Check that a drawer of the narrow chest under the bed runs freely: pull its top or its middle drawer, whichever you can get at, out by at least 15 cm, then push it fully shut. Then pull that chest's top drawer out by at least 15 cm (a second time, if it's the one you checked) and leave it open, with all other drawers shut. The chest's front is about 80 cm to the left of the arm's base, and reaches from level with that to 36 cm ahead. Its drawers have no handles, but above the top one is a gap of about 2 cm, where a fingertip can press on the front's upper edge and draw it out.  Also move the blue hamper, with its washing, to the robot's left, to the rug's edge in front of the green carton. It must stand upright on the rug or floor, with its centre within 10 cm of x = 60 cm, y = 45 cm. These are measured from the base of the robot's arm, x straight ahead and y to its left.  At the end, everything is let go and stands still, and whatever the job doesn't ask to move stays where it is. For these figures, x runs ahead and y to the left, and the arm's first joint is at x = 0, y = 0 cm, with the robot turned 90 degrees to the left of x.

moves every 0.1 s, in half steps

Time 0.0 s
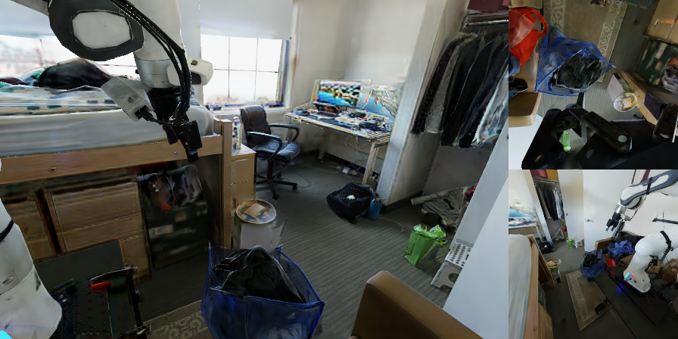C523 R460548386504595532433479571089e358472299

R514520518500506500494
R530540536498510498494
R542556552498516498500
R534552550496514500500
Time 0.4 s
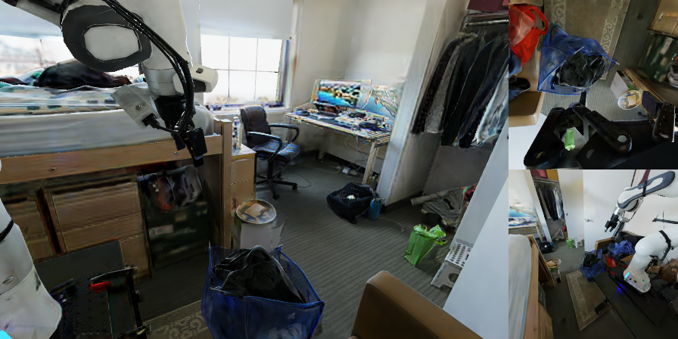C523 R464552389506595531436480574083e362469302

R536556556496516500495
R540554562498516498495
R545558568500518498500
R538546558500514500500
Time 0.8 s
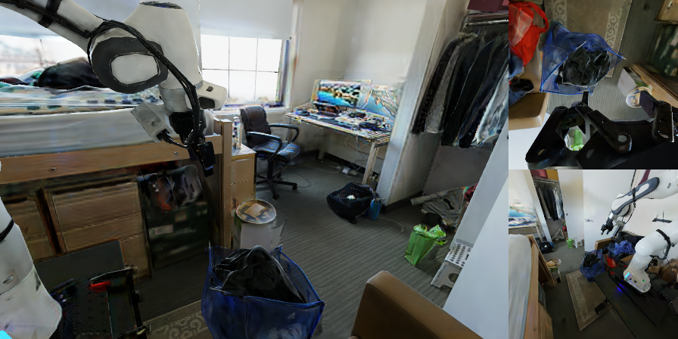C523 R469561396510595529441482579077e370464310

R540548560498516500494
R546548564498518500494
R549552572500520498500
R542542562500516500500
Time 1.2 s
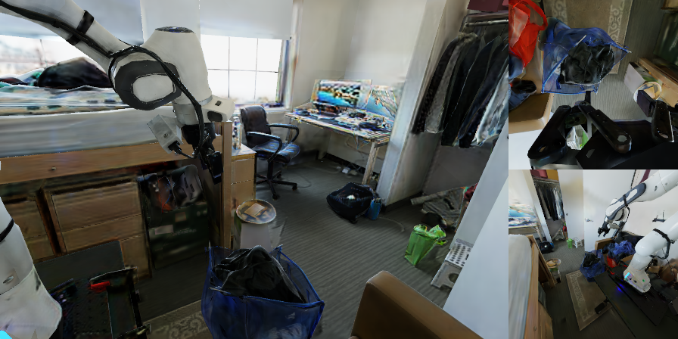C523 R474569403513596526447484584071e379461319

R544548562500516500495
R550550564500516500495
R553554570498518498500
R546546560498516498500
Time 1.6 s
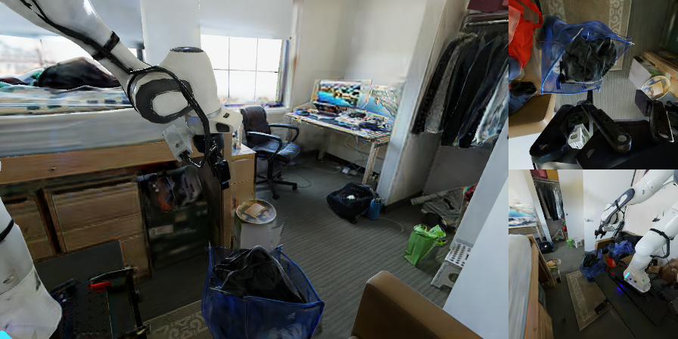C523 R480576410516596525454485587066e389459329

R550550560498516498495
R556552558498518498495
R562556560496518496500
R552546552498516498500
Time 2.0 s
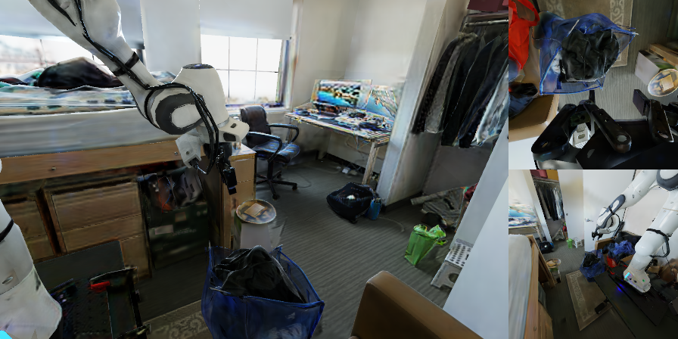C523 R485584417518596522461487591061e400460339

R552550556498516498494
R556552560498516498494
R560558564498518496500
R552548556498516496500
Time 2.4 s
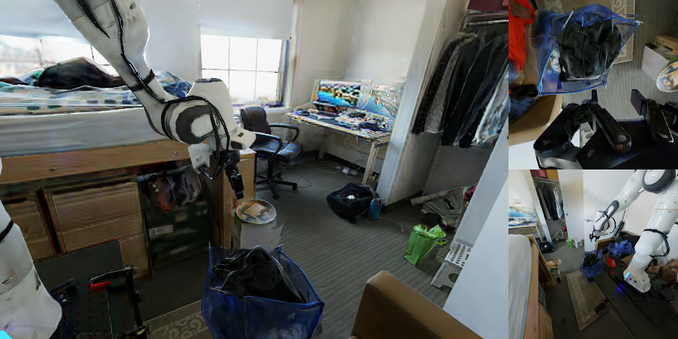C523 R491592424521596518468489594055e409464347

R550552560498516498495
R552554564500516496495
R557558568498518496500
R550548558498516496500
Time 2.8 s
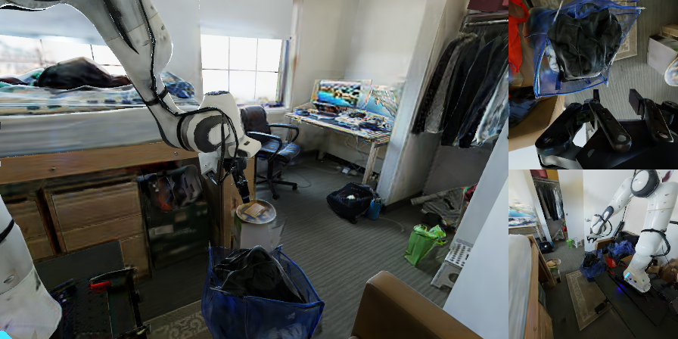C523 R497600431523596516475490596050e418469355

R552552558498516496495
R556554560498516494495
R560560564498518494500
R550548554498514494500
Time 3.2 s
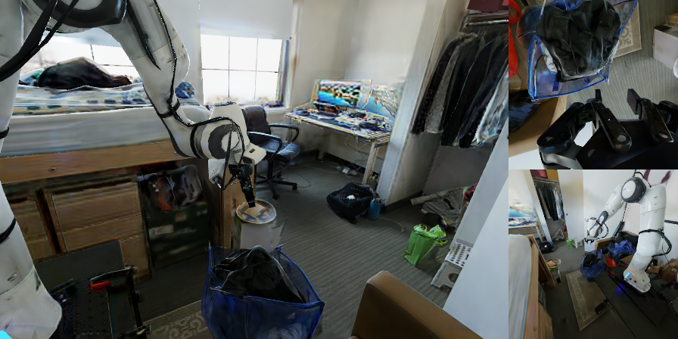C523 R503608438525596513483492598045e424475364

R552556550498516494493
R554562548498518494493
R554566546496520494500
R546556538496516494500
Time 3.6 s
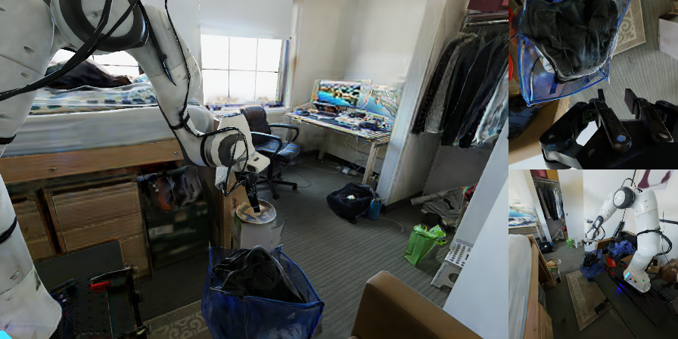C523 R508617444527596509491493599038e428483373

R540552532496514494492
R536546524496512494492
R534540518496512494495
R530534514498510494500
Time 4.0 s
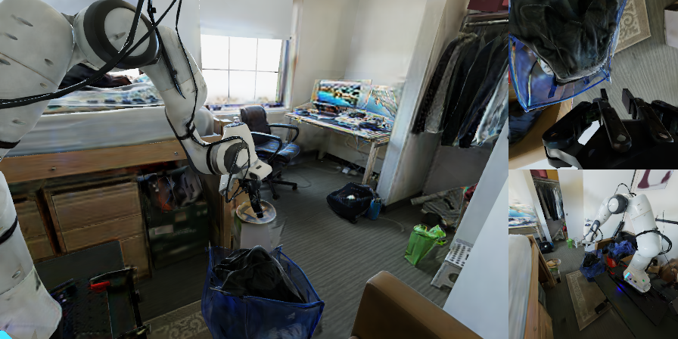C523 R511625446528596507497494600030e431490379

R526528514498510496500
R522522512498508496500
R520516512498508496500
R518514512498506496500
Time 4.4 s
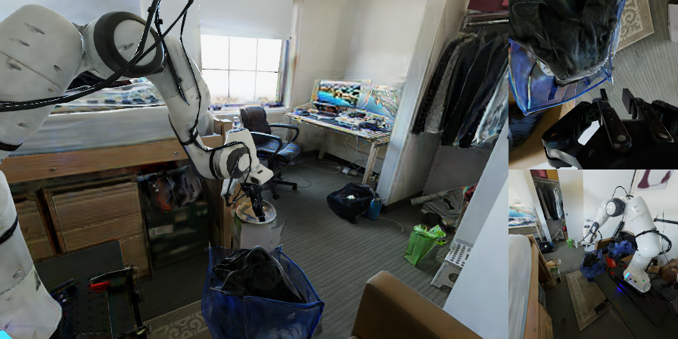C523 R513629447529596505500495600030e432494382

R518514512498506496500
R516514510498506496500
R514510508498506496500
R512506508498504496500
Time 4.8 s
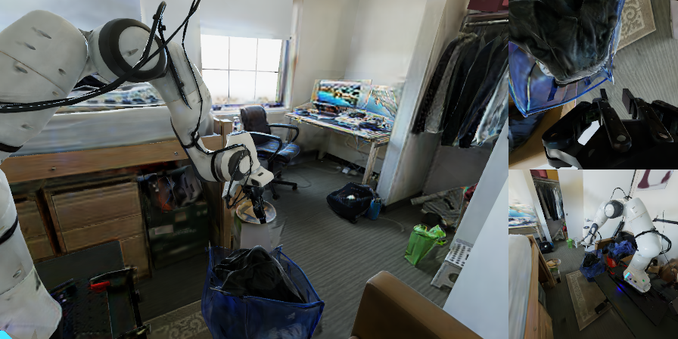C523 R515631447530595504502495600030e432496383

R510500508
R508496506
R508496506
R506496504
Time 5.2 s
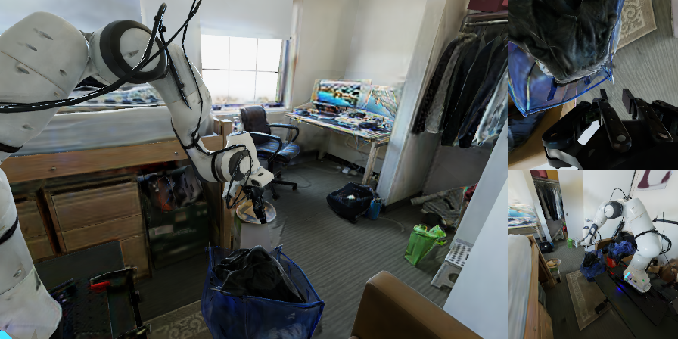C523 R515631448531595504502495600030e432497384

R504498504
hold
hold
hold
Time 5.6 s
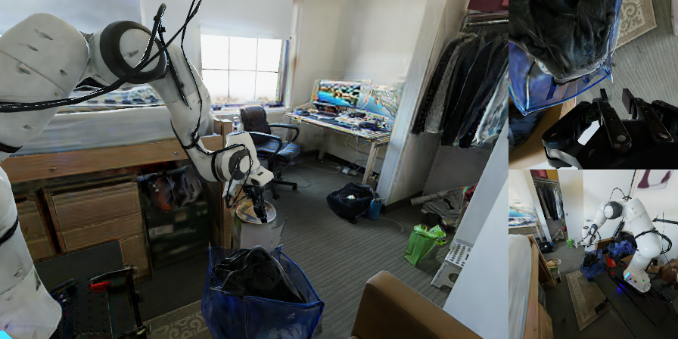C523 R516631448532595504503495600030e431497385

hold
hold
hold
hold
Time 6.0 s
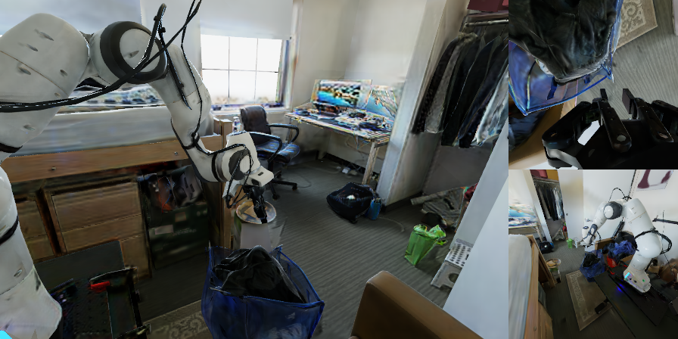C523 R516631448531595503503496600030e432498385

hold
R512524504
R526552510
R536570514
R544586516502502502500
R550594520
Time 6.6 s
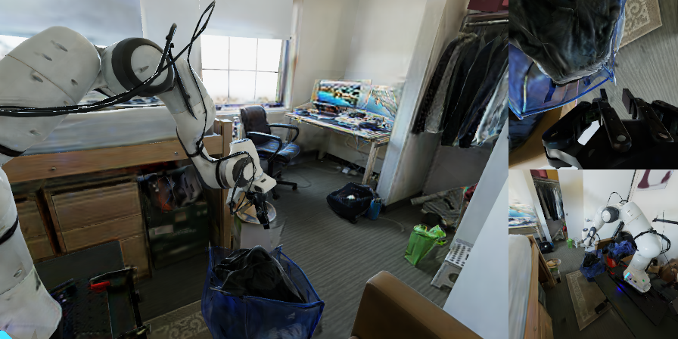C523 R519640449532595501503498600030e435505387

R550590522
R550590528
R550590530
R546586530
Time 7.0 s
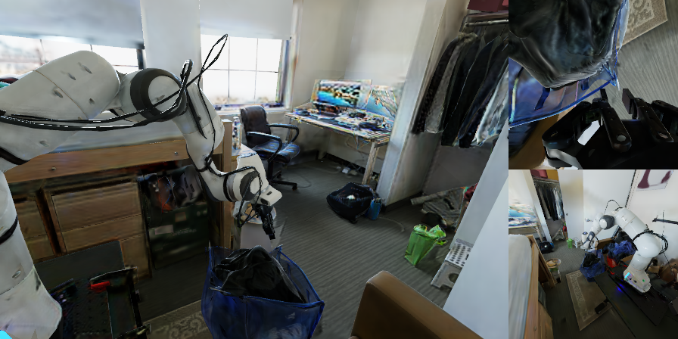C523 R526652450532595501505497600030e439518390

R544590528
R542594526
R534582524504498504500
R524586520
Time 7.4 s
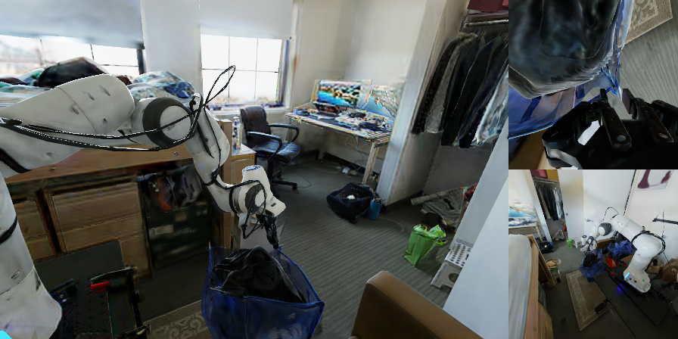C523 R530664452532595500505498600030e443531391

R516588518
R508590514506498502500
R504586512506498502500
R504566510506498502500
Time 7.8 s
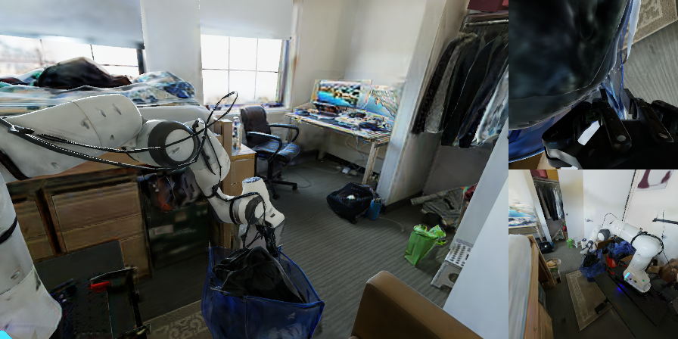C523 R530677453532595500504498600030e443543391

R502552510506500502500
R500540510506500502500
R498534508506500502500
R498524506506500502500
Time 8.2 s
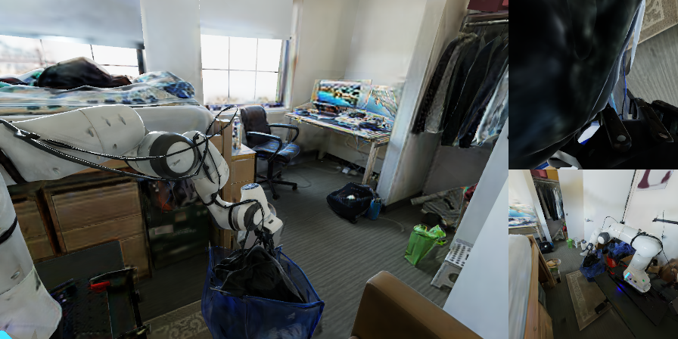C523 R529683453532595500504498600030e443549391

R496522506506502502500
R494520506506502502500
R494520506506502502500
R492522506506502502500
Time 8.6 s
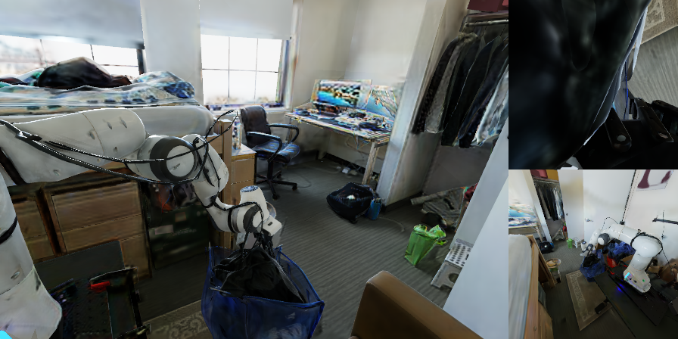C523 R528685453531595500503498600030e443552391

R490522506506502502500
R490522506506502502500
R492516506506502500500
R496512508506502500500
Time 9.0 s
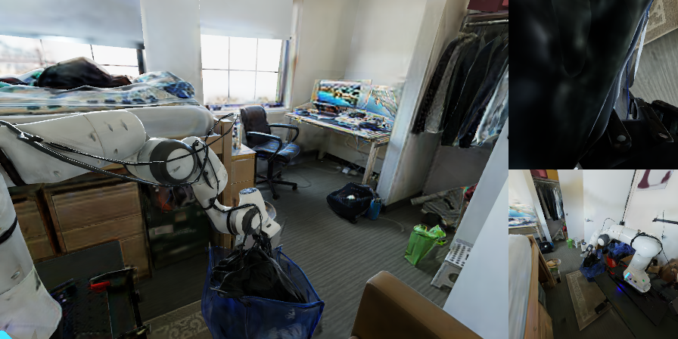C523 R527687453531595500503499600030e442553391

R498508506508502500470
R500506506506502500470
R500506504506502500473
R500506502506504500483
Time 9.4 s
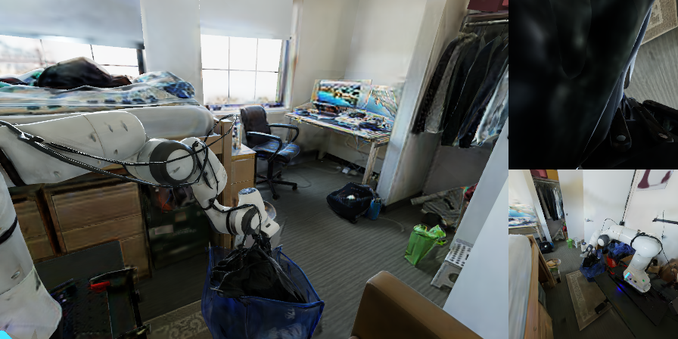C523 R526687455532595502503497600011e442554391

R502506496504504502489
R500506496504504502489
R500506496504502502489
R500506494
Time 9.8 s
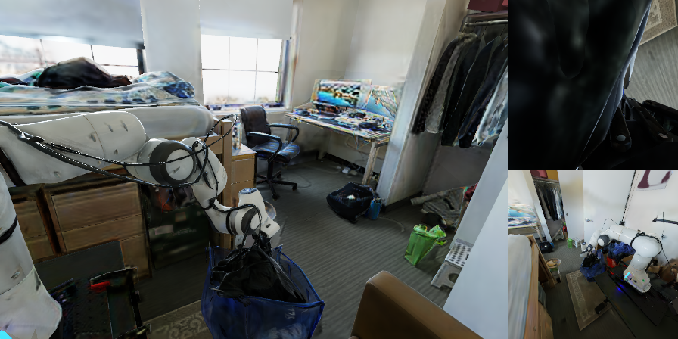C523 R526687455531595502504497600011e442554391

R500506494
R500506494
R500506494
R500506494
R500506494
R500506494
R500506494
R500506494
R500506494
R500506494
R500506494
R500506494
R500506494
R500506494
R500506494
R500506494
R506482514510498498490
R512460532520494496490
R508442560526484494490
R501422588532476492490
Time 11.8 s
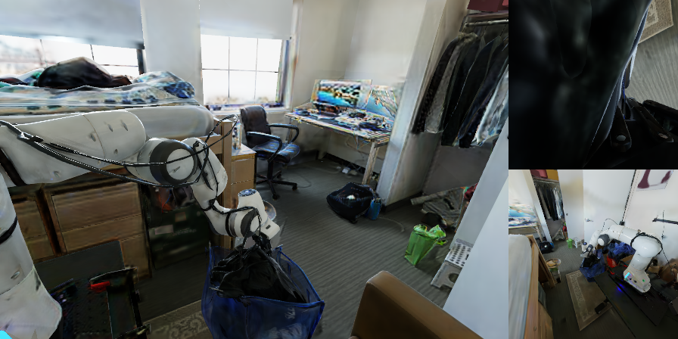C523 R527687455532595506502493600011e443553391

R483422612528468494490
R465420634524460494490
R467422632522466494490
R475422620520476494490
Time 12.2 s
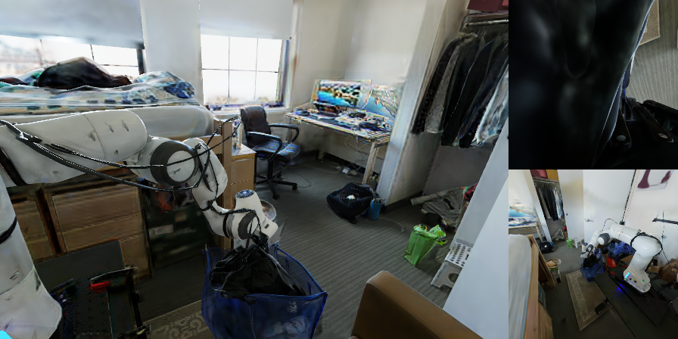C523 R523687460530594513490490599012e443552390

R481422608520482496490
R473420618518476494490
R457420636518468494490
R463420630518472494490
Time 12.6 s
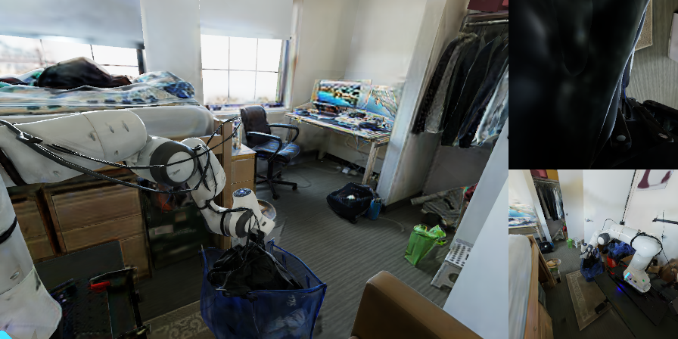C523 R519687465529594516482489598012e442552391

R473420618518480494490
R481418610518484494490
R471418622518478494490
R477418616518480494490
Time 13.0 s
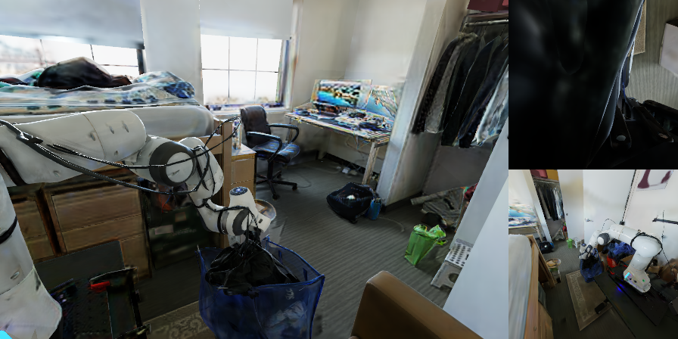C523 R514687469527594518476489596012e441553392

R463418632518474494490
R471418624518478494490
R479418614518482494490
R483418610518484494490
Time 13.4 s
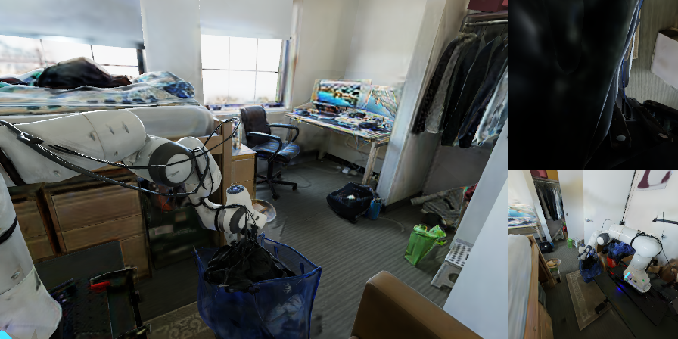C523 R510687474526595520469489594012e440553393

R471416622518478494490
R475416618516480494490
R457416632516474494490
R467416624518478494490
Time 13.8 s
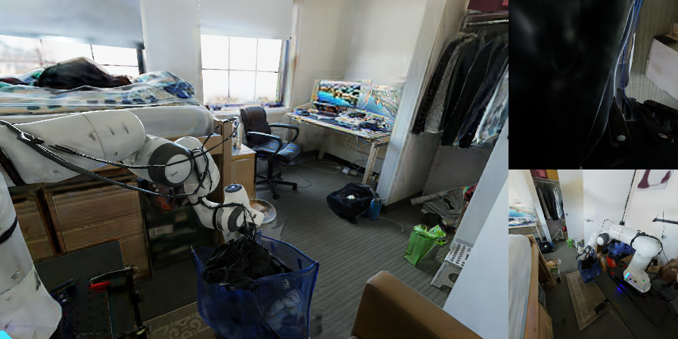C523 R506687477524595521463489592012e439553393

R475418616518482494490
R481418612518484494490
R467418622518478494490
R471416618518480494490
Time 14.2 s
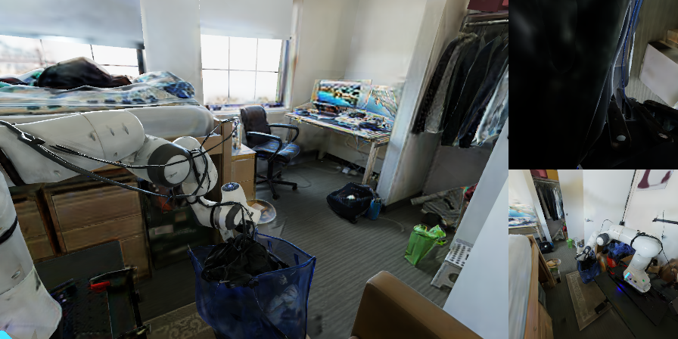C523 R502687481523595523459488590012e438554394

R477418612518482494490
R461418624518476496490
R469418618518480496490
R467418618518480496490
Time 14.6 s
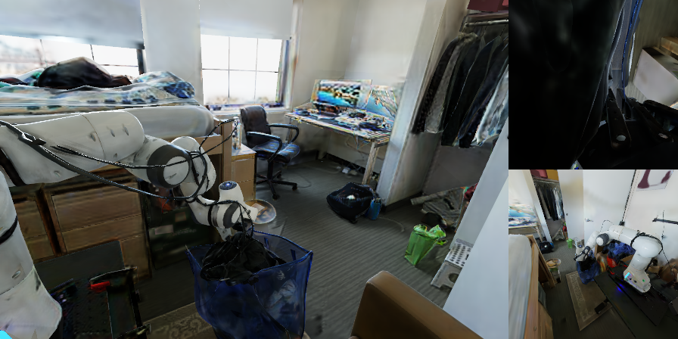C523 R498687484521595524453488588012e437554395

R453418628518476496490
R459418620518478496490
R467418614518482494490
R455418622518478494490
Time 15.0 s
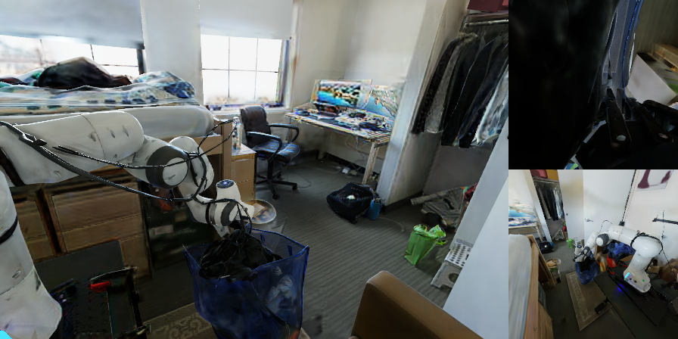C523 R494687488520595525448489585012e436555395

R463418616518482496490
R463418616518480496490
R447418624518476496490
R455418618518480496490
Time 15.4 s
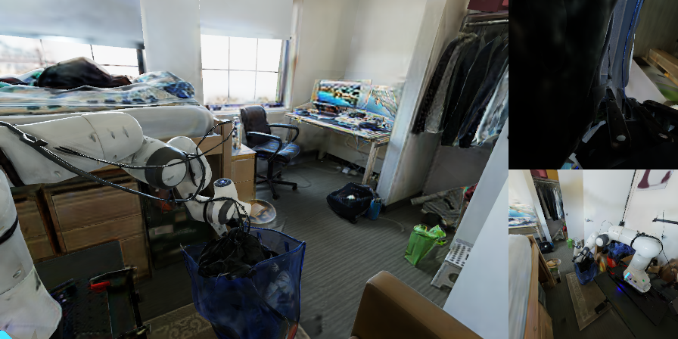C523 R489687491518595526443489582012e435555396

R463418612518482496490
R447418620518478496490
R457418612518482496490
R457418612518482496490
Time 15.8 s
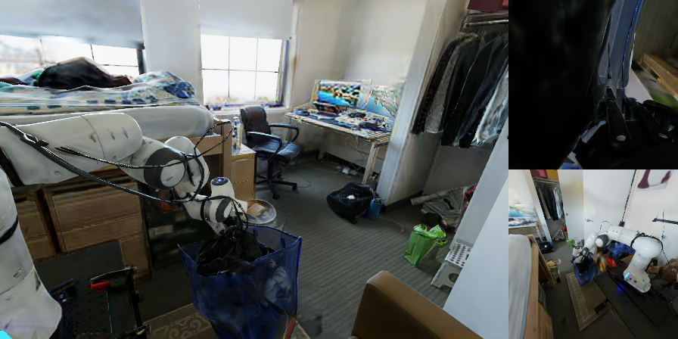C523 R485687495517595527439489579012e433556397

R439418620518476496490
R447418614518480496490
R457418608518482496490
R443418616518480498490
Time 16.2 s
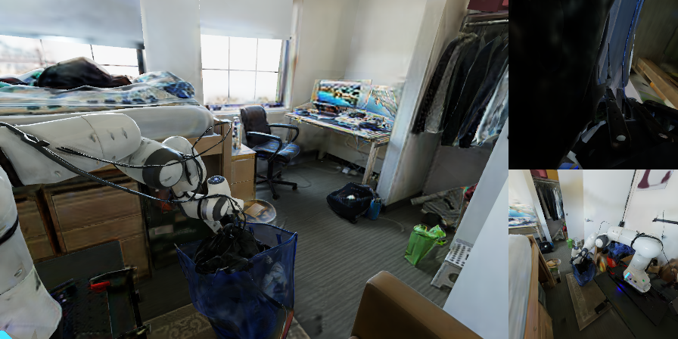C523 R480687498515595528435489575012e432556398

R453418608518482498490
R453418608518482498490
R435418615518476498490
R441418612518480498490
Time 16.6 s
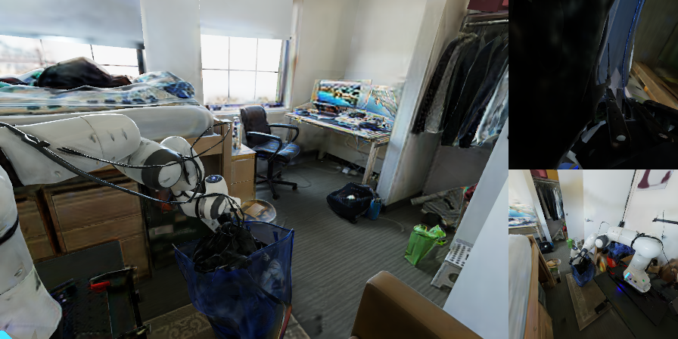C523 R475687501513595528431489572012e430557399

R451418608518482498490
R435420613518480498490
R445420608518482498490
R445420606518482498490
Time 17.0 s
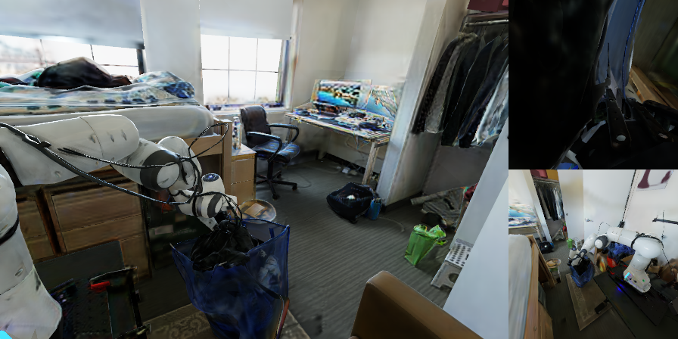C523 R470686504512595529427489568012e429557400

R427420611518478498490
R435420606518480498490
R417420613518476498490
R431420607518480500490
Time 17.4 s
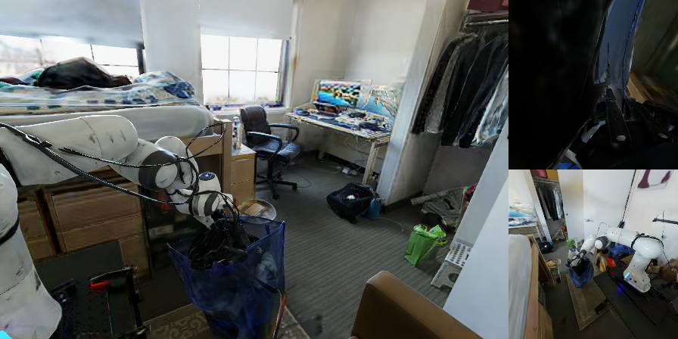C523 R464686507510595530423489563012e427558401

R435420604518482500490
R421420607518478500490
R433420601518482500490
R415420607518478500490
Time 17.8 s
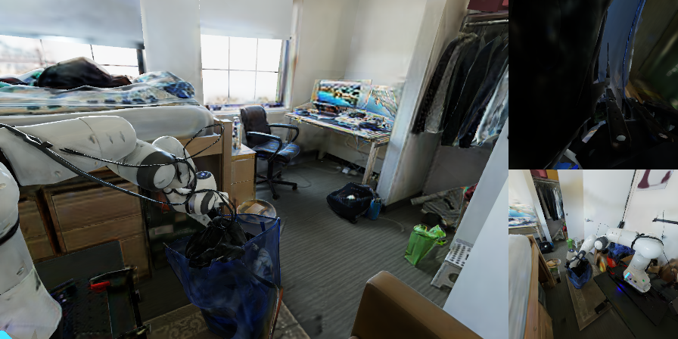C523 R459686510508595530420489559012e425559401

R425420601518480500490
R427420599518482500490
R413420603518478500490
R427420597518482500490
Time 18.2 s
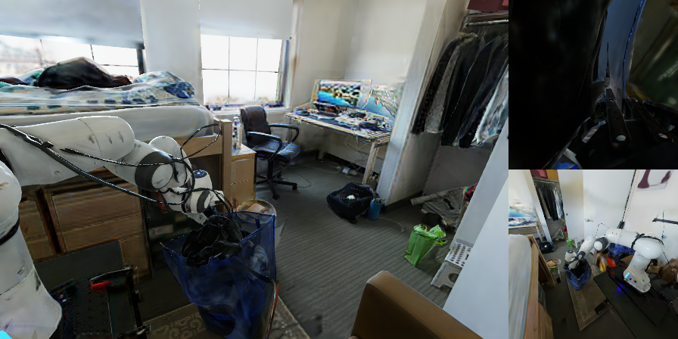C523 R452686512507595531416489554011e423559402

R409420601518478502490
R423420595518482502490
R427420595518482502490e468484518
R411420597518480502490e462484520
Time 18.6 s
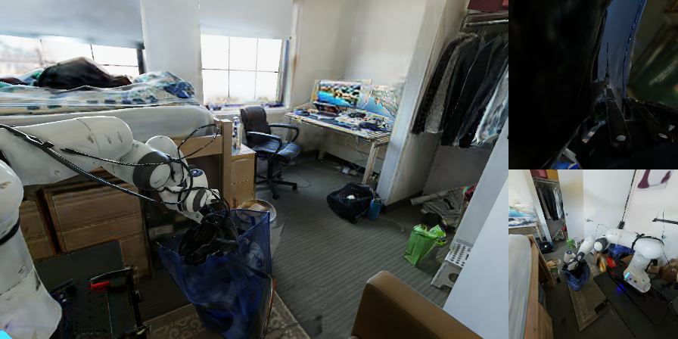C523 R446686515505595531414488549012e420559403

R421420593518482502490
R399420597518478502490
R413420593518482502490
R417422591518484502490
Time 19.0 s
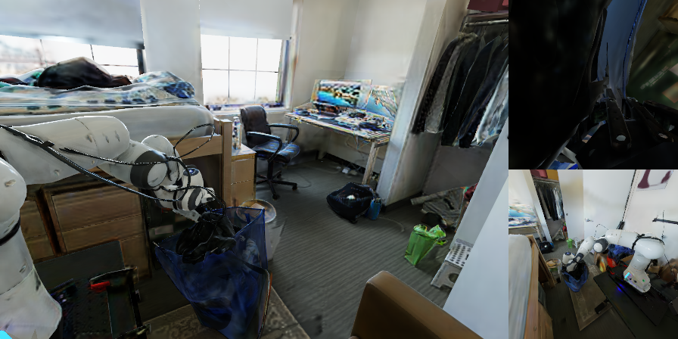C523 R439686517503595531411489544011e417560404

R403420593518482504490
R417422589518484504490
R401422591518480504490
R413422587516484504490
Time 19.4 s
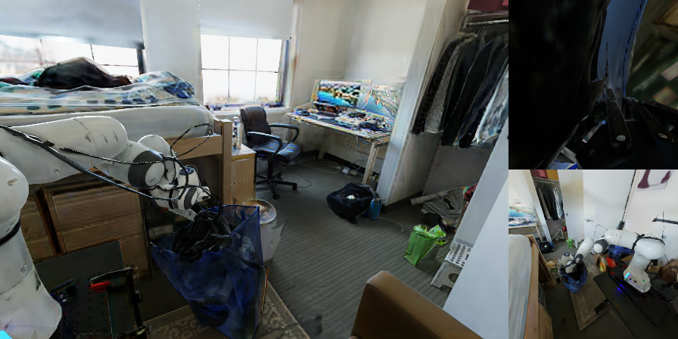C523 R433686519502595532409489539011e415560405

R417422585516484504490
R399422587516480504490
R411422585516482504490
R393420587516480504490
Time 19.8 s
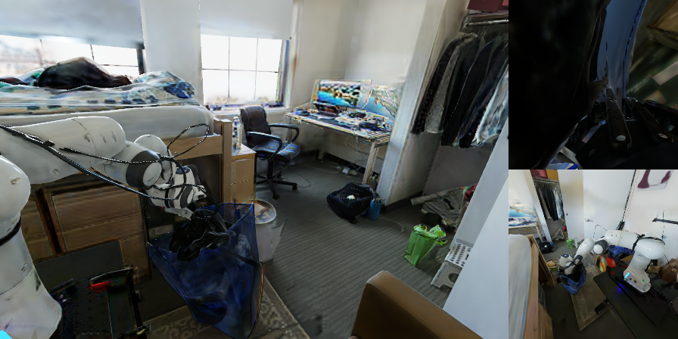C523 R427686521500595532407489534011e412560406

R407420583516484504490
R411420581516484504490
R405420581516488506490
R397420583516490506490
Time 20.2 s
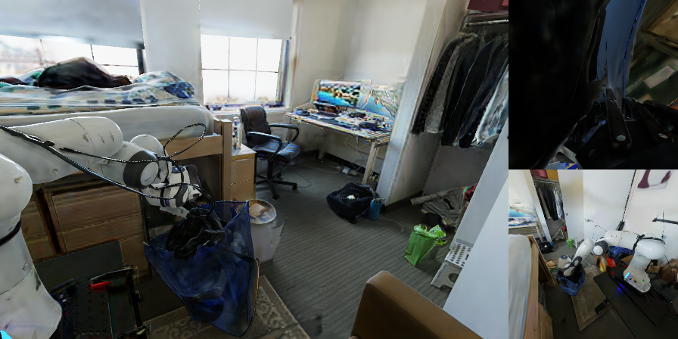C523 R420686522499595532405489530011e410561407

R409420581516492506490e458482514
R421420577516494506490e464482514
R433420575516494506490
R458428564514496502490
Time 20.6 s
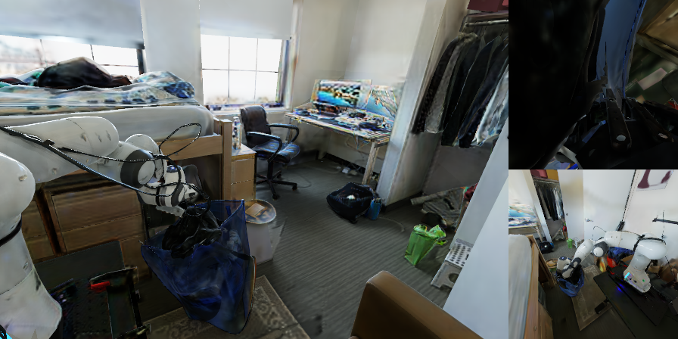C523 R415686523498595532405488528011e407561407

R478438554512496500490
R484452544510496498490
R486462536506496494490
R488470530504496492490
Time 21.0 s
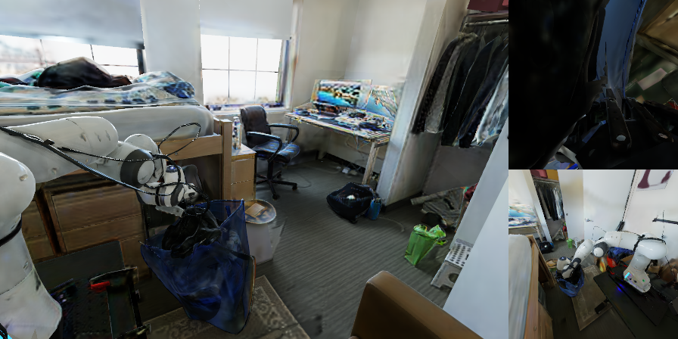C523 R414686523498595532405489528011e406561407

R488476524504496492490
R490482520502496492490
R490486516502498492490
R492492512500496492490
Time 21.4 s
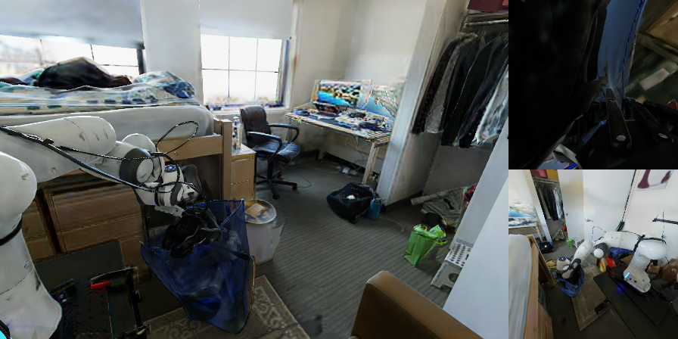C523 R414686524501595532405491528011e405561408

R492496508500496492490
R494500504498496492490
R494504502498496492490
R494502502498496492490
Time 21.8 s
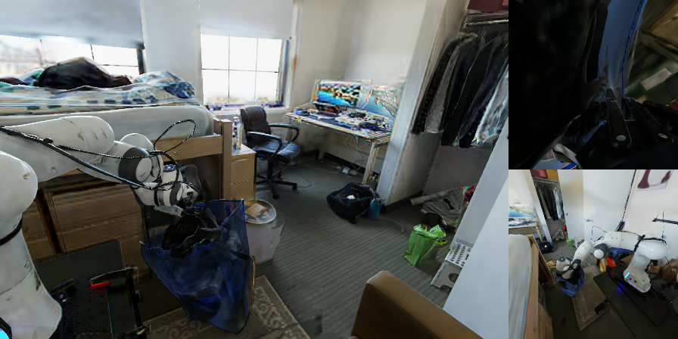C523 R414686524502595531404493529010e404561408

R494502502498496494490
R494502500498496494490
R494502500498496496490
R494502500498496496490
R494502500498496496490
R494502500498496496490
R494502500498496496490
R494502500498496496490
R494502500498496496490
R494502500498496496490
R494502500498496496490
R494502500498496496490
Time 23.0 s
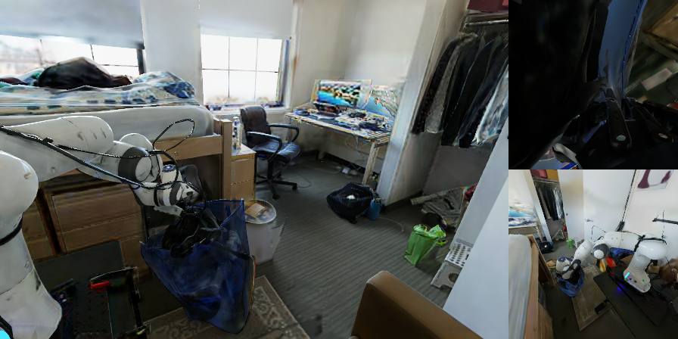C523 R414686524503595531405493529010e404561408

R494502500498496496524
R494502500498496496524
R494502500498496496523
R496498504500496496514
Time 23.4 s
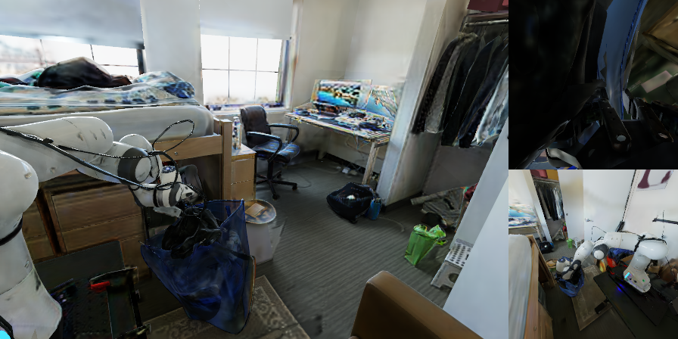C523 R413687523503595531404494528032e403562408

R500492508500496496505
R504492508
R506494506
R504496502
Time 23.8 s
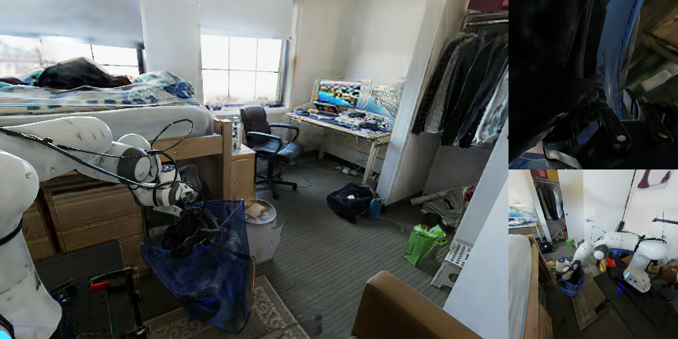C523 R413686524504595531404495528034e403562408

R502500498
hold
hold
hold
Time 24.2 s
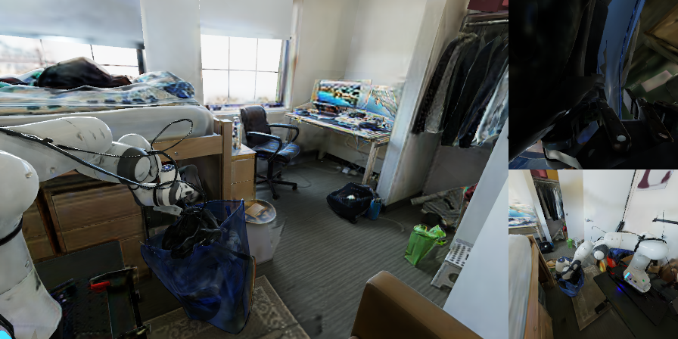C523 R414686524504595531404496527034e403562408

R502466498
R502430498
R504394496
R502368490
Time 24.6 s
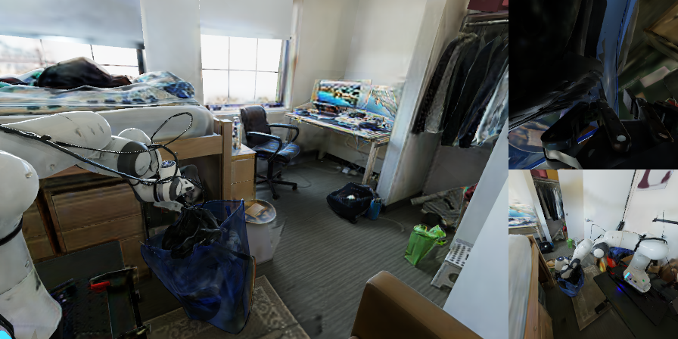C523 R414679527505595532404496526034e403556409

R500346476498502502509
R498336460496502502509
R496336438492508504514
R495340422486512506507
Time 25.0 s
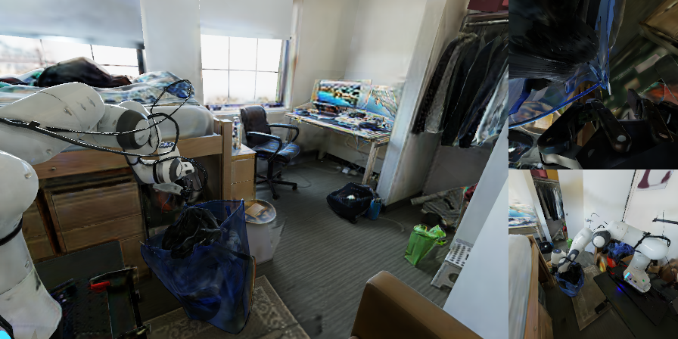C523 R415658528505594532404496528048e404535410

R495352396478522508518
R493396402480518508512
R491404392476524510510
R489406382470530514514
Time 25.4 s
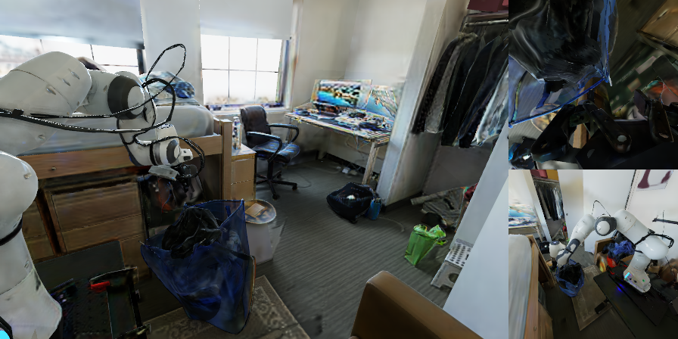C523 R415641519506597523407497537064e404516406

R489398374466536516513
R489384372464540516523
R487376370464542516514
R485408398476530512512
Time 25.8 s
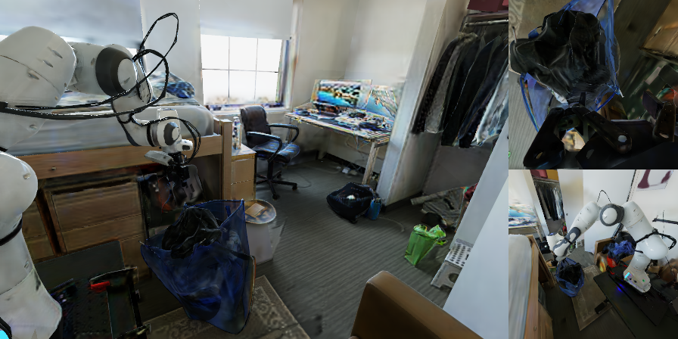C523 R416627505503600504416500554086e404503401

R483442428486518510505
R482476450494510508500
R482496464496506506500
R482500470498504506500
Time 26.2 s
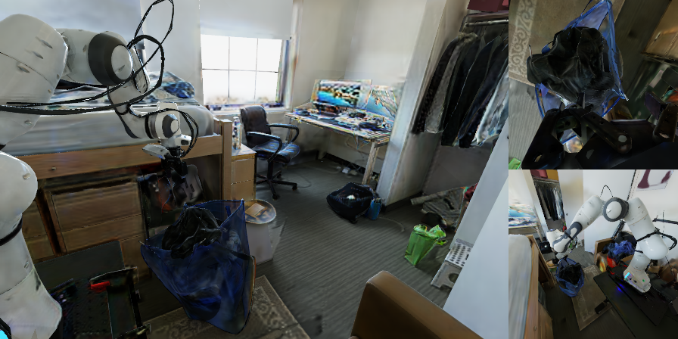C523 R416622500502600500419502558089e403497398

R484496476500504506500
R486492482
R490490490
R492492498
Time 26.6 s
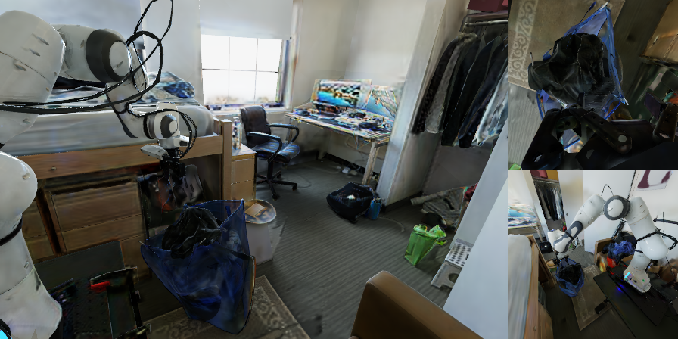C523 R415622498500600499420501560089e403495397

R496496502
hold
R500504504
R500504504
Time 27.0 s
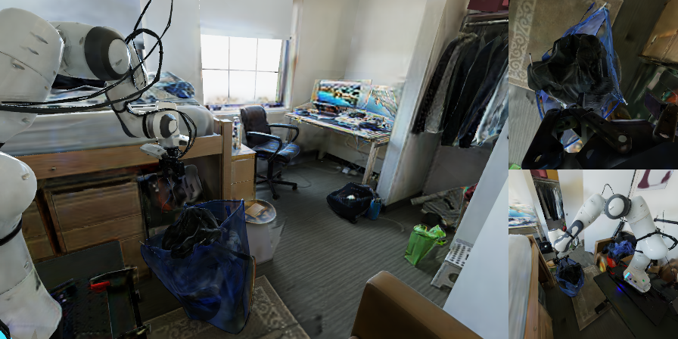C523 R414621497500600500420500560089e403494396

R500504504
R500504504
R500504504
R500504504
R502504504
R502504504
R500504504e500506504
R494508502498498502500e500508506
R484514502498498506500e498510508
R472520500498496512500e498514510
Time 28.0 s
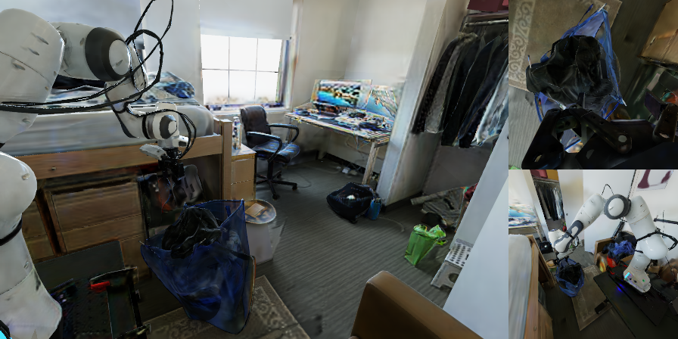C523 R413622497498600500420499560089e403495396

R460524498496494518500e496516512
R450530498496492522500e494520514
R438534498496490524500e492524518
R428536497496490528500e490528520
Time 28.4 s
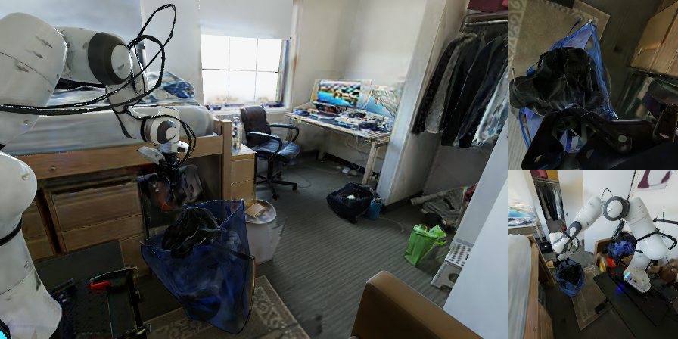C523 R405627496486599498421490560089e403497398

R418538497496490532500e488530522
R410538499498488536500e486534524
R402538499500488538500e486538524
R396538501502488540500e486540526
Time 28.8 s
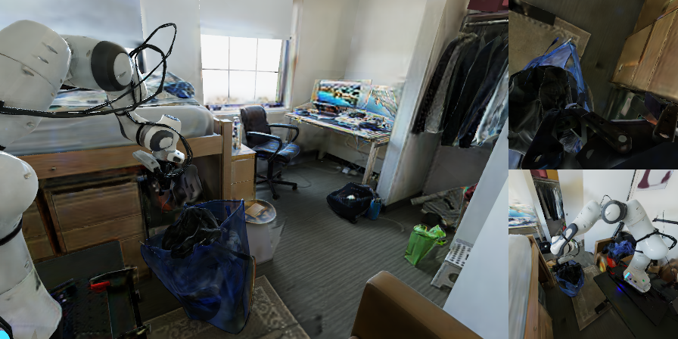C523 R391633494467595498423475558089e402501400

R392536505504490542500e484544526
R388534509508490546500e484546526
R386530513512492546500e482548526
R386528517516494546500e482550526
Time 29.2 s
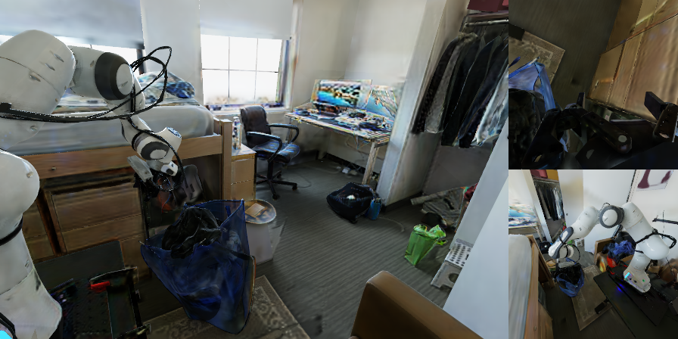C523 R374638494446584501431455556089e400506403

R386524521518496546500e480552526
R388522527522498546500e480554526
R394518533526502544500e480556524
R400516539530504542500e478556522
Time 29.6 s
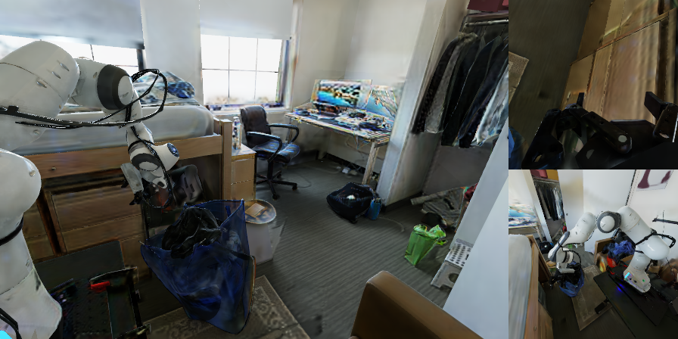C523 R358641497428568511446434553089e398512406

R406514543532508538500e478556522
R414514547534512536500e478558520
R424514549536514532500e478558518
R432514551536518528500e476558518
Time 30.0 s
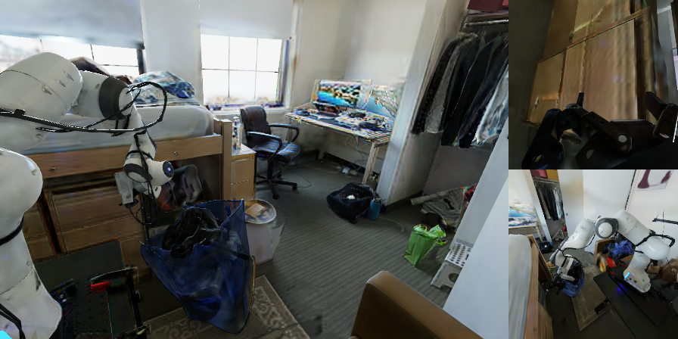C523 R345644502418551528465418546089e395519409

R444514554536520524500e476556516
R452514554536522520500e476556514
R462516554536524516500e476554512
R472518552534526510500e478552510
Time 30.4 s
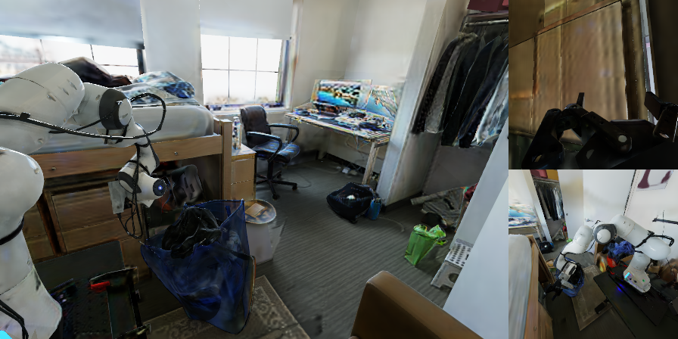C523 R339646509419536547481409536089e393526410

R480520550534528506500e478552508
R486520548532528504500e478550508
R492520544530526502500e478548506
R496522540526526498500e478546506
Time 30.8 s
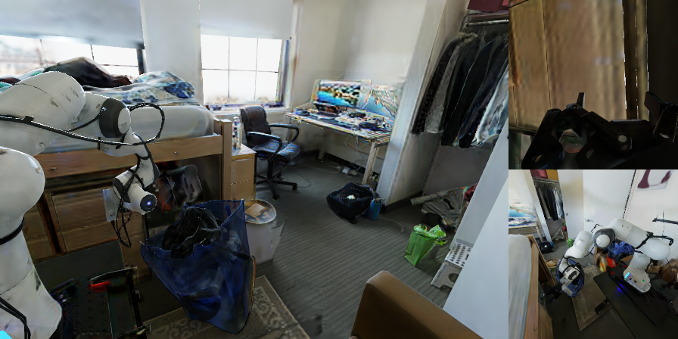C523 R338650514428526564489404527089e390532411

R500522538524524496500e480542504
R502520534522522494500e480538504
R502518530520520494500e482534502
R502516526518516494500e484530502
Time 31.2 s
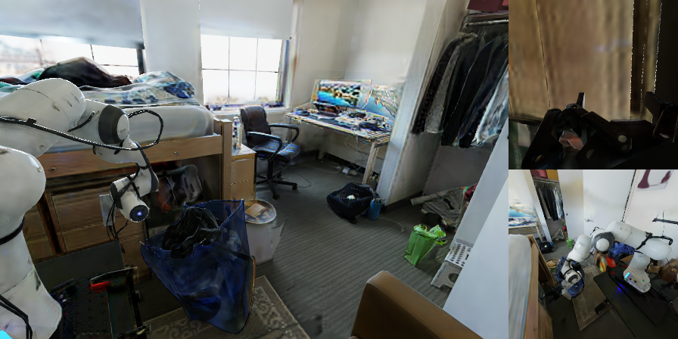C523 R340653518438523575491403522089e389536412

R502512522516512494500e484526502
R500508520514510494500e486522500
R498504516512506494500e488516500
R494498514510502494500e488512500
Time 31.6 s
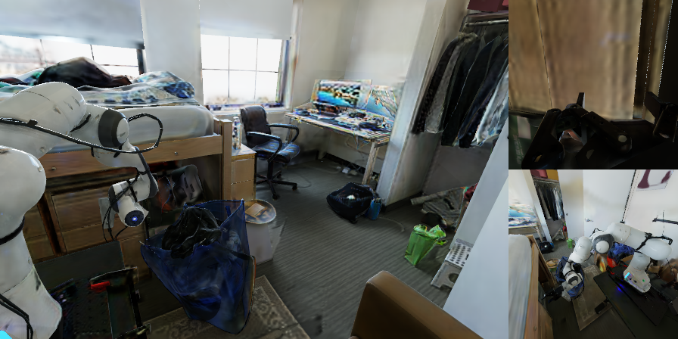C523 R341656519443521579491402519089e388538412

R492496512508500496500
R490494512508498496500
R490494510508498496500
R490496510508498496500
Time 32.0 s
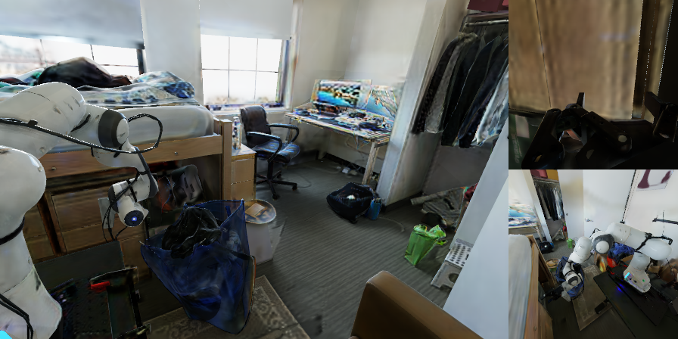C523 R341655520443520580490402518089e388538412

R490498508506498496500
R494500504
hold
hold
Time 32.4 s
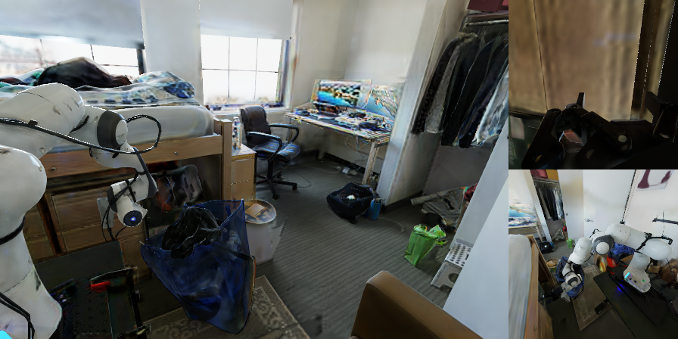C523 R340655520443519580489402516089e387539412

R504500500
hold
hold
hold
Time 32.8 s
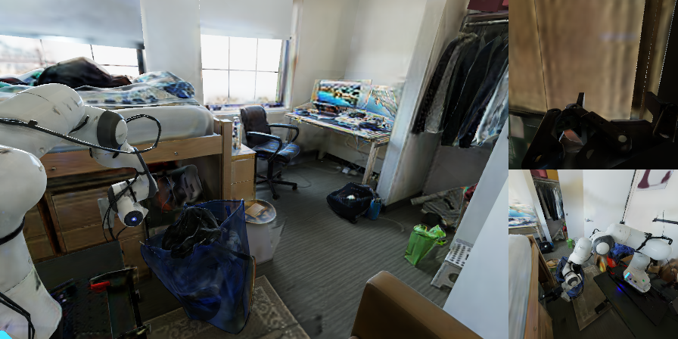C523 R340655521443519580488402516089e386540412

hold
R484500524
R474502544
R472504548
R470510548
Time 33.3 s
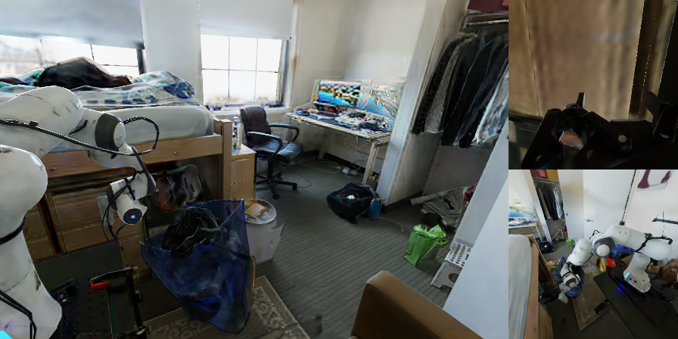C523 R337654525443518580488402514089e384542412

R476514546
R482514542
R488514538
R492514534
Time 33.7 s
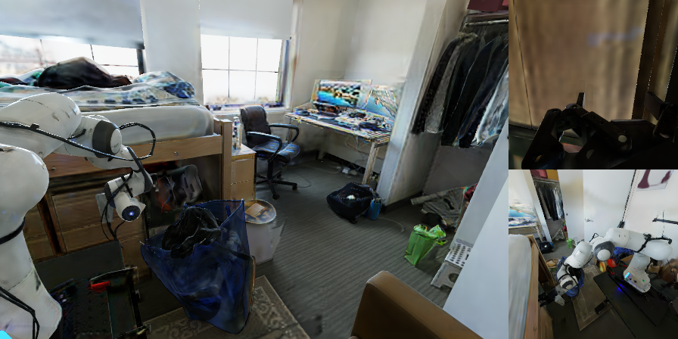C523 R333654530442518580488402513089e381547411

R496514528
R500512520
R500512520
R500510520494502502500
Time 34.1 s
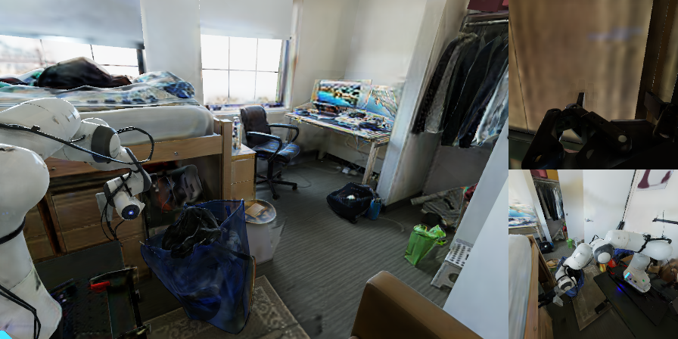C523 R331654533443518580488402513089e380550411

R498510522494502502500
R498510520
R502510514
R504510510
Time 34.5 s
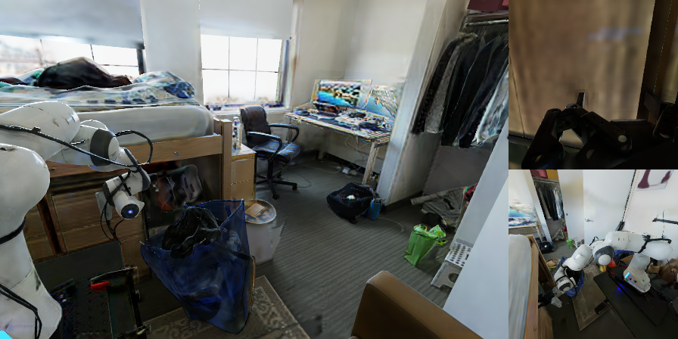C523 R330654535443517580489401513089e379552411

R508510508
R510510506
R510508506494500500500
R508508504494500500500
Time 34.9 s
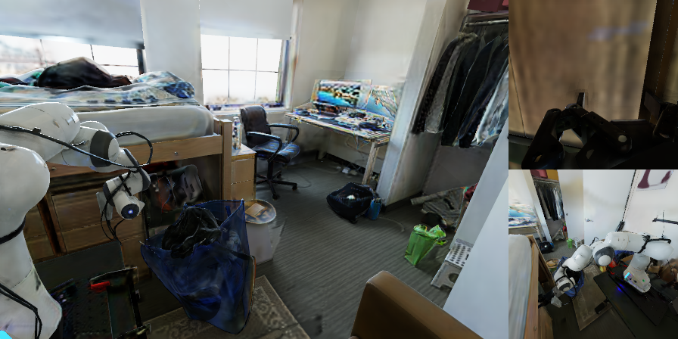C523 R330655535443518580489402514089e379553410

R506506502
R502506500
R500504500
hold
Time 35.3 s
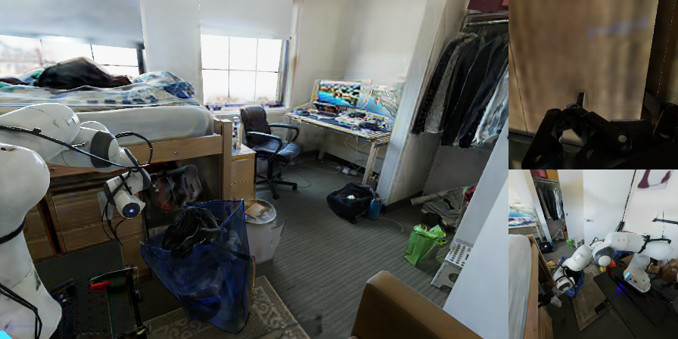C523 R331655536443519580489402516089e379553410

hold
hold
R502512494
R506522490
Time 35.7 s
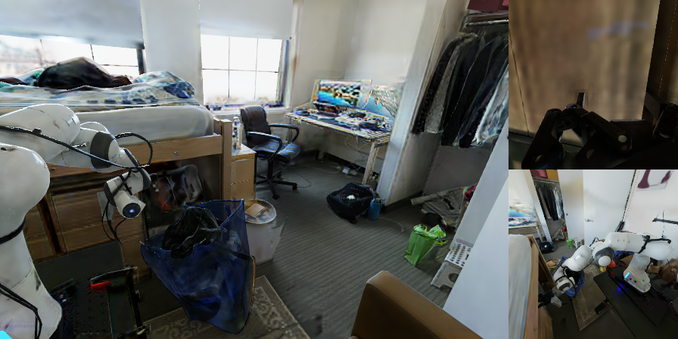C523 R331656535443519580489402516089e379554410

R508536486
R510544484
R512544480
R516542476
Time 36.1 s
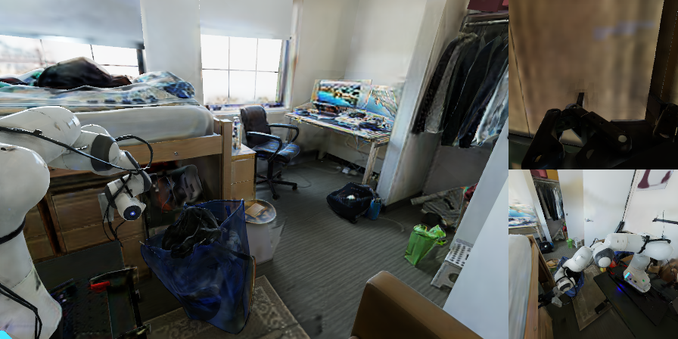C523 R331657535442517580490401514089e379556410

R526542460
R536542444
R551542418496502496500
R567542395494502494500
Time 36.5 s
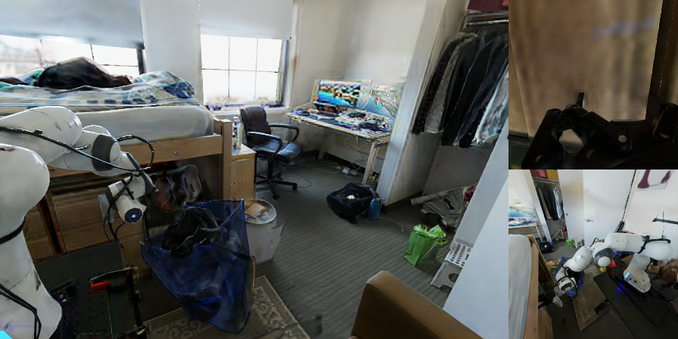C523 R332657533441514580492401512089e381555410

R575540383492502492500
R581540371490504490500
R587540363490504490500
R575540383490504490500
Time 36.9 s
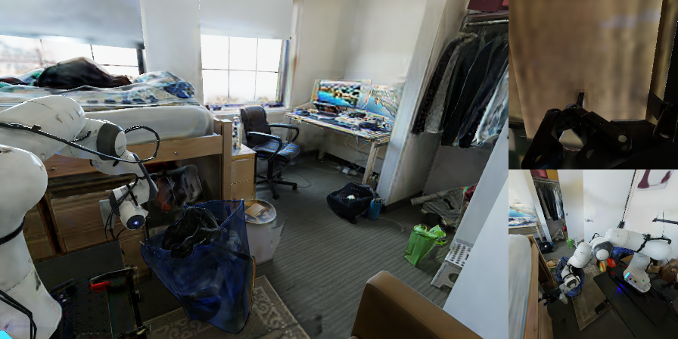C523 R338657524441513579493401511089e385547412

R573538385490504490500e536436502
R575538381488504490500e536438500
R581536373490504490500
R583536371490504488500
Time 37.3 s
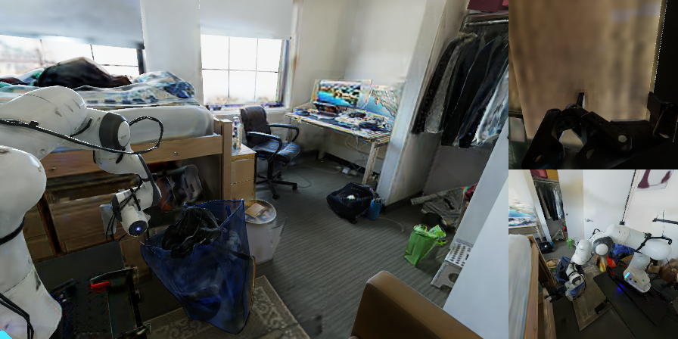C523 R344657514440513579493401511089e389541412

R583536371490506490500
R579534377490506490500
R573534387490506490500
R567534399490506490500
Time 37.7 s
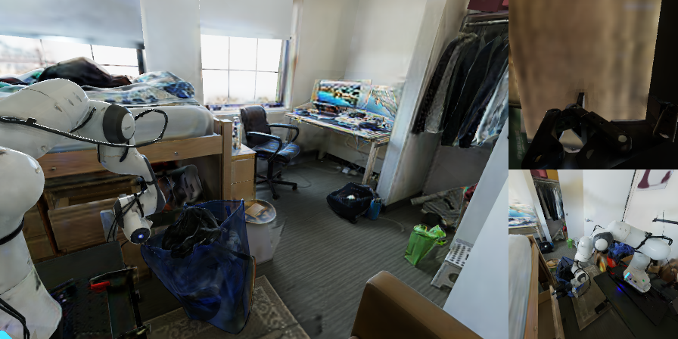C523 R350657503440513579493401512089e393535412

R559534408490506490500
R551534424490506490500
R538530444492506490500
R528526460492506490500
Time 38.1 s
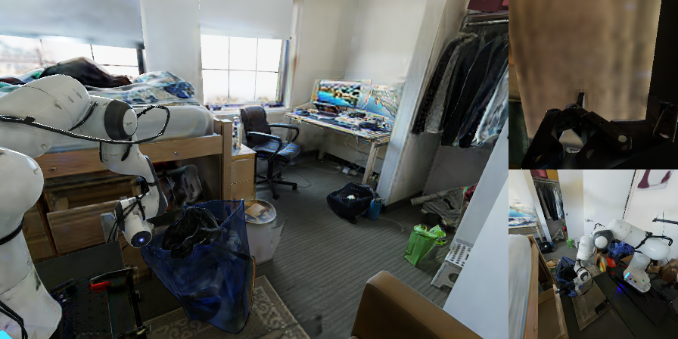C523 R353657498440514579493401512089e395533411

R522524470492504490500
R518522474492504490500
R516518480492504490500
R514516484492504490500
R512516484492506490500
R512516484494506490500
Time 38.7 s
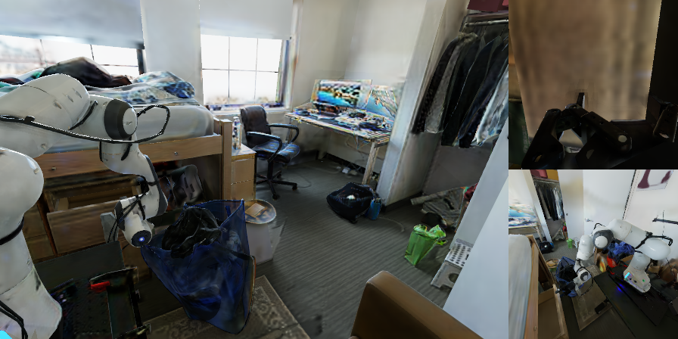C523 R353657498440515579492401513089e395533411

R512516484494506492500
R512516484494506492500
R512516484494506492500
R512516484494506492500
R512516484494506492500
R512516484494506492500
R512516484494506492500
R512516484494506492500
R512516484494506492500
R512516484494506492500
R512516484494506492500
R512516484494506492500
R508526492494506492500
R504538498494506492500
R494538514494506492500
R486538528494506492500
R472538552494506492500
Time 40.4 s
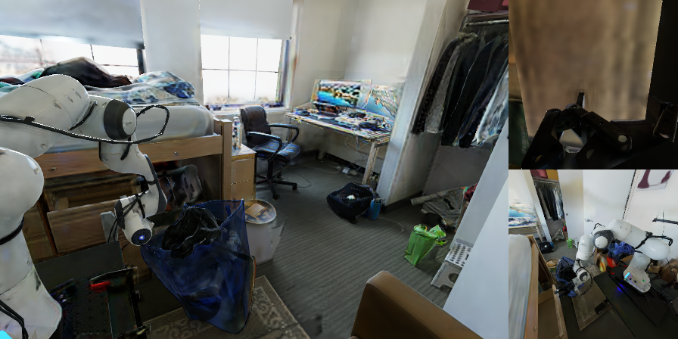C523 R352657501440516579491401513089e394533411

R461538568494506494500
R459538570494508494500
R455538576494508496500
R453538578494508496500
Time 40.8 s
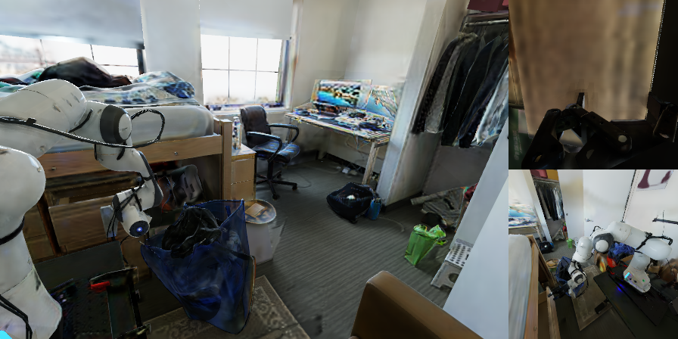C523 R346657511440517579490401513089e390537412

R457538570494506498500
R457538572494506498500
R455538574496506498500
R457538570496508498500
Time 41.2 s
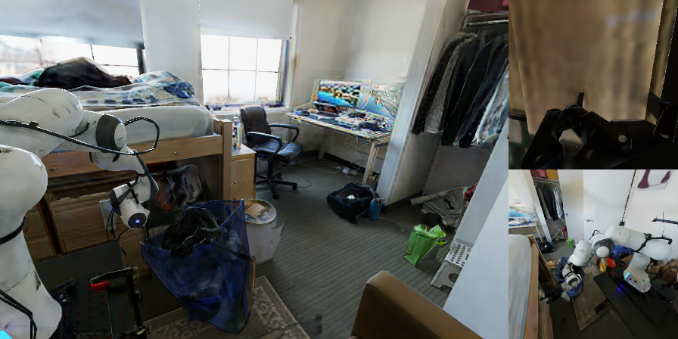C523 R339657522440517578489402514089e385544412

R462536564496508498500
R468534554496508498500
R474534544496506498500
R484532528496506498500
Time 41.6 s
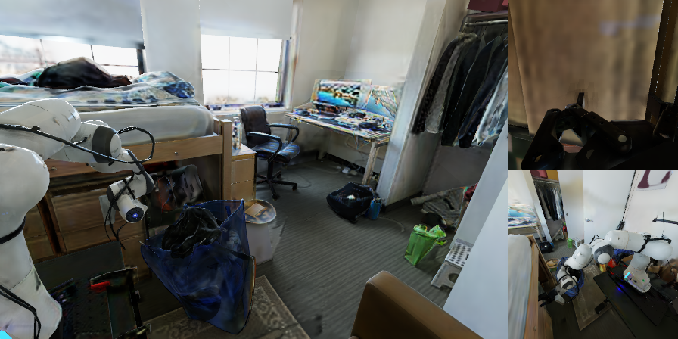C523 R333657531441518579489402514089e381551411

R488530520496506498500
R492528514496506498500
R492526512496504498500
R494524510496504498500
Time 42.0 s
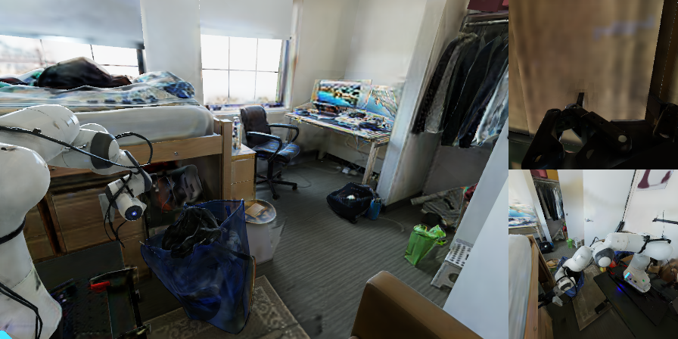C523 R331657535441518579489402514089e379555410

R494522508
R496520506
R496518506
R496516506
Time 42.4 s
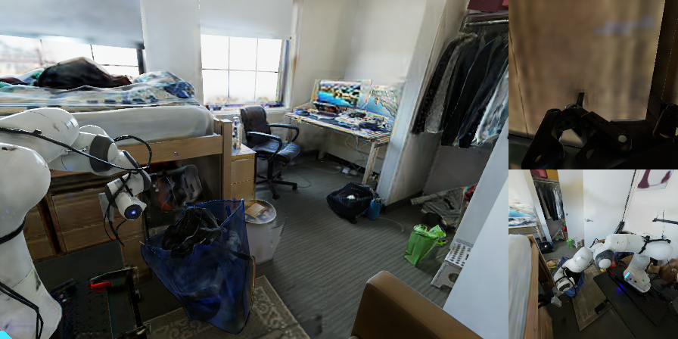C523 R331657537442518579489402514089e378557410

R496516502
R496516500
R500500500500500500500
hold
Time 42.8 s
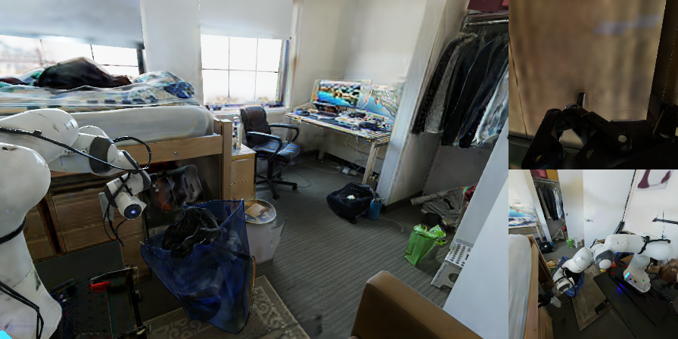C523 R330657537442518579489402515089e378558409

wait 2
R502500496e506492502
R504496492498502498500e514480506
R504494488e518474508
R504494488e518474506
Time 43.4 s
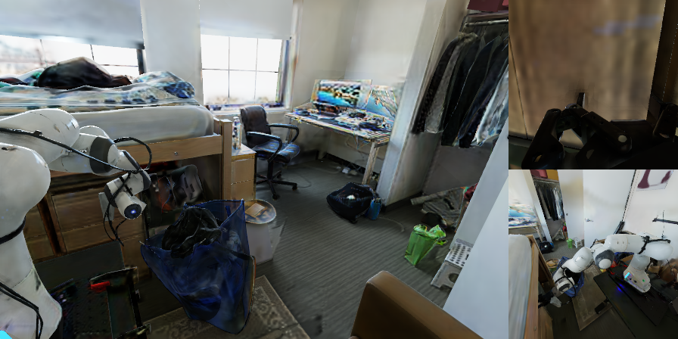C523 R330657537442518579490402515089e378558409

R504494488
R504494490
R504494490
R504494490
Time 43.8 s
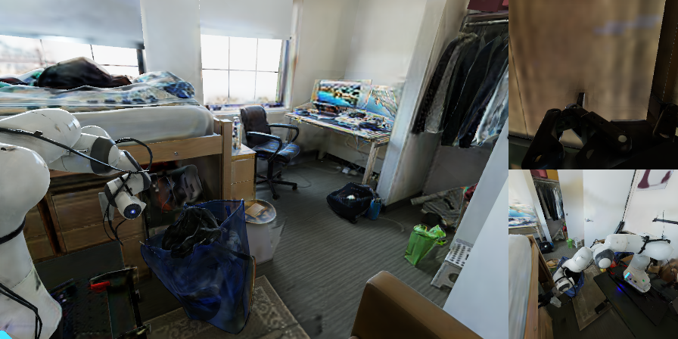C523 R330657537442518579490402515089e379557410

R504494490
R504496490
R502498490
R500502492
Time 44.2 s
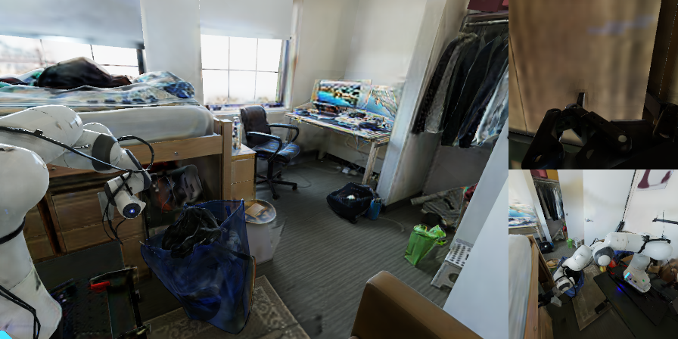C523 R331656536443519580489402515089e380555410

R498502496
hold
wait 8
R504510498
R506518494
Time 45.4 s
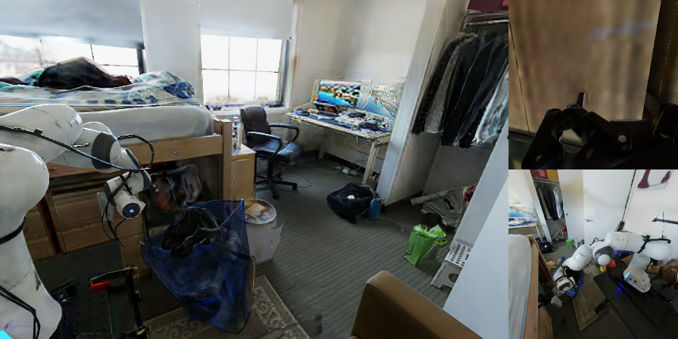C523 R331656535443520580488402516089e380554410

R510534490
R512548486
R514544484
R516544480
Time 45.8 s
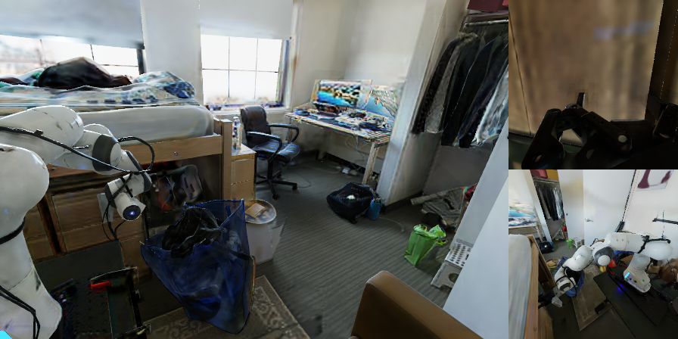C523 R331657535442518580490402515089e381555410

R526544464
R536544448
R551542424
R565542402494502496500
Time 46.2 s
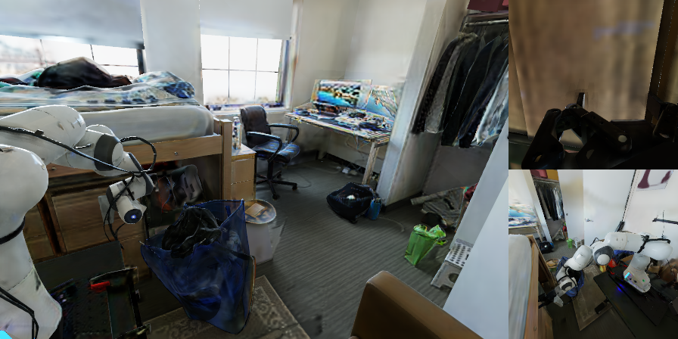C523 R332657532441514580491401511089e383554411

R571542391490502494500e538426510
R577540381488504494500e540422508
R581540375488504494500
R581540377488504492500
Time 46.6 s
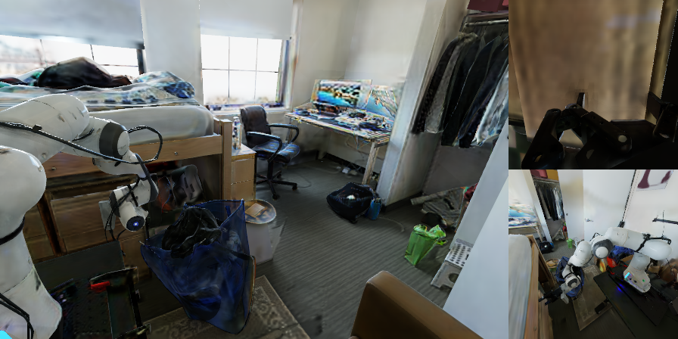C523 R339657521441513580492401510089e388545412

R581538375488504492500
R583538375488504492500
R579536379488504492500
R577536383488502492500
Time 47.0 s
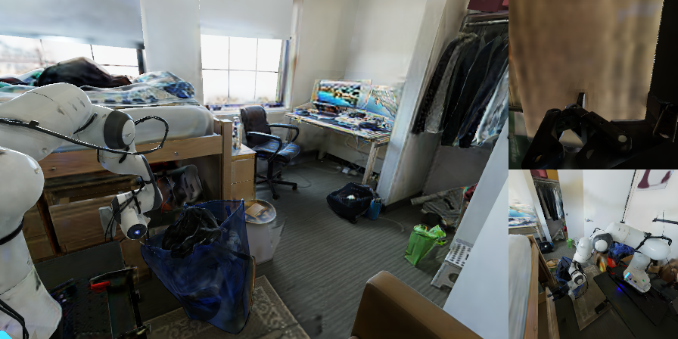C523 R346657509442513580492401511089e393538412

R573536391488502492500
R567534401490502492500
R559534412490502492500
R553534424490500492500
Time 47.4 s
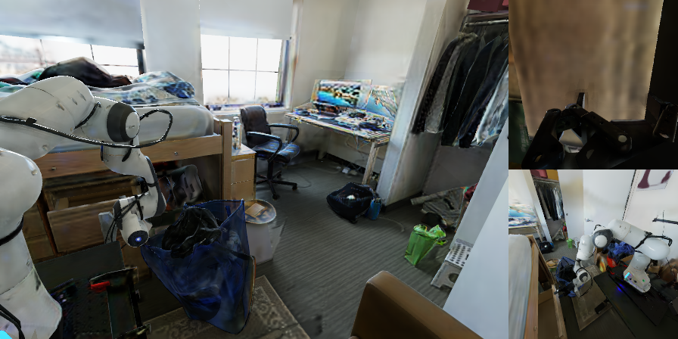C523 R353657499442514580492401512089e397533411

R542534440490500494500
R530530460492500494500
R520528476492500494500
R514524486492500494500
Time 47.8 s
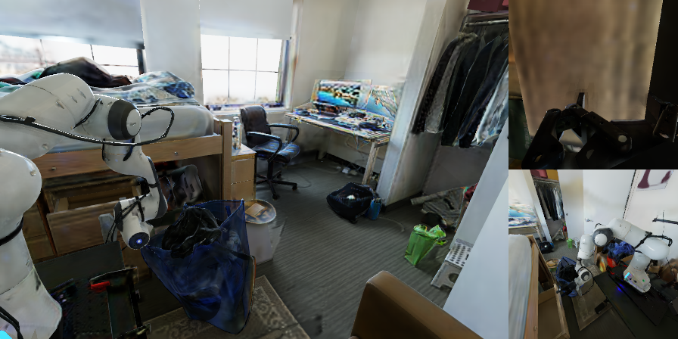C523 R354657496442515580492401513089e398532411

R512522490492500494500
R508518494492500494500
R506516500492500494500
R506516500492500494500
R506516500492500494500
R506516500494500494500
R506516500494500494500
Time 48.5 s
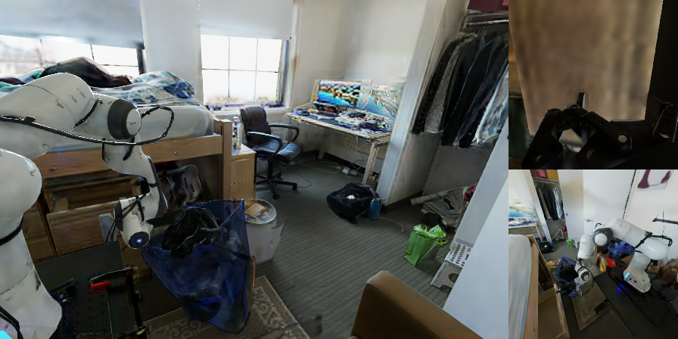C523 R354657496442516580491401513089e398532411

R506516500494500494500
R506516500494500494500
R506516498494500494500
R506516498494500496500
R506516498494502496500
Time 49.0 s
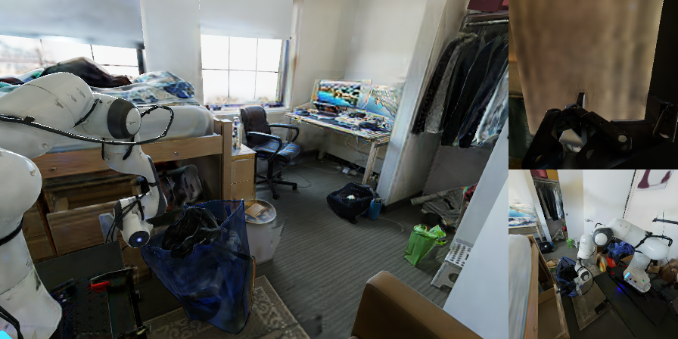C523 R354657496442516580491401514089e398531411

R506516498494502496500
R506516498494502496500
R506516498494502496500
R506516498494502496500
R506516498494502496500
R506490498494502496500
R508466496494502496500
R516438480
R524414466
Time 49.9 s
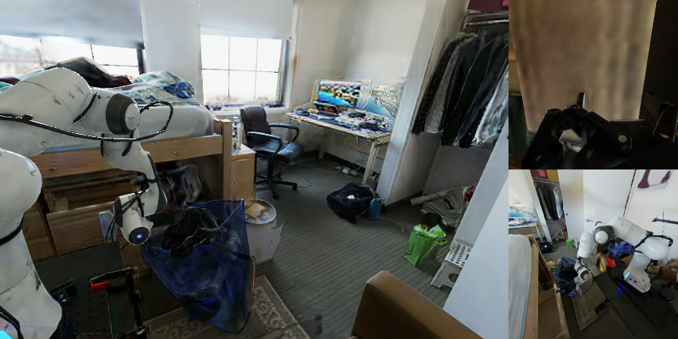C523 R355654496442519579489402515089e398527410

R532400450
R540394440
R534416450
R522440462
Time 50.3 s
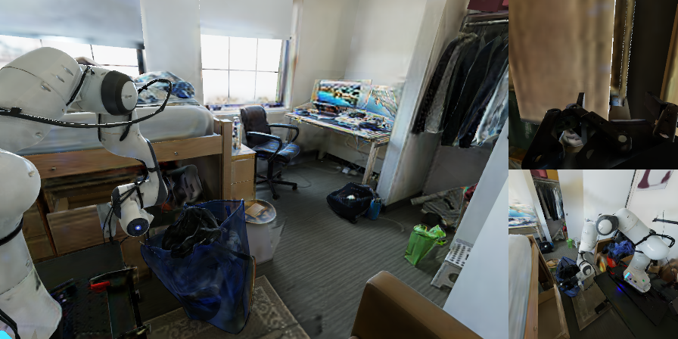C523 R359643491444521580488402517089e400515407

R510464474
R502480484
R500486490
R500486494
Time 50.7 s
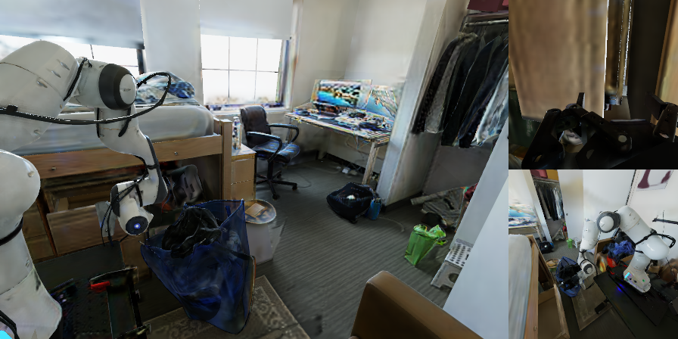C523 R360641488444521580488402518089e400511406

R502486496
R502488498
R504492500
R502496500
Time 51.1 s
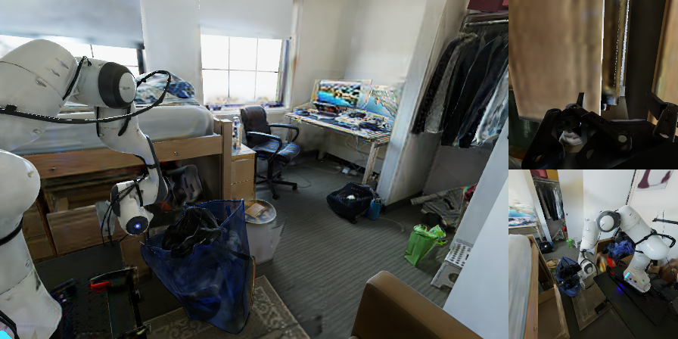C523 R360639488443520580489402516089e400511405

hold
hold
hold
hold
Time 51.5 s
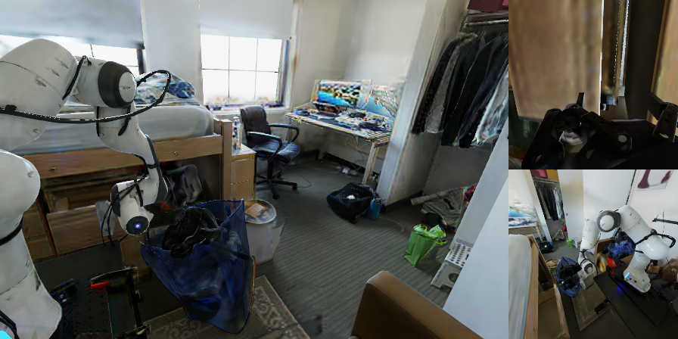C523 R360639488443520580489402516089e400510405

hold
hold
hold
hold
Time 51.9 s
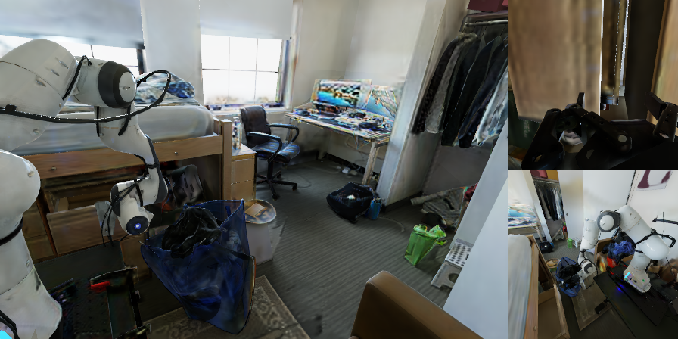C523 R360639488443520580489402516089e400510405

hold
hold
hold
hold
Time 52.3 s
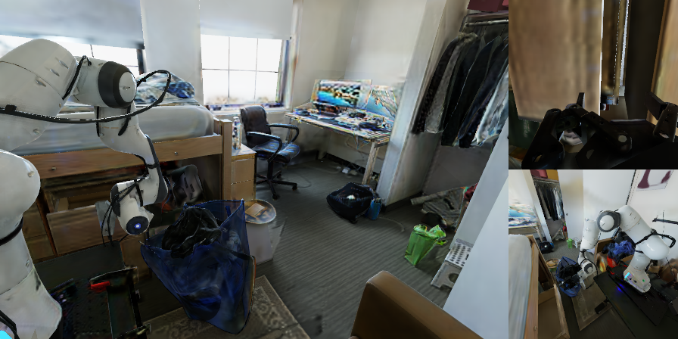C523 R360639488443520580489402516089e400510405

done
